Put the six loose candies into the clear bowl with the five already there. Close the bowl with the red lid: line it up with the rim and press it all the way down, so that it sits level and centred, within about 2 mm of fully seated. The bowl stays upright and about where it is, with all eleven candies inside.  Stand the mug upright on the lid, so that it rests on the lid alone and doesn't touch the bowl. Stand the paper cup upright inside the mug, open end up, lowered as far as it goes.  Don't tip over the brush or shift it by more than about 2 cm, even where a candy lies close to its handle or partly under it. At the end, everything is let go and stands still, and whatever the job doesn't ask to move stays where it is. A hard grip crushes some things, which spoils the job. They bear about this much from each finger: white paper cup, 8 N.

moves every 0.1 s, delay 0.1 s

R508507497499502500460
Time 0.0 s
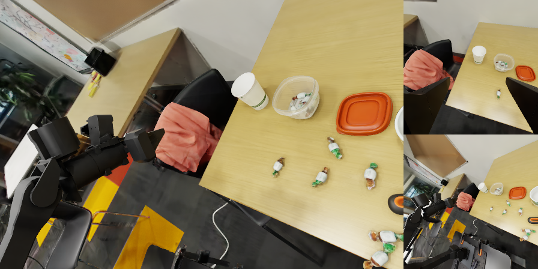C537 R398571340528563573594499465086

R516515495497505501460
R530527490495509502470
R539535487494512503492
R546543484492513504507
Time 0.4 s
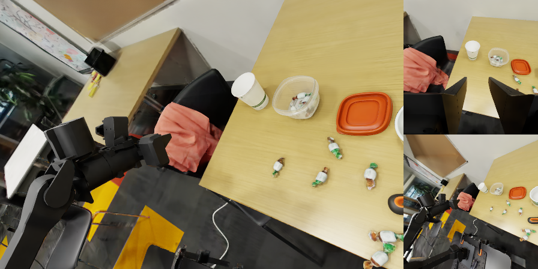C537 R409581336534568566589499455042

R548545483492513504500
R551546482492514505500
R550546483493513505500
R550546483493512505500
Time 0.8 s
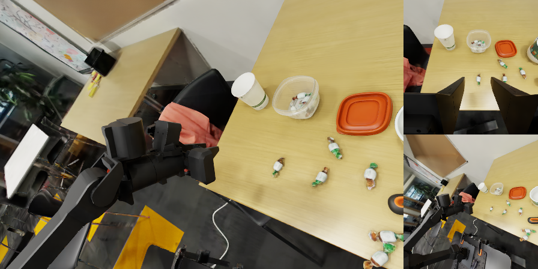C537 R428599329539577551579500439040

R550546482493512506500
R550545483494512506500
R549546484495511506500
R543545488496508505500
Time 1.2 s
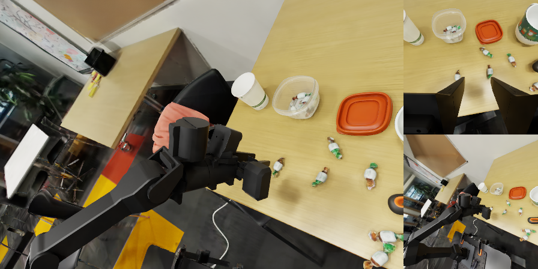C537 R448619321540584537568500427040

R537544491497506505500
R523534497498504503500
R514523500
R505511501
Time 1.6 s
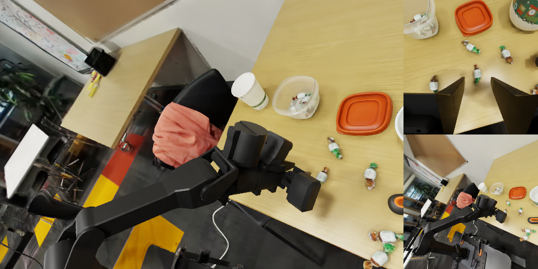C537 R457633319537587533564501423040

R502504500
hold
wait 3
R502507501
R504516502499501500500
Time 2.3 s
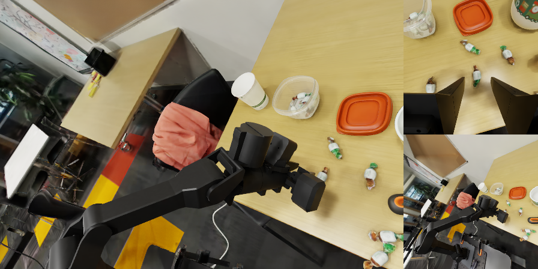C537 R458634319538587533564501423040

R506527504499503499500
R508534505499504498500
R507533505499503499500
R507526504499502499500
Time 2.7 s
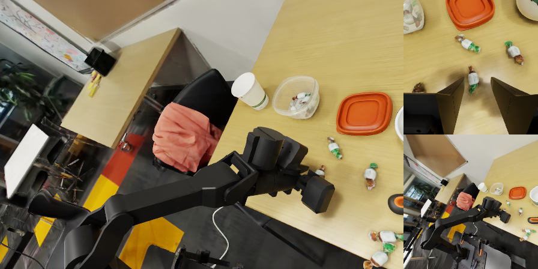C537 R460647321540587530561499421040

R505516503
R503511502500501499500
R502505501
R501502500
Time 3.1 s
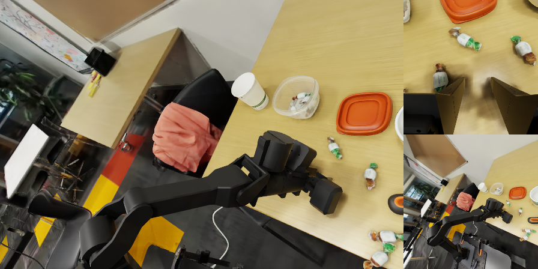C537 R462652322541586529560498420040

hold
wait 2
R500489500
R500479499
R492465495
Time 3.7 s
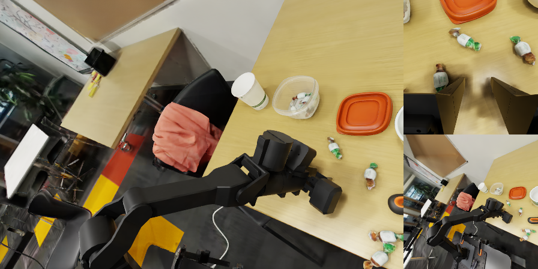C537 R462648322541586529560498420040

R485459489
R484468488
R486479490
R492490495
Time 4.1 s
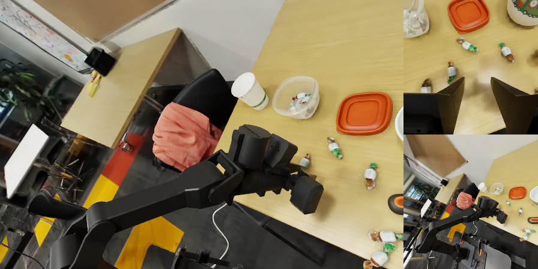C537 R456635318542586529560498420040

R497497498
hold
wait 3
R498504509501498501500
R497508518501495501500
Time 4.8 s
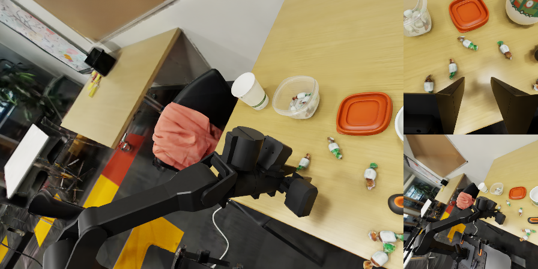C537 R456635318541586529560498420040

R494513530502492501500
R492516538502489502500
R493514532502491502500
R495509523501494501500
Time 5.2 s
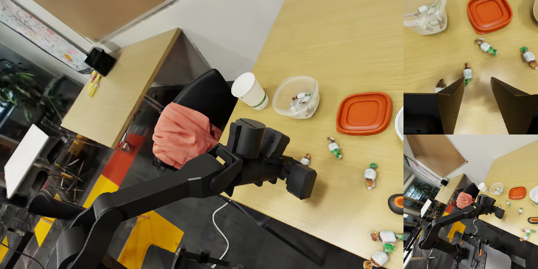C537 R453640331535587536570502429040

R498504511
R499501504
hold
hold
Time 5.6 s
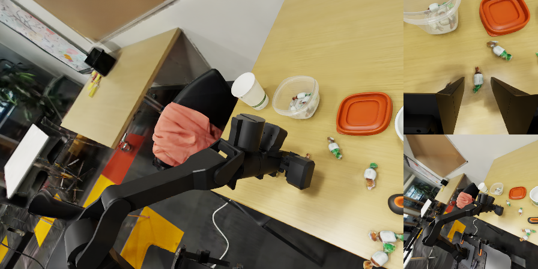C537 R452642333534587537571502430040

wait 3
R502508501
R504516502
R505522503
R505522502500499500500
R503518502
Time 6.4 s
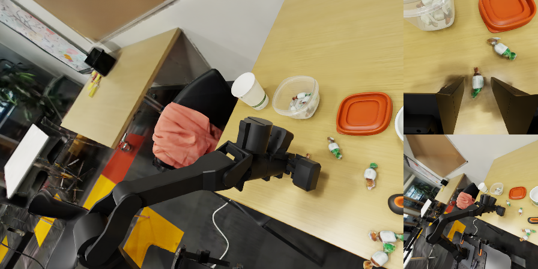C537 R454649334534586537571502430040

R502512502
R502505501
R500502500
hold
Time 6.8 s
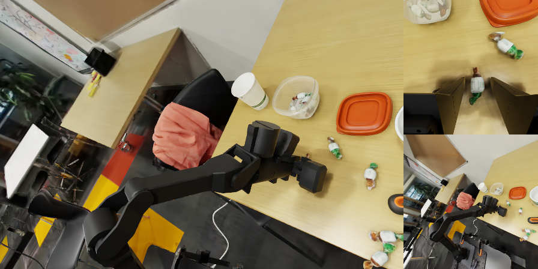C537 R454652334534586537572502431040

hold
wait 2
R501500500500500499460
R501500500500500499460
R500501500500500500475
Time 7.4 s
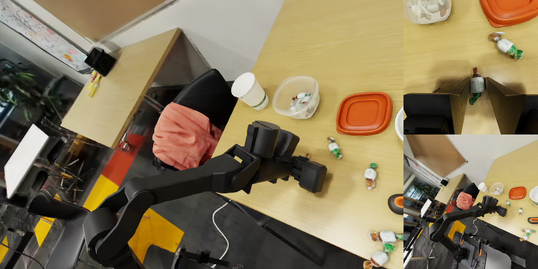C537 R454652334534586538572502431014

R499501500500500501487
R500500500500500500487
R501500500500500500487
R498490498
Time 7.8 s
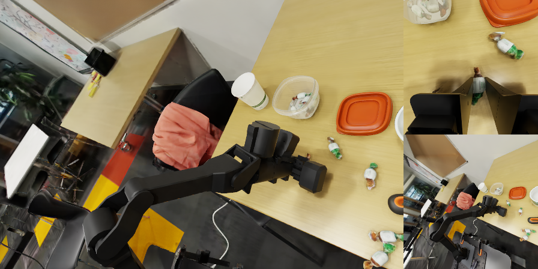C537 R454652334534586537572502431014

R495478496
R495467501
R497462508500498500490
R502458529500496499490
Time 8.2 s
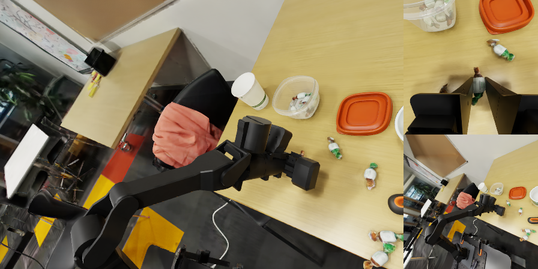C537 R453641335533586538573502431014

R506458545501496499490
R509464558501496498490
R511472561501496498490
R512485563501496498490
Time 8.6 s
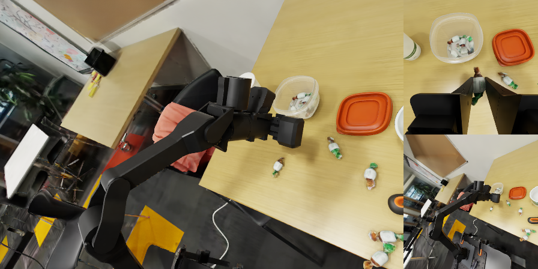C537 R457627357533585541577501436014

R512494564501497498490
R512511549
R510522535500499499490
R509532519
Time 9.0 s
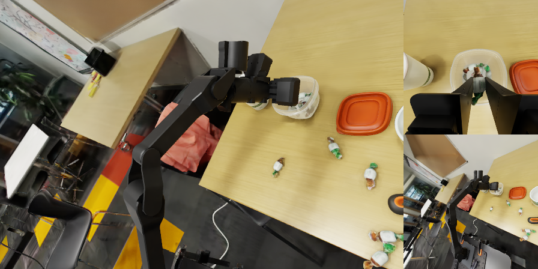C537 R461630377533584543579500439014

R506535511
R505527506
R503519504
R502508502
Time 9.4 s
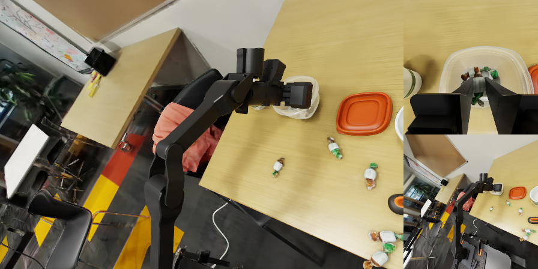C537 R463641380533584542579500439014

R501502500
hold
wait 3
R500498499500500500515
R499496499500500500515
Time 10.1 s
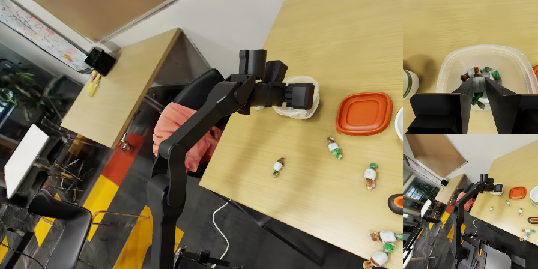C537 R463642380533584542579500439014

R497488497500500500514
R495481494
R492473490
R491468487
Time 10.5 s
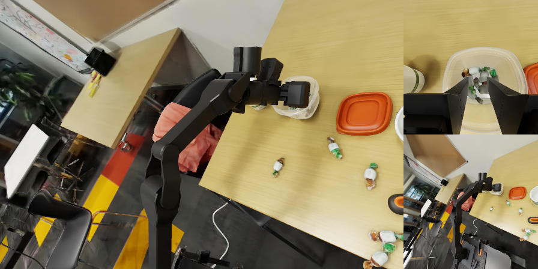C537 R462635378533584542579500439028

R482476473
R474485462499501501500
R467500450
R464505445
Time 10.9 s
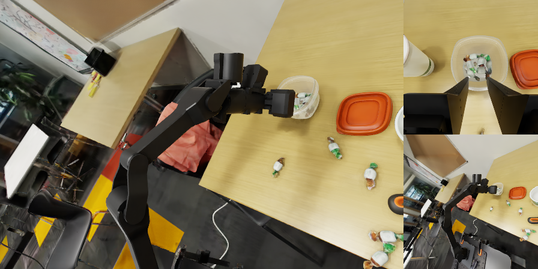C537 R452628364532585541579500438028

R463512444499501501500
R463517444498501501500
R470523454
R475529463498501501500
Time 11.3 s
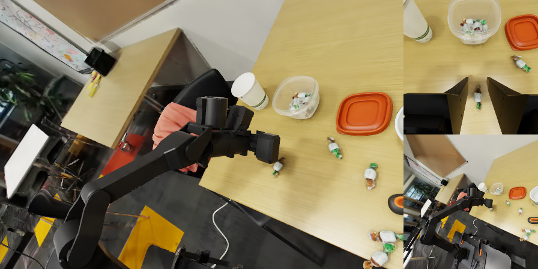C537 R437633343532586539578499437028

R488527480
R497523494
R501512500
R500505500
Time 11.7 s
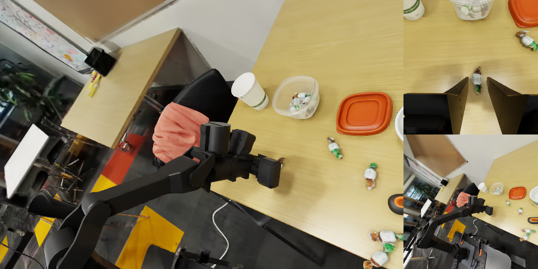C537 R434642338532587538578499437028

hold
hold
R502507502501500499513
R503515503500500499513
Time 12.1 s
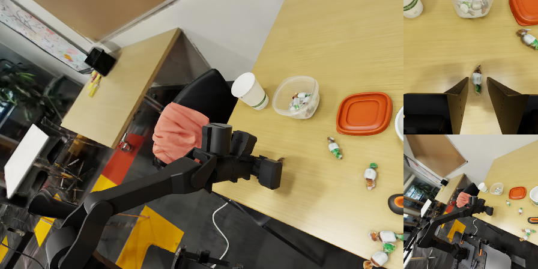C537 R434643338532586539578499437036

R503521504500499500505
R503522504
R503517504
R502512502
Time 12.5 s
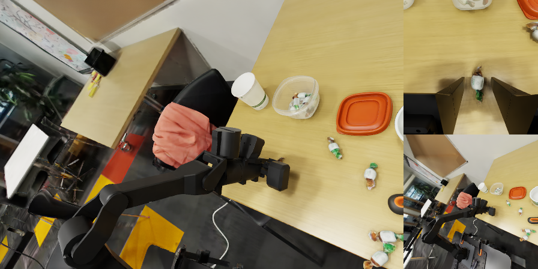C537 R436651339532586539578499437041

R501505501
hold
hold
hold
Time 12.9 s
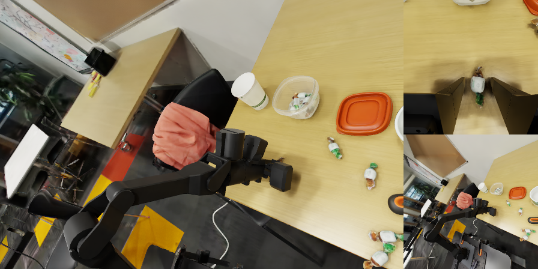C537 R436652339532586539578499437041

R500500500500500500460
R500501500500500500460
R500500501500500500475
R501500500500500500485
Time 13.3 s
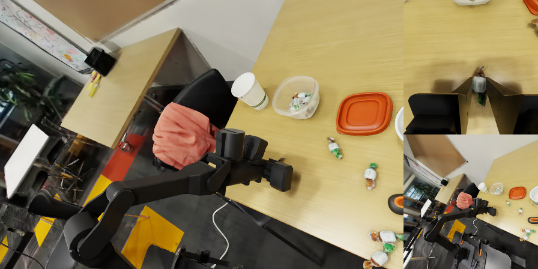C537 R436652339532586539578499437016

R500500500500500500485
R500499500500500500485
R498490498
R497481496
R499471498
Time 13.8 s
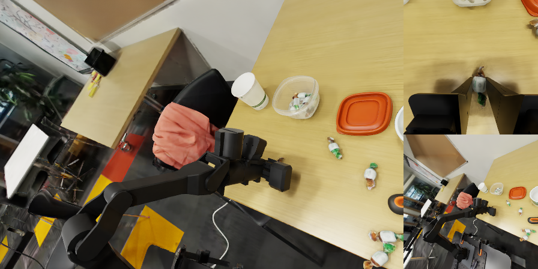C537 R435648339532586539578499437016

R501467501
R512462516501500499490
R521461529502500499490
R530463540503500498490
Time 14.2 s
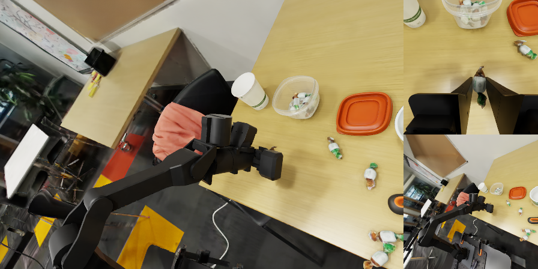C537 R440634345533585540578499438016

R534469544
R536478548502500498490
R537484549503500499490
R536495547503500499490
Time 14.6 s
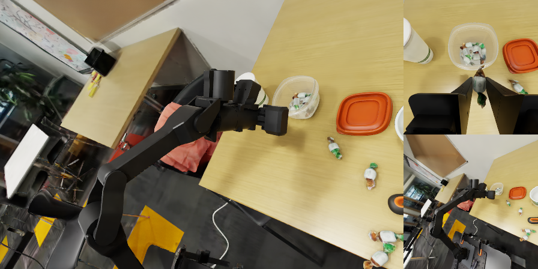C537 R455625364535583543578499438016

R534503544502500499490
R525517532
R516526521
R509531512
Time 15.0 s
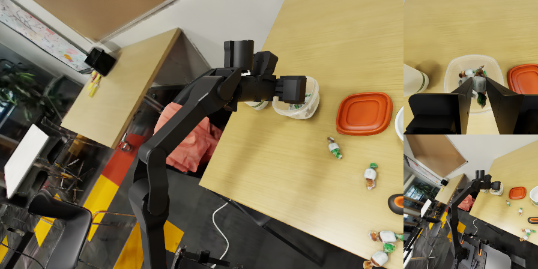C537 R465631377535582544578500438016

R506531508
R505523505
R503517503
R502507501
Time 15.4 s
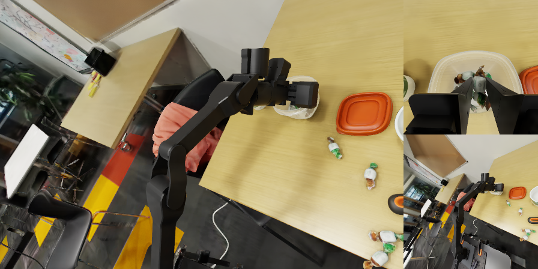C537 R467641380535583544578500438016

R501502500
hold
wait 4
R500498499500501499514
R499497498500501500513
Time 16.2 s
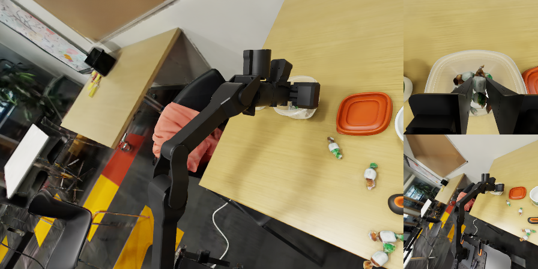C537 R467642380536583544578500437016

R497490497500500500512
R496481495
R494473491
R492469488
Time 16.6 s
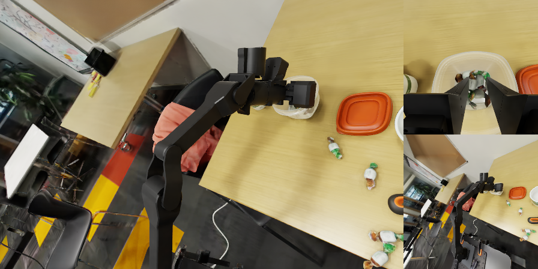C537 R466635378536582544578500437026

R495475473
R498485460501500500500
R503496444501502500500
R505500436
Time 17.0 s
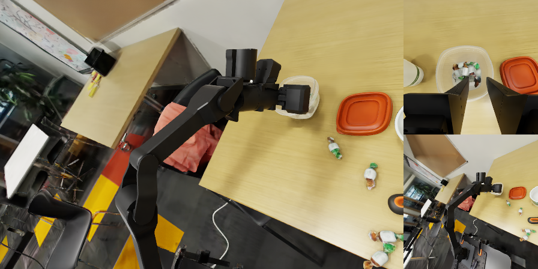C537 R465627363537582544577500436026

R505502432501503499500
R505502431501504499500
R505502432502504499500
R505503432502504499500
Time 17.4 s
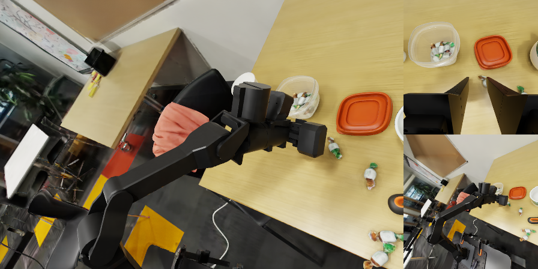C537 R466628335539581544573501432026

R505506432501506499500
R505507432501507499500
R505508432502507498500
R505510431502508498500
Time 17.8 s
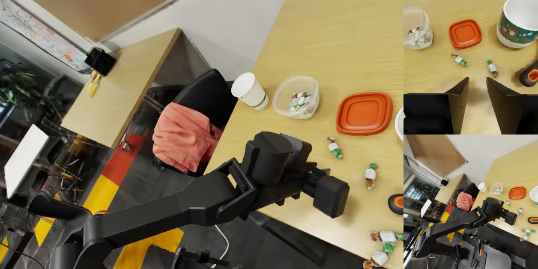C537 R468630308545579542567502426026

R505511432501509498500
R505511432501509498500
R507516440501508498500
R507520449501508498500
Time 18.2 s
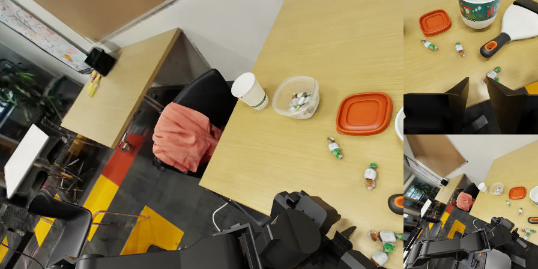C537 R471635281552577538557502418026

R507521471500505499500
R506520487
R503512499
R502503500
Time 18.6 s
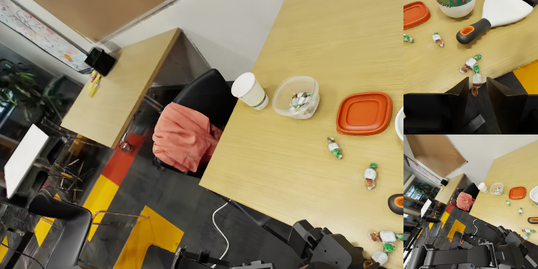C537 R473642274554576536553502415026

R500500501
hold
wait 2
R502508502500501500514
R505514503499502500514
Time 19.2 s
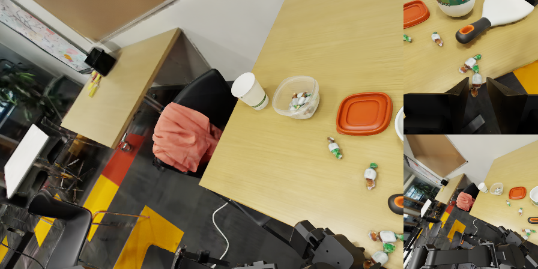C537 R473643274554576536553501415036

R507519504499503500505
R508520504499504500500
R506517503499503500500
R504511502
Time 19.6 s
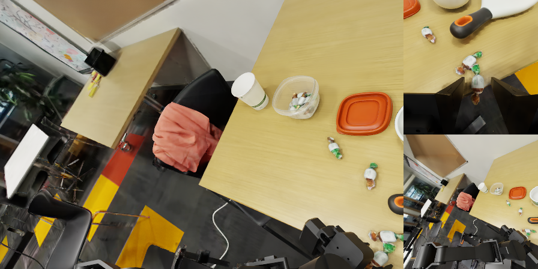C537 R475650276556577532549500413041

R502505501
hold
hold
hold
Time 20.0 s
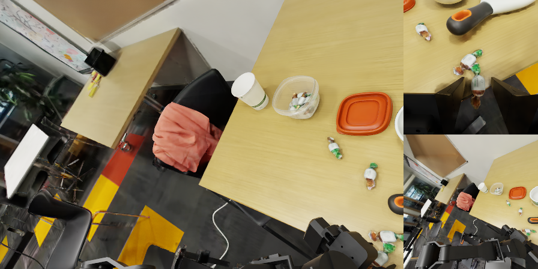C537 R476652276556577531549500413041

R500500499500501500460
R500500499500501500460
R500500500500500500475
R500500500500500500486
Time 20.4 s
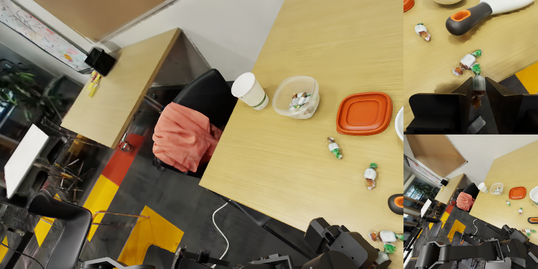C537 R476652276556577531549500413015

R500500500500500500486
R500500500500500500486
R497489498
R493480497
R490473503500499500490
R489472511500497501490
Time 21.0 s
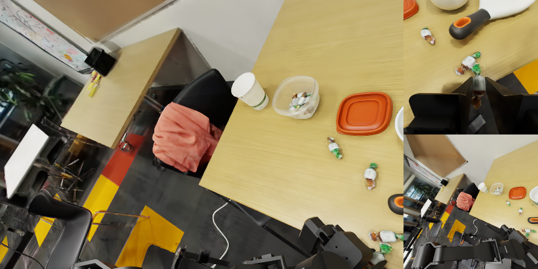C537 R474645275556577531549500413015

R489474533500494501490
R490477551499491502490
R491480565499490502490
R491483568499490503490
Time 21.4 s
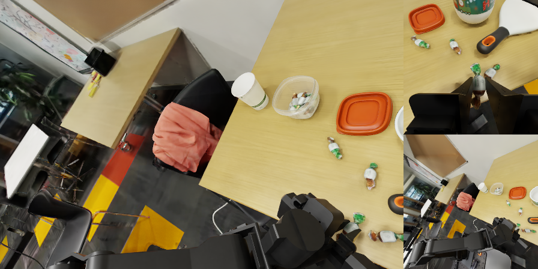C537 R470636293550579537559500419015

R491486568499491503490
R491486568499491503490
R491486569498491502490
R491488569498492502490
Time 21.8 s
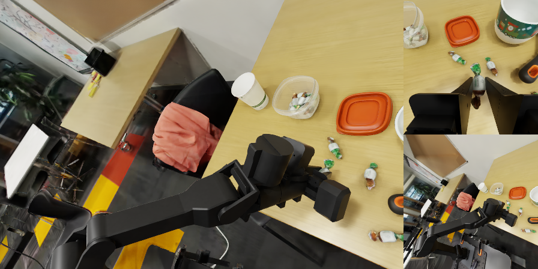C537 R467630321542581541569501427015

R491491569498493502490
R491492569498494502490
R491494568498495502490
R491493569498495501490
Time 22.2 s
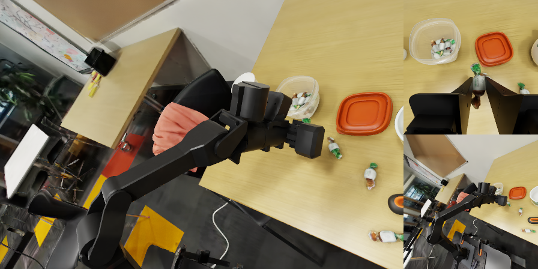C537 R464627348536583542575501434015

R492495566498496501490
R493497563498497501490
R497510546
R500520532
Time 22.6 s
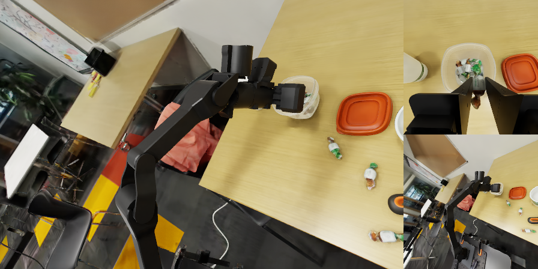C537 R461627373533585542578500438015

R504531517
R505533511
R504527506
R503520504
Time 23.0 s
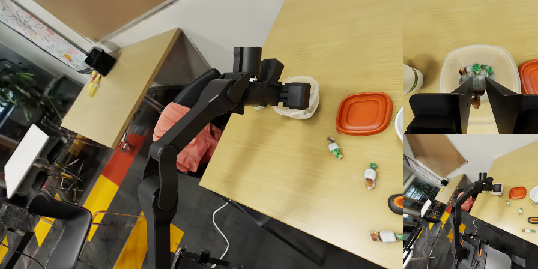C537 R463640377533585541578500438015

R501509502
R500502502
hold
hold
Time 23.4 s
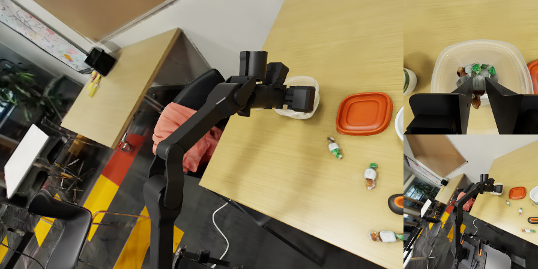C537 R464642378533585541578500438015

hold
hold
R500499499500500500514
R499497499500500500514
R497489496500500501513
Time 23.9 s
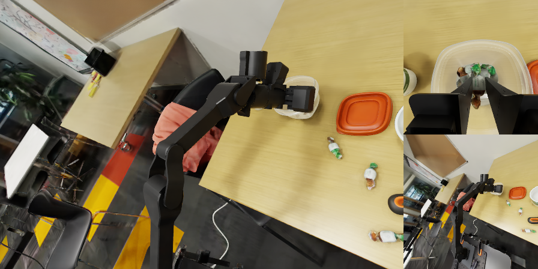C537 R463642378533585541578500438031

R496481494
R494472491
R493469488500501500500
R499475472500506500500
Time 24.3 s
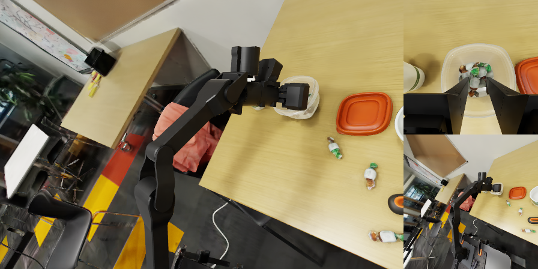C537 R461632374533585541578500437028

R505485458500512500500
R511495443499518501500
R514499435500522500500
R514501432500523500500
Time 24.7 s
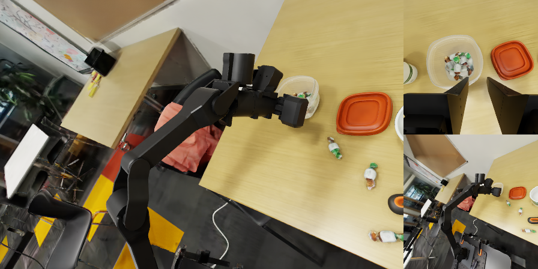C537 R464628354541586532562500422028

R514502432501524500500
R514504432501525500500
R514505432501525499500
R514507431501526499500
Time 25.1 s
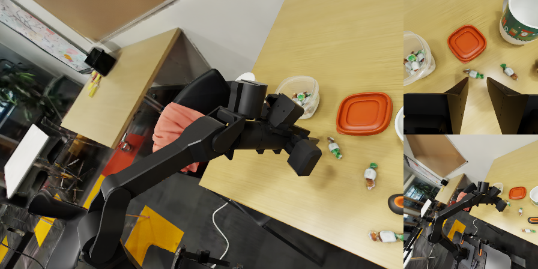C537 R470629326550585516532500405028

R514508431501526499500
R514511432501527499500
R514512433501527499500
R514517440500524499500
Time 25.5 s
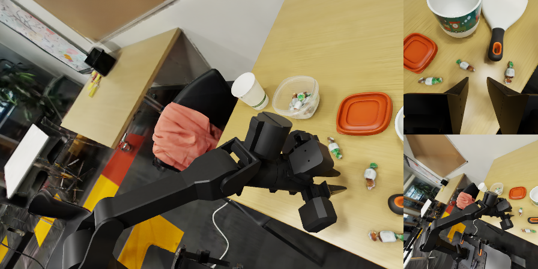C537 R475633299554584497495500400028

R515521448500521499500
R511522469500512499500
R509520484501506500500
R504511496
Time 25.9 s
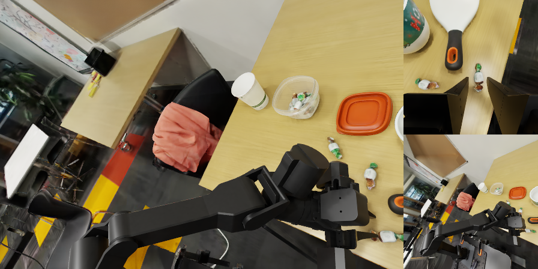C537 R479641285553583486475500403028

R501504499
hold
hold
hold
R502507499499499500513
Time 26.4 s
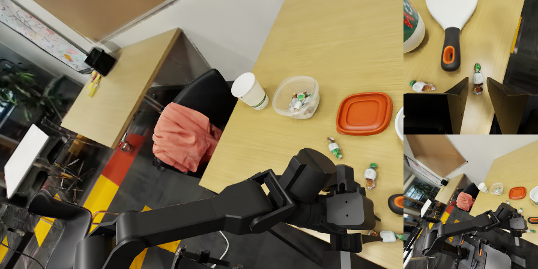C537 R480642284553584486475500403028

R505514499499499499513
R506520497499499500505
R506522496499499500500
R504518497
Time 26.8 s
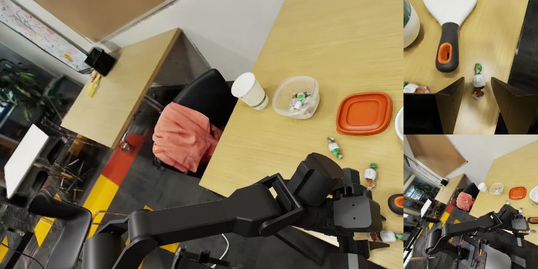C537 R482649283553583486476499403041

R503512499499499500500
R502505500
hold
hold
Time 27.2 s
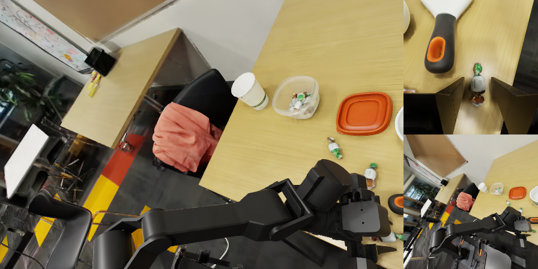C537 R482652283553583486477499403041

hold
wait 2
R500500500500500500460
R500499501500499500460
R500500500500500500475
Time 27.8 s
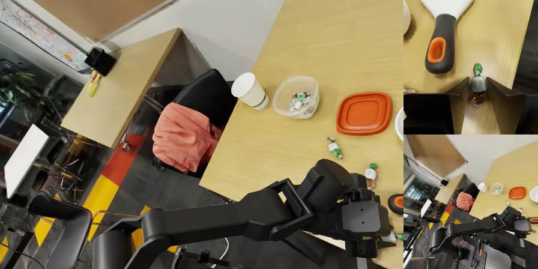C537 R482652283553583486477499403015

R500500500500500500486
R500499500500500500486
R500500500500500500486
R497491501
R494481501
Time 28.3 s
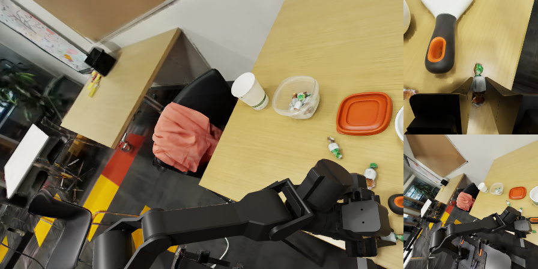C537 R482651283553583486477498403015

R491473508500498500490
R489470514500496500490
R487472534500488500490
R486477549500481501490
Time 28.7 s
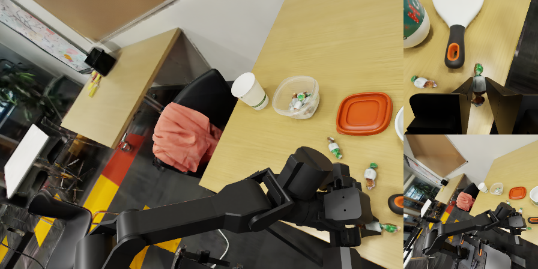C537 R478639289554583489483498401015

R486481561500476501490
R486483564500475501490
R487485564499476501490
R486486565500476501490
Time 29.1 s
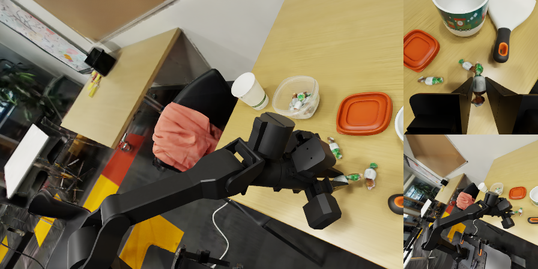C537 R473632314553584509517499402015

R486488565500476500490
R486489565500477500490
R485491565500477500490
R485493565499477500490
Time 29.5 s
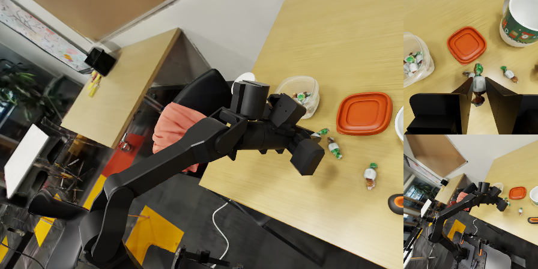C537 R468628340548584525548499412015

R486493565500478500490
R486493565500479500490
R487496561500481500490
R488501557500483500490
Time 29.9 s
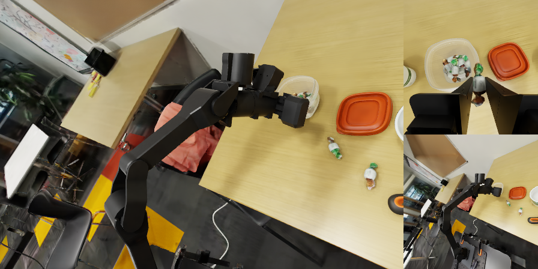C537 R463626366538584538571500430015

R494511541500489500490
R499522527500493499490
R503530515
R505530510
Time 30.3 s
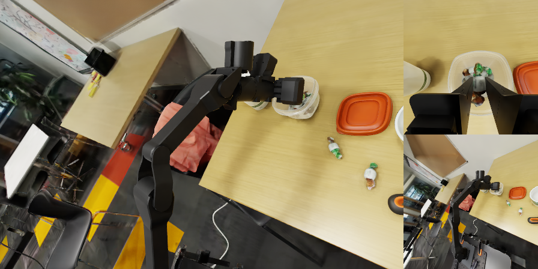C537 R462634379533584542579499439015

R504524505
R503517503
R502508502
R501503501
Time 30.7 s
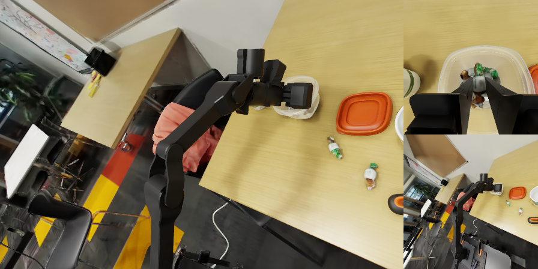C537 R463642380533584542579499439015

hold
hold
hold
R499499499500500500514
R499497498500500500514
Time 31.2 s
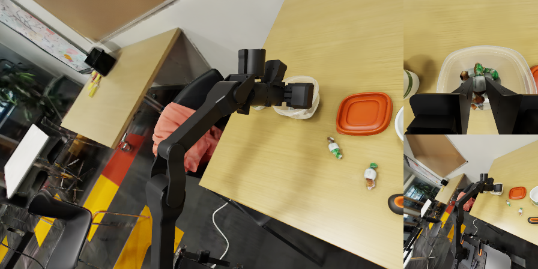C537 R463641380533584542579499439015

R498490497500500501513
R497484495
R494476492
R493471489
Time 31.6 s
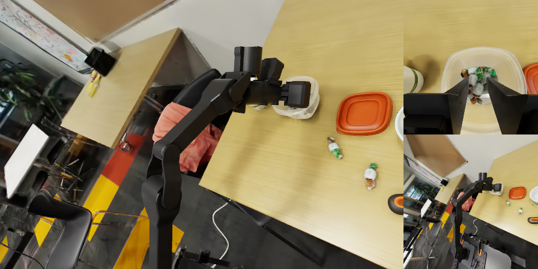C537 R462635378533585542579499439027

R498476477
R505483467499498500500
R514494452499497500500
R518498444499497499500
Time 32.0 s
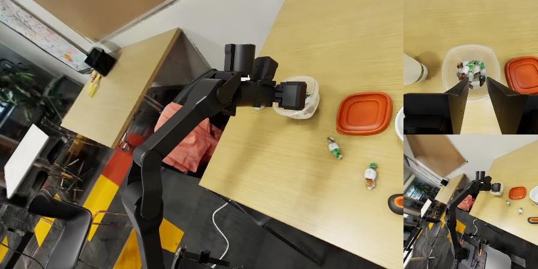C537 R463627366532585542580500440027

R520504439499497499500
R521504438
R520508438
R521509438500499499500
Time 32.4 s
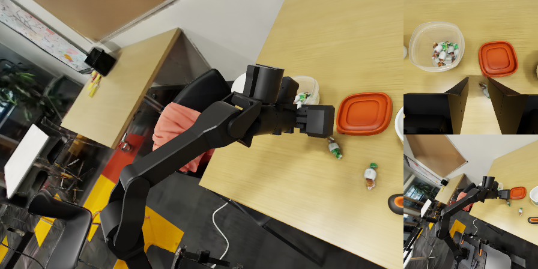C537 R472629341531585543582499442027

R521512439
R521514441500498499500
R519520451
R517524459500500499500
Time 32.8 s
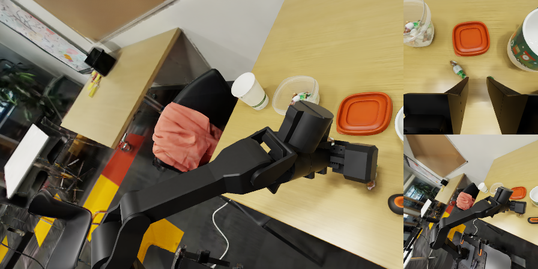C537 R480634318532584544583498444027

R511523479
R507521492
R503511500
R500504500
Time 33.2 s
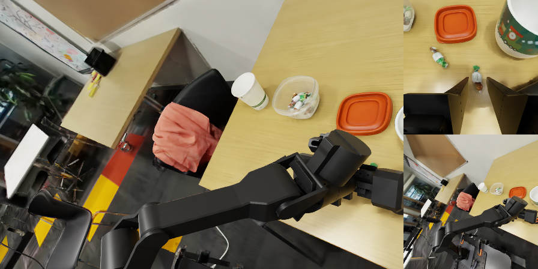C537 R483642313532584544582498443027

hold
hold
hold
R501508502501500500513
R503515505501501500513
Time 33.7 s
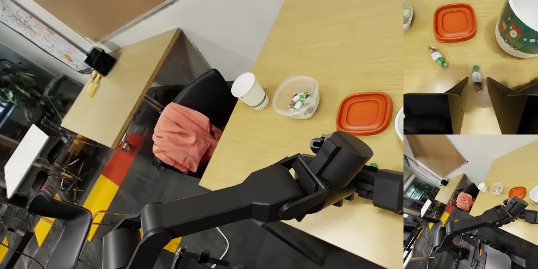C537 R483642313532583545582498443035

R504521505501503502505
R505522506501503502500
R504517505
R503511503501501501500
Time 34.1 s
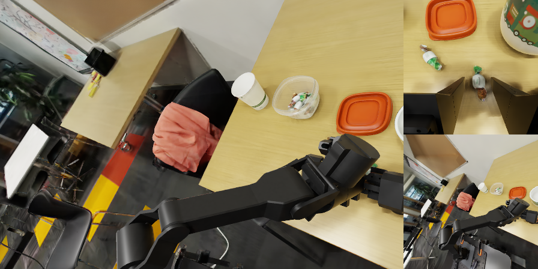C537 R485650315532584545581501441040

R502505501
R501502501
hold
hold
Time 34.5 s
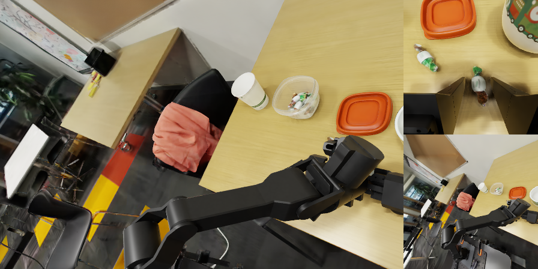C537 R485652315532584545580501441040

R500500500500500500460
R500500500500500500460
R500500500500500500476
R500500500500500500486
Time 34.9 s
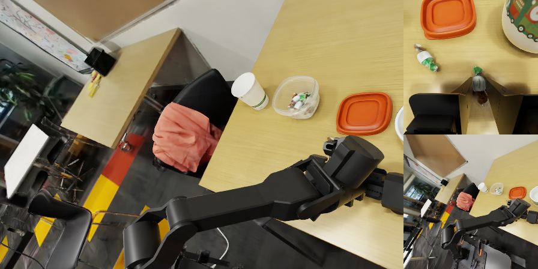C537 R485652315532584545580501441015

R500501499500501500486
R500500500500500500486
R497489497
R495479494
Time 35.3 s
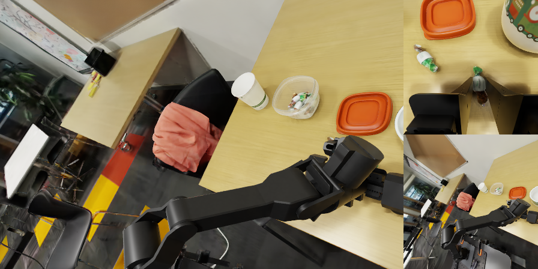C537 R484651315531584545580502440015

R492471501
R490469509
R484471532499500501490
R480473549
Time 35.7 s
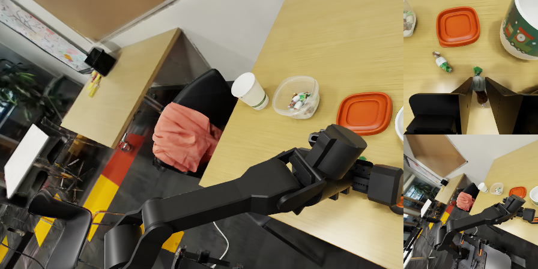C537 R481639319531584545580502441015

R477475562
R478477563499501501490
R478479564
R477481565499502500490
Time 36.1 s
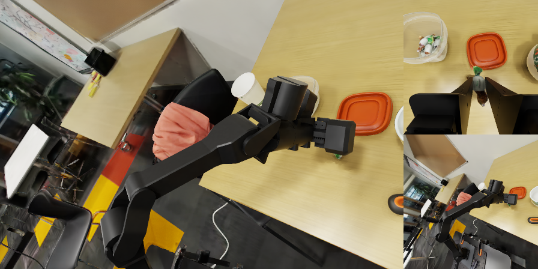C537 R472630345531585542580501440015

R478486565500503500490
R478490564500504500490
R486505549500503500490
R492516537500502500490
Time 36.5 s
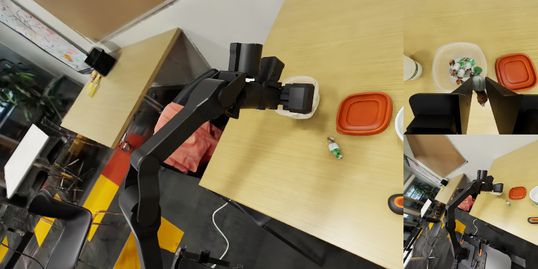C537 R464626370533585541578500437015

R502529521
R505533513
R505527507
R504519504
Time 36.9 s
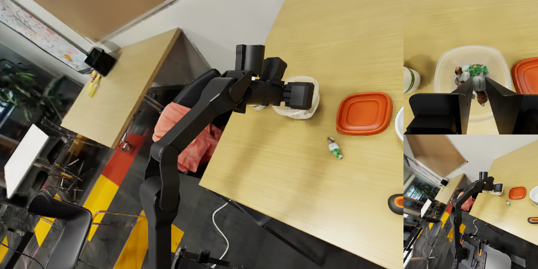C537 R465639376533586540577500436015

R502509502
R502501501
hold
hold
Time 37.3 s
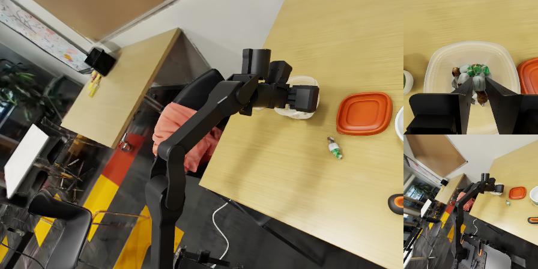C537 R466641376533586540577500436015

hold
hold
R499498499501500500514
R499496499501500500514
R497487496500500500513
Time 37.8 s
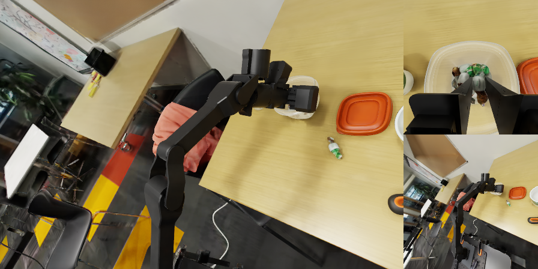C537 R465641376533585540577500436031

R495478494
R494470486498497499500
R494467480496495499500
R501477468491485499500
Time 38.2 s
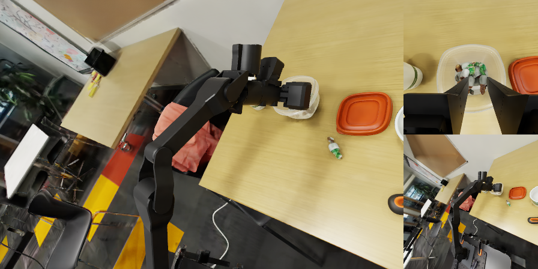C537 R463630371532586539579498439028

R508492458486477499500
R514508445483467500500
R516516438483462501500
R514526443487462503500
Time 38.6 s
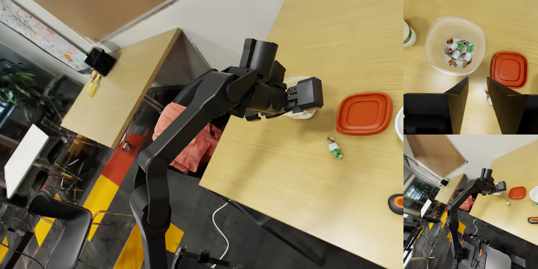C537 R468630351516593532597491478028

R513532450490467503500
R507530471495480503500
R504525488498490502500
R500514499
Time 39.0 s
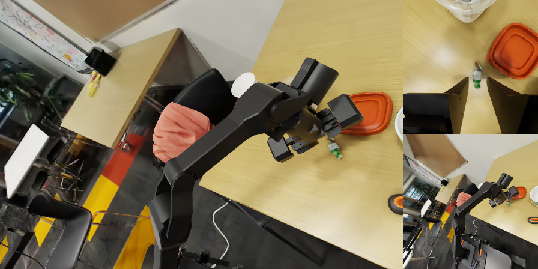C537 R471641337502596527599495509028

R500505501
hold
hold
hold
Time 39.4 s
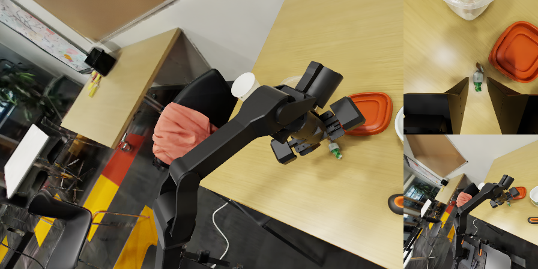C537 R471642337501596527599495511028

hold
R501507500499501500513
R502515501500501500513
R502522501500501501505
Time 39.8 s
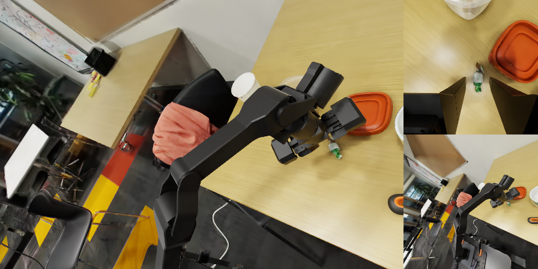C537 R471644337502596527599495510042

R502523502
R501518502
R501512501
R501506500
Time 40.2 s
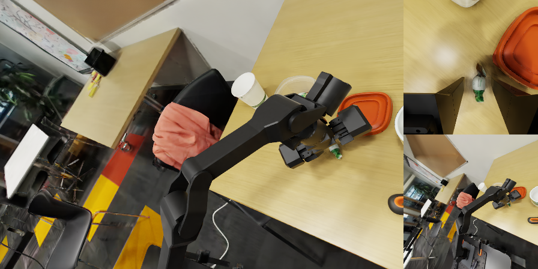C537 R472652338501596527599496510041

hold
hold
hold
R500500500500501500460
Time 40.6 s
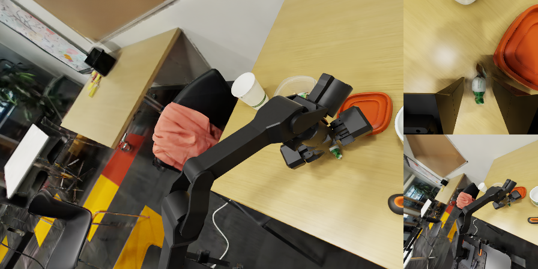C537 R472652338501596527599496510041

R499501500500501500460
R500500500500501500475
R500500500500500500486
R500500500500500500486
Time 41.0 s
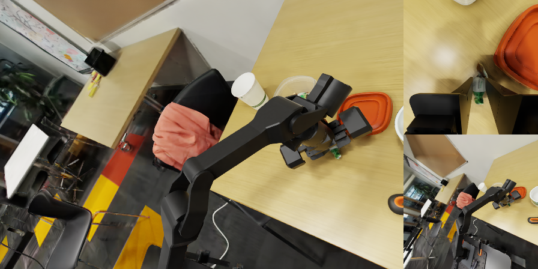C537 R472652338501596527600496509015

R501500500500500500486
R500491498
R499480497
R497469501501502499490
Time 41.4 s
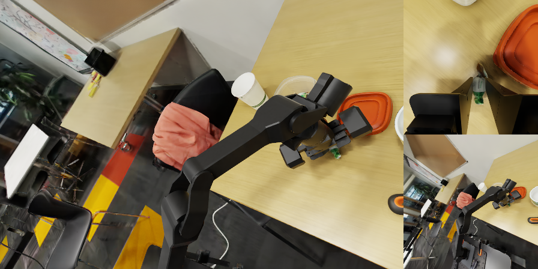C537 R471649338501596527600497509015

R496461507501505498490
R491458524504514497490
R488456539507522495490
R485463551511529496490
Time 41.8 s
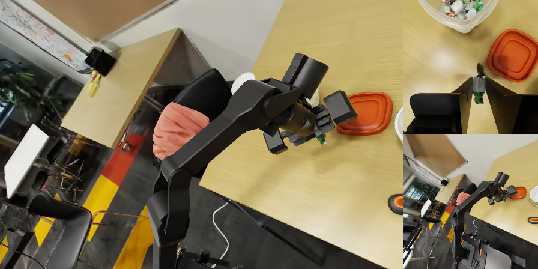C537 R469633346510595530599492491015

R483470555514531498490
R483484557516532500490
R484495556516531502490
R490510543512522502490
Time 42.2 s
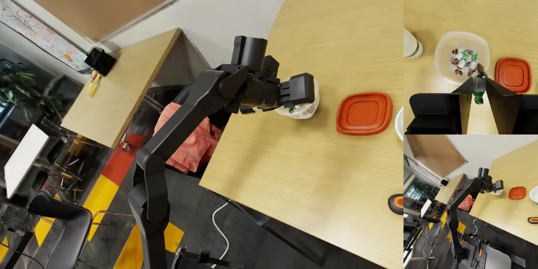C537 R463626369528588539586495449015

R497520530509514502490
R504527516504507501490
R505529510
R505523506
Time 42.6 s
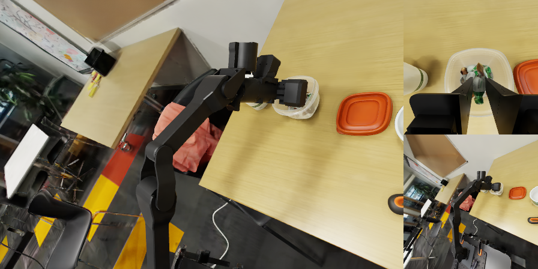C537 R463636377532586540578500437015

R503516505
R502507502
R501502500
hold
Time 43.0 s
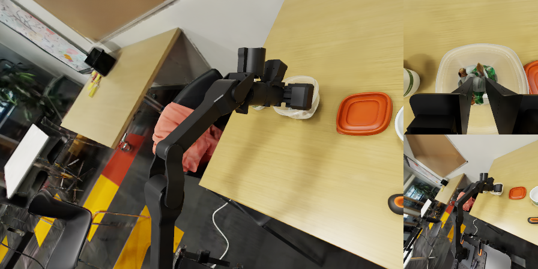C537 R463640378532586540578500437015

hold
R500498499500499500514
R499496499500499500514
R497487496500500500513
R494479493
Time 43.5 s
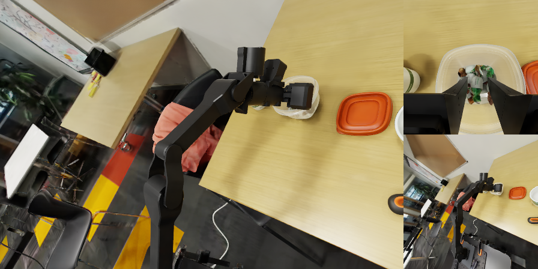C537 R463638377532586540578500438027

R496471486500499500500
R500467480500497500500
R512471469499493500500
R522479462499490500500
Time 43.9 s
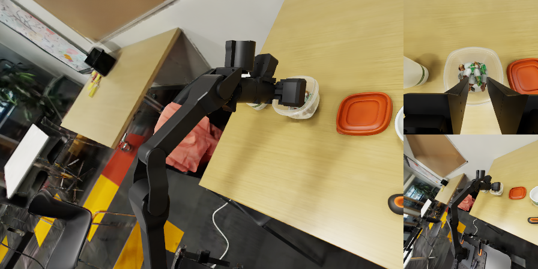C537 R464625370531585542581500441027

R528503460500489499500
R529523461500489499500
R526541469500490499500
R523546476501491499500
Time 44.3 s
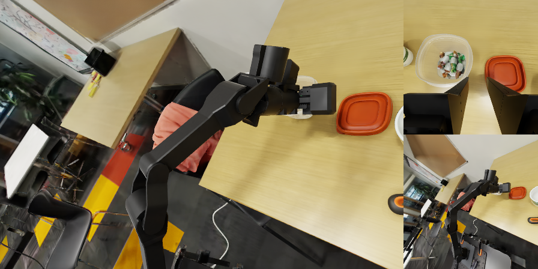C537 R475632354525585546589499454027

R515538490501495500500
R509527501
R503511505
R501503502
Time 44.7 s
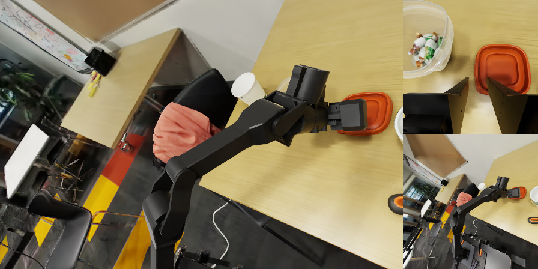C537 R479643353522585548591500458027

hold
hold
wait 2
R503503507500499500487
R506505514500499500487
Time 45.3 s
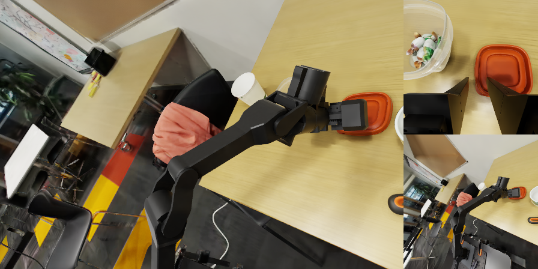C537 R480644353523584548591500458018

R506511514
R504516510
R502515505
R501511502
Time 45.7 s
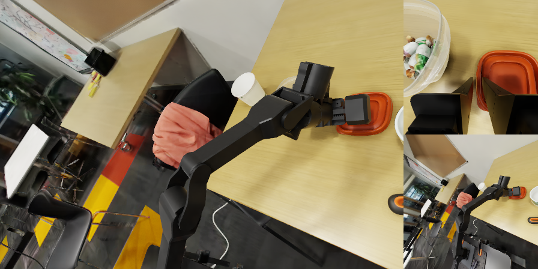C537 R481649358522585548591500459014

R500506500
R500503500
hold
hold
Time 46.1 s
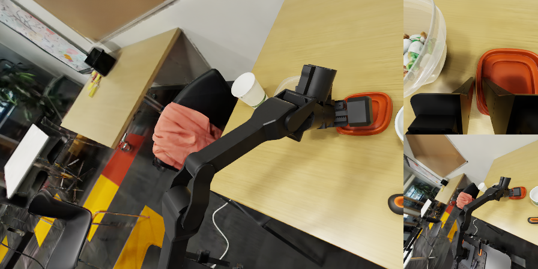C537 R481650358522585549591500459014

hold
hold
R500500500500500499486
R500500500500500500486
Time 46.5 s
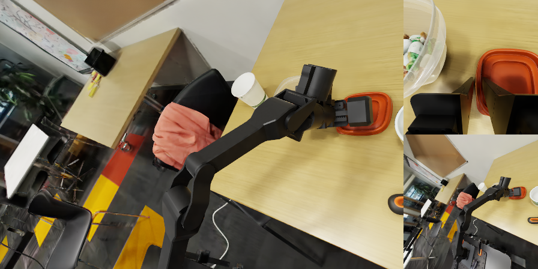C537 R481650358522584549591500459007

R500500499500500500494
R499500500500500500494
R500500500500500500494
R499491500
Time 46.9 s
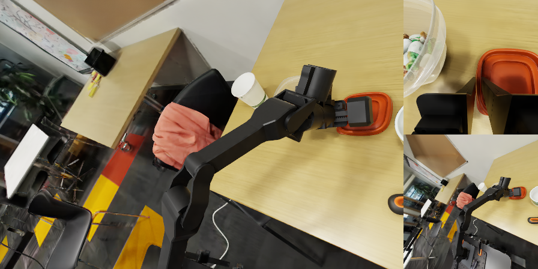C537 R481650358522585548591500459007

R499481500
R496466503501500499494
R494454505502500498494
R488453510502501498494
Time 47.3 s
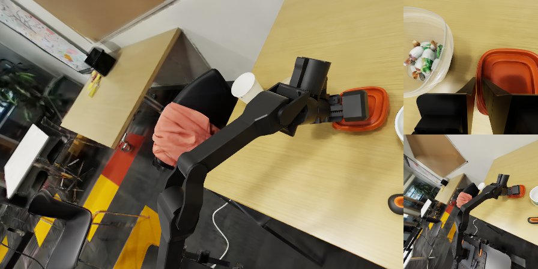C537 R480639359523584549591499459007

R483458514502502498494
R473472522501503500494
R465480529500504501494
R460490535500505502494
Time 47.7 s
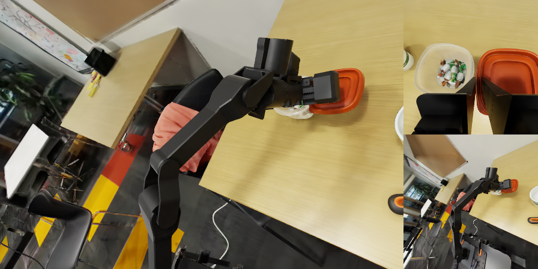C537 R471626367526583549589499455007

R459497536500506502494
R463500533501506501494
R466502531500505501494
R476506522500503501494
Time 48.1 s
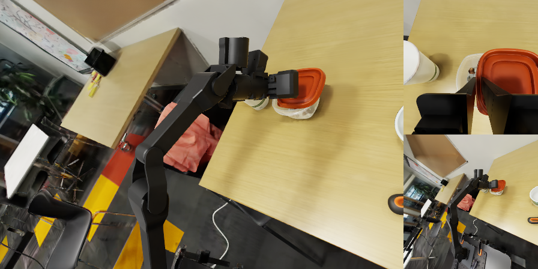C537 R455626381528584547586500449007

R485506514500502500494
R495505505
R499502501
hold
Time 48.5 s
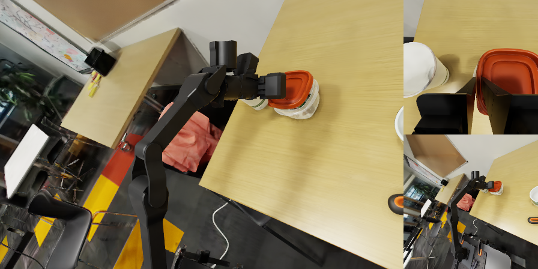C537 R452628384528584546585500447007

hold
hold
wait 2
R500504500
R499508501499501501494
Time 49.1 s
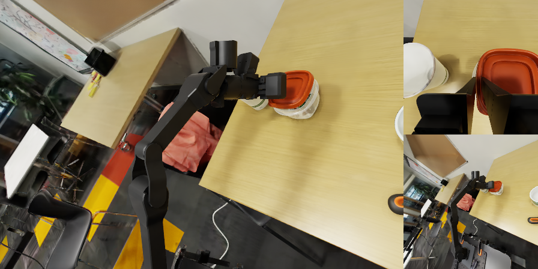C537 R452629384529584546585500447007

R500509501
R500506501
R500506500
R500506500
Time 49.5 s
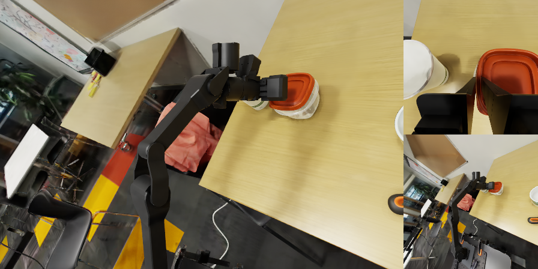C537 R451632384528585545585500447007

R500503500
hold
hold
hold
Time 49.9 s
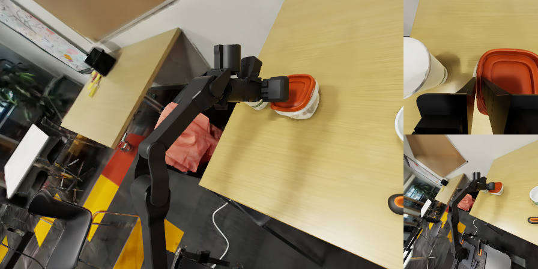C537 R452632384528585545584500447007

R500496500500500500514
R500493500500500500510
R507489497500501499509
R514487493501501499500
R525491488502503498500
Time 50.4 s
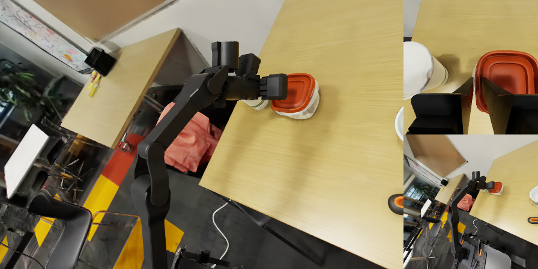C537 R454628383529585545584500445016

R533498484502504498500
R525507488501503498500
R514514493
R504516499
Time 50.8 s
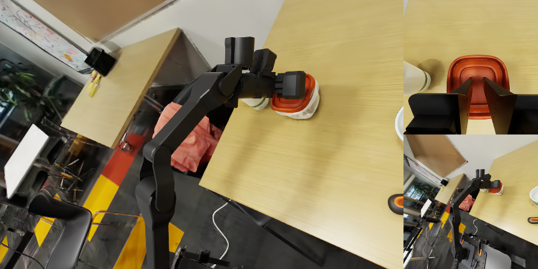C537 R464630378533583545581499442016

R501513500
R500510500
R499510500
R499512498
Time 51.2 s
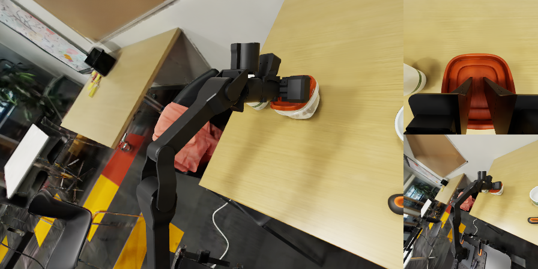C537 R464633379534582546582499442016

R499514498
R500507499
R499504499
R499493499
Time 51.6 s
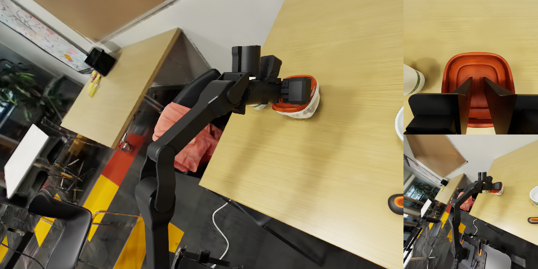C537 R464634379534582546582499442016

R499483499
R498478498
R498476498
R498486499
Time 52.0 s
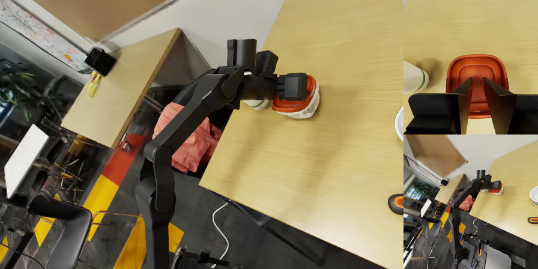C537 R463628378533583545582499442016

R499495500
hold
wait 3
R507500492501503500510
R514498485502505499510
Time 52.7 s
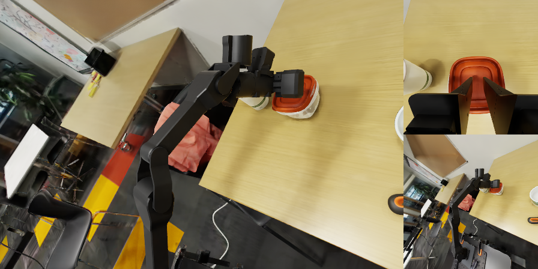C537 R464626377533583545581499442022

R525496473503508498500
R532493465503510498500
R539493457503512497500
R543492453504514496500
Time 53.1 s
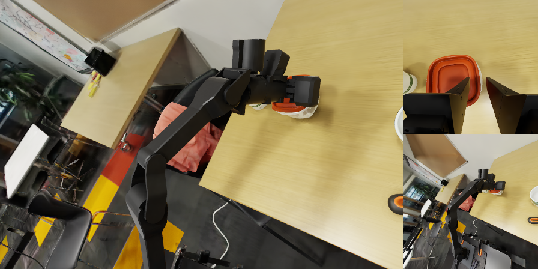C537 R476624364541580543573499432025

R543492452504514496500
R543492452504514497500
R543491452504513496500
R544493452504514496500
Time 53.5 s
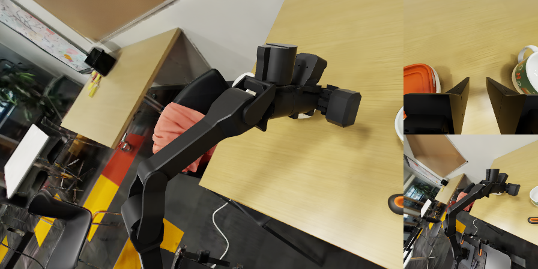C537 R493622344553576538558500419025

R540498459503512496500
R536502467502510497500
R524507483501506498500
R515510495501503499500
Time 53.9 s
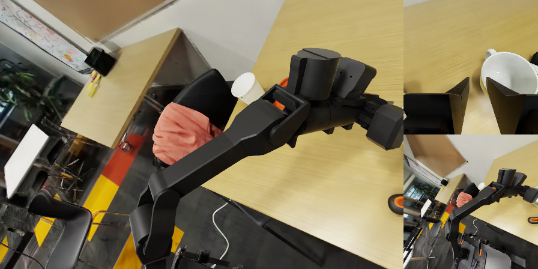C537 R507622330562572532546500411025

R507506501
R502502501
hold
hold
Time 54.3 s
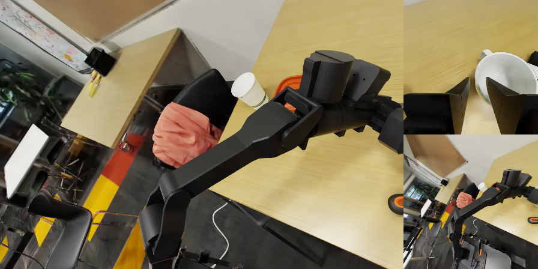C537 R508624331562572531545500411025

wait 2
R508502505
R515506508
R515512507
R510515505
R505517502
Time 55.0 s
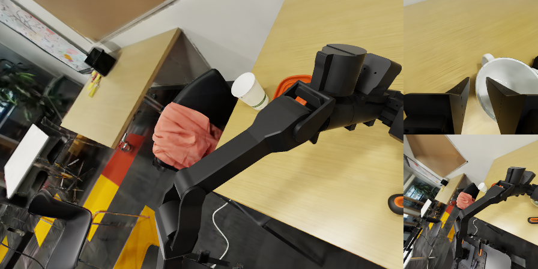C537 R513628333562572532545500411025

R502513501
R501511500
R500512500
R500508499
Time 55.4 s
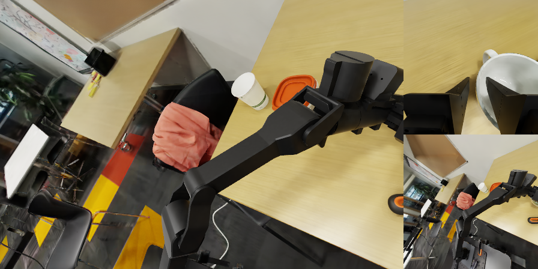C537 R514633334562572532545500411025

R500503499
hold
hold
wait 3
R500500501500499500475
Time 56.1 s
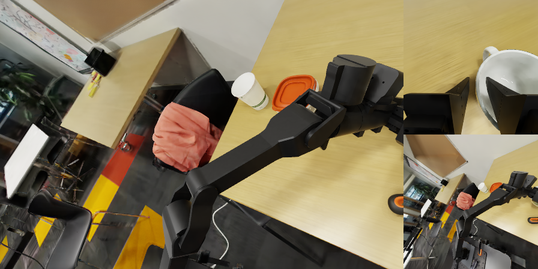C537 R514634333562572532545500411025

R500500501500499500475
R500501500500500500489
R500501499500500500495
R500501500500500500495
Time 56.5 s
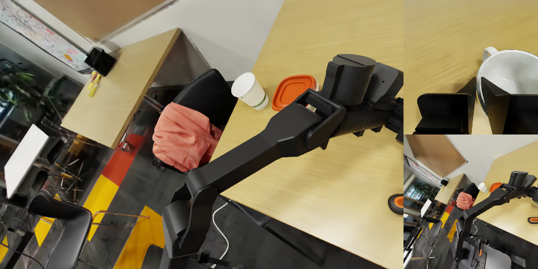C537 R514634334562571532546500411006

R500500500500500500495
R499492500
R497486501
R488477510498498499495
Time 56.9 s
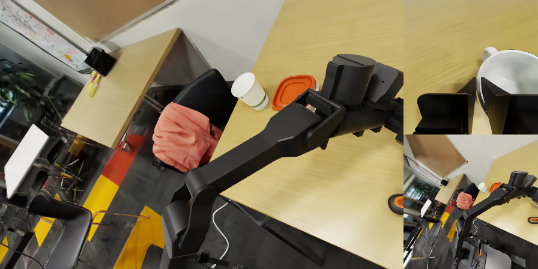C537 R513633333561573532546500411005

R480471518498496499495
R471466526497494498495
R467465528496493498495
R465466529496492498495
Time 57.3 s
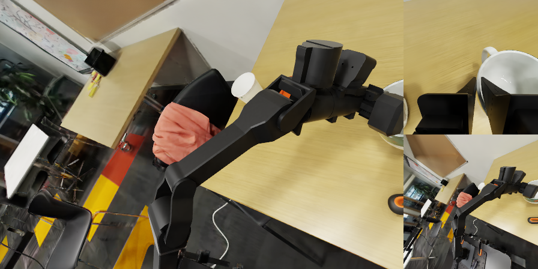C537 R503622342559574533552496415005

R464467530497492498495
R462471532497491498495
R460475533497491498495
R459481535498491499495
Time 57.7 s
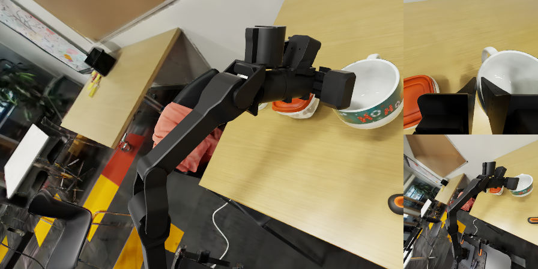C537 R488612355556575536563491423005

R459485537499490499495
R459490536500490499495
R458491537501490499495
R458495537501490499495
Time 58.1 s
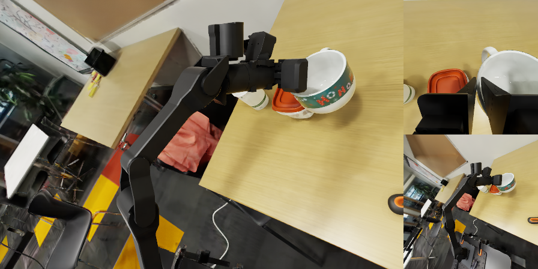C537 R472609370550575543573490432005

R458496537501490499495
R462498533500491499495
R466498531500492500495
R477502522500495500495
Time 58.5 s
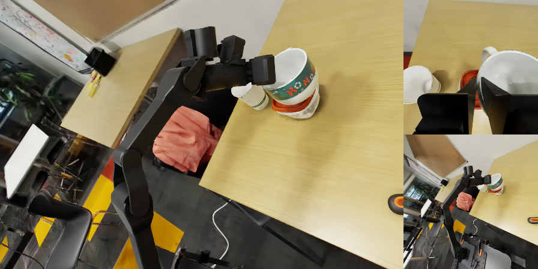C537 R456610384544576548581490442005

R487503514500497500495
R496502506
R500497502
R501495501
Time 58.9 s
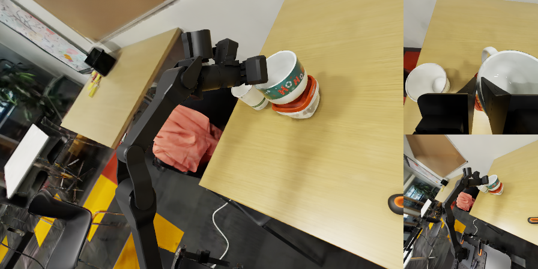C537 R453612387542577549583490445005

R500495501
R500496501
hold
hold
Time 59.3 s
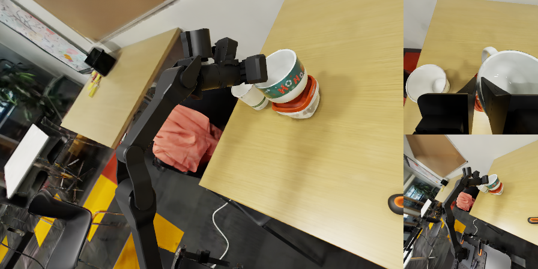C537 R453611387542576549583490444005

hold
R500505500504500501495
R499510500508500502495
R499512500506499502495
R499510500
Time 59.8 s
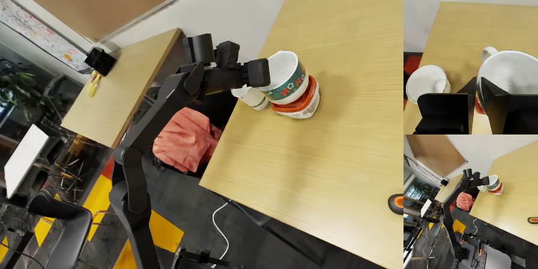C537 R453614387541573554583495444005

R500507501
R500506501
R499505501
R499503500
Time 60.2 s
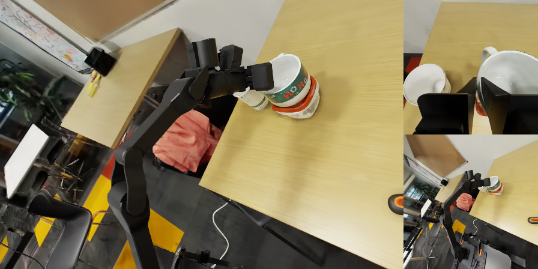C537 R453616387541573555583495444005

hold
hold
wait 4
R500499500500500500514
R500497500500500501514
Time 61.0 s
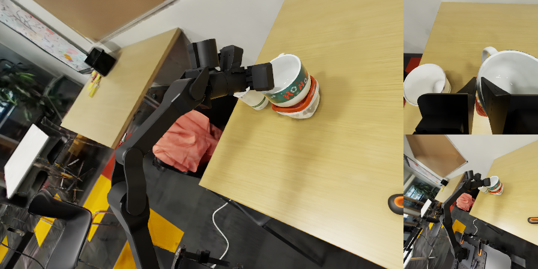C537 R453616387541572555583495444006

R499488500500500500513
R499482499
R493482502
R487484505499498500500
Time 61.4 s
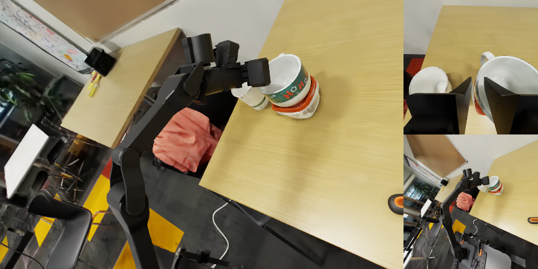C537 R452609387542572555583495444019

R469492513499495499500
R457498518499494498500
R445509523499492497500
R441515525498491497500
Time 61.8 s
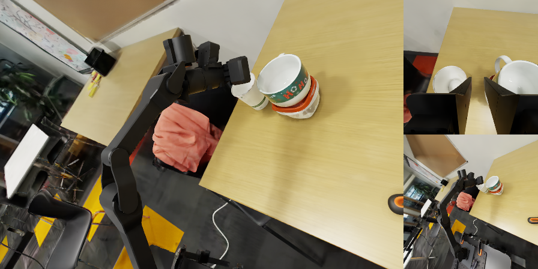C537 R436608394539572558587492452019

R449522524498492497500
R459525523499494497500
R479525517500496499500
R493522512
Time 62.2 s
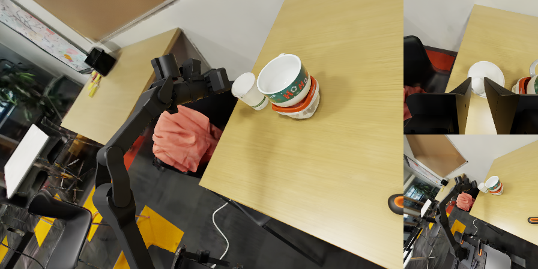C537 R420616403536571561591488460019

R501512505
R500505502
hold
hold
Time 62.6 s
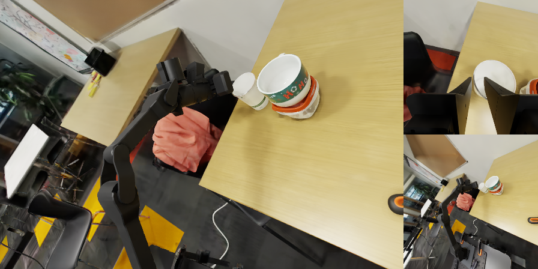C537 R420619404536571561591488460019

hold
R499502500
hold
hold
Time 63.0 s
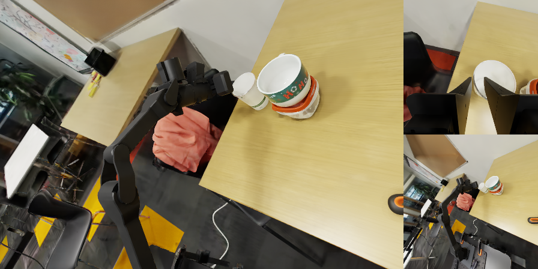C537 R420619404536571561591488460019

hold
R504504508
R507509517
R506514514
R503516508
R501516503
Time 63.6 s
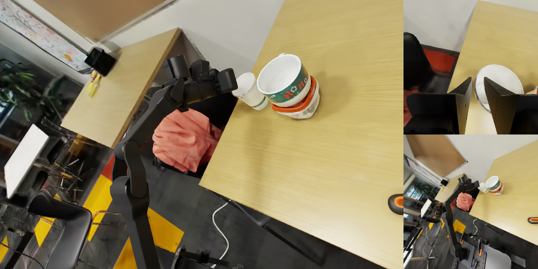C537 R422624409536571561591488460019

R500513501
R500507500
R500503500
hold
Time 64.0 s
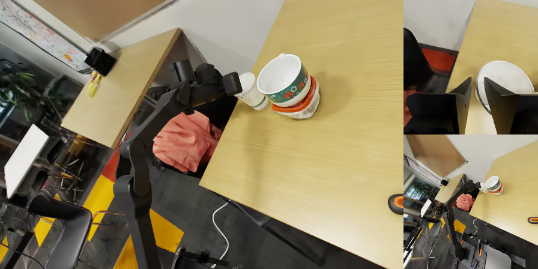C537 R422628409536571560591488460019

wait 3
R500499500500500499489
R500500500499500499489
hold
hold
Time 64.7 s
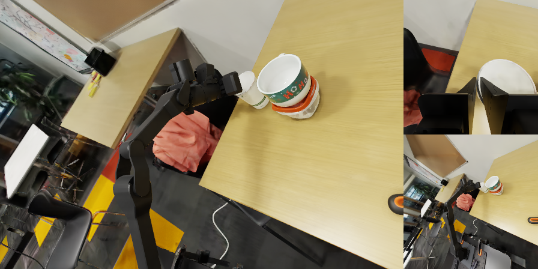C537 R422628409536571560591488460006

hold
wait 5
R500489499
R499479499501500500500
R501462495504501500500
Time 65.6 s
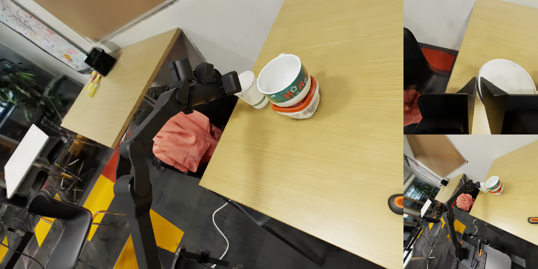C537 R422624409536571560591488460006

R501450492506502499500
R502442489507502499500
R501437488508502499500
R506438485508503498500
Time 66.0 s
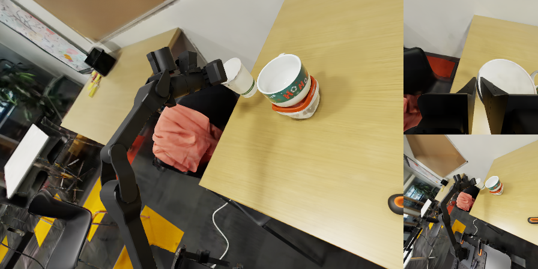C537 R423602406539565565590490457006

R510440483508503498500
R522454477505504499500
R532465472502506500500
R543482468500507500500
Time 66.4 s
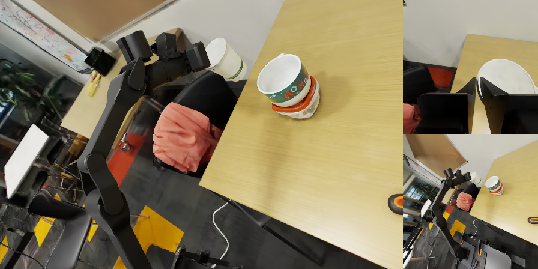C537 R431583398544559568587492451006

R549494466498508501500
R549504468497508501500
R545507471496507502500
R529512484496504502500
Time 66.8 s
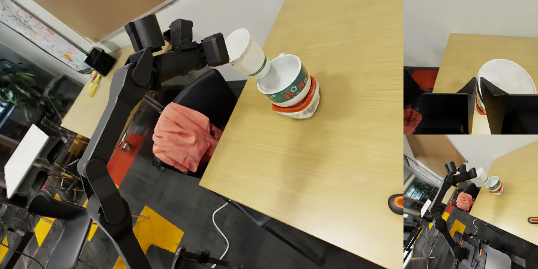C537 R450582385551562560581491441006

R517514493497502502500
R505510499
R502504499
hold
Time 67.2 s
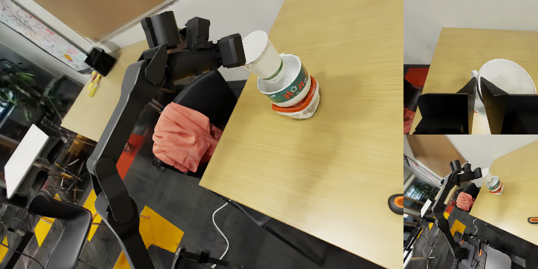C537 R454586383550565557580491440006

hold
hold
R501509501499500501500
R502518502497500502500
R503528504496500503500
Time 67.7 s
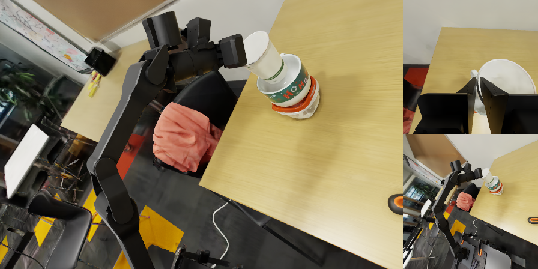C537 R455589383550566557580491441006

R504535505495500504500
R503536505496500504500
R503534503497500503500
R502524502
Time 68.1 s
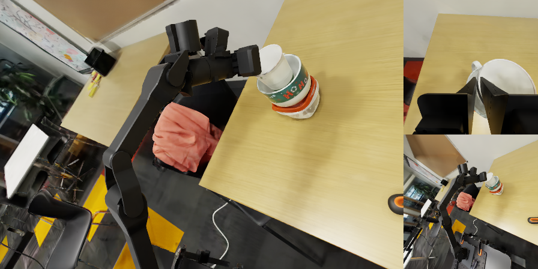C537 R456602384546571553581491441006

R501517501
R500510501
R500507501
R500505501
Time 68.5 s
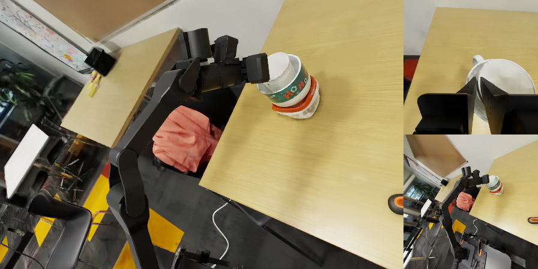C537 R456608384546572552581491441006

hold
hold
hold
R499498500500500500514
R500496500500500500514
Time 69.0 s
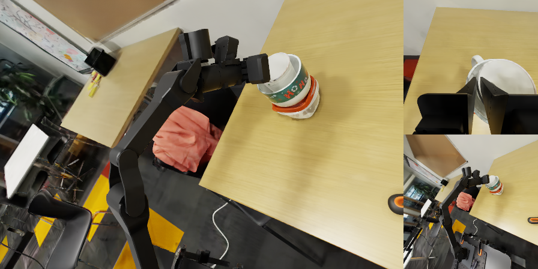C537 R456608384546572552581491441014

R499489500500500500506
R500483499501500499500
R493481489
R485482481
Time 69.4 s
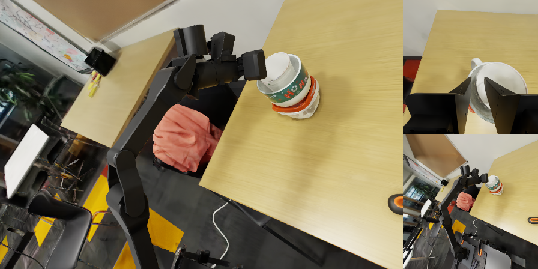C537 R455602383546571553580491441019

R479486469
R474487463
R479492470
R486494479
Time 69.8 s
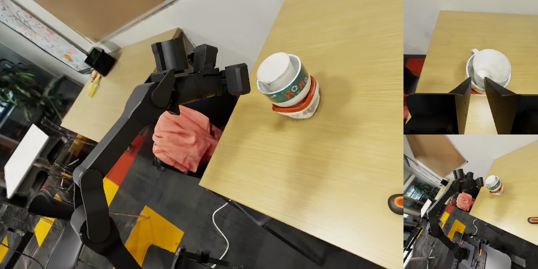C537 R446596371546571553581491442019

R493498491
R498498497
hold
hold
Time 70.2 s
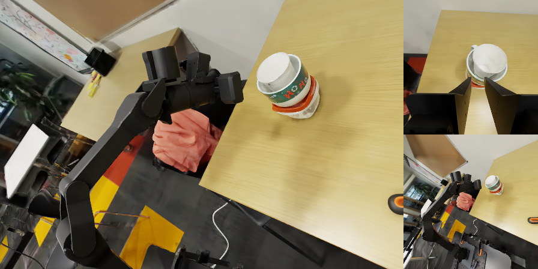C537 R445596368546571553581491442019

hold
hold
hold
hold
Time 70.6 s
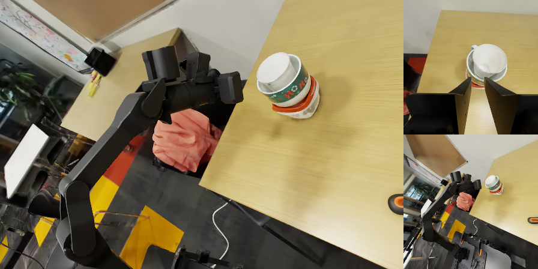C537 R445596368546571553581491442019

hold
hold
hold
hold
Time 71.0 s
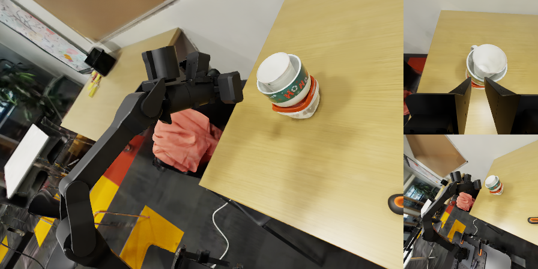C537 R445596368546571553581491441019

hold
hold
hold
hold
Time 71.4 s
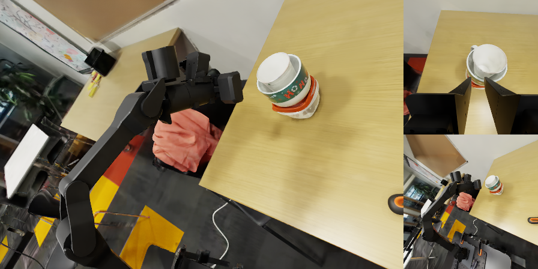C537 R445596368546571553581491442019

done
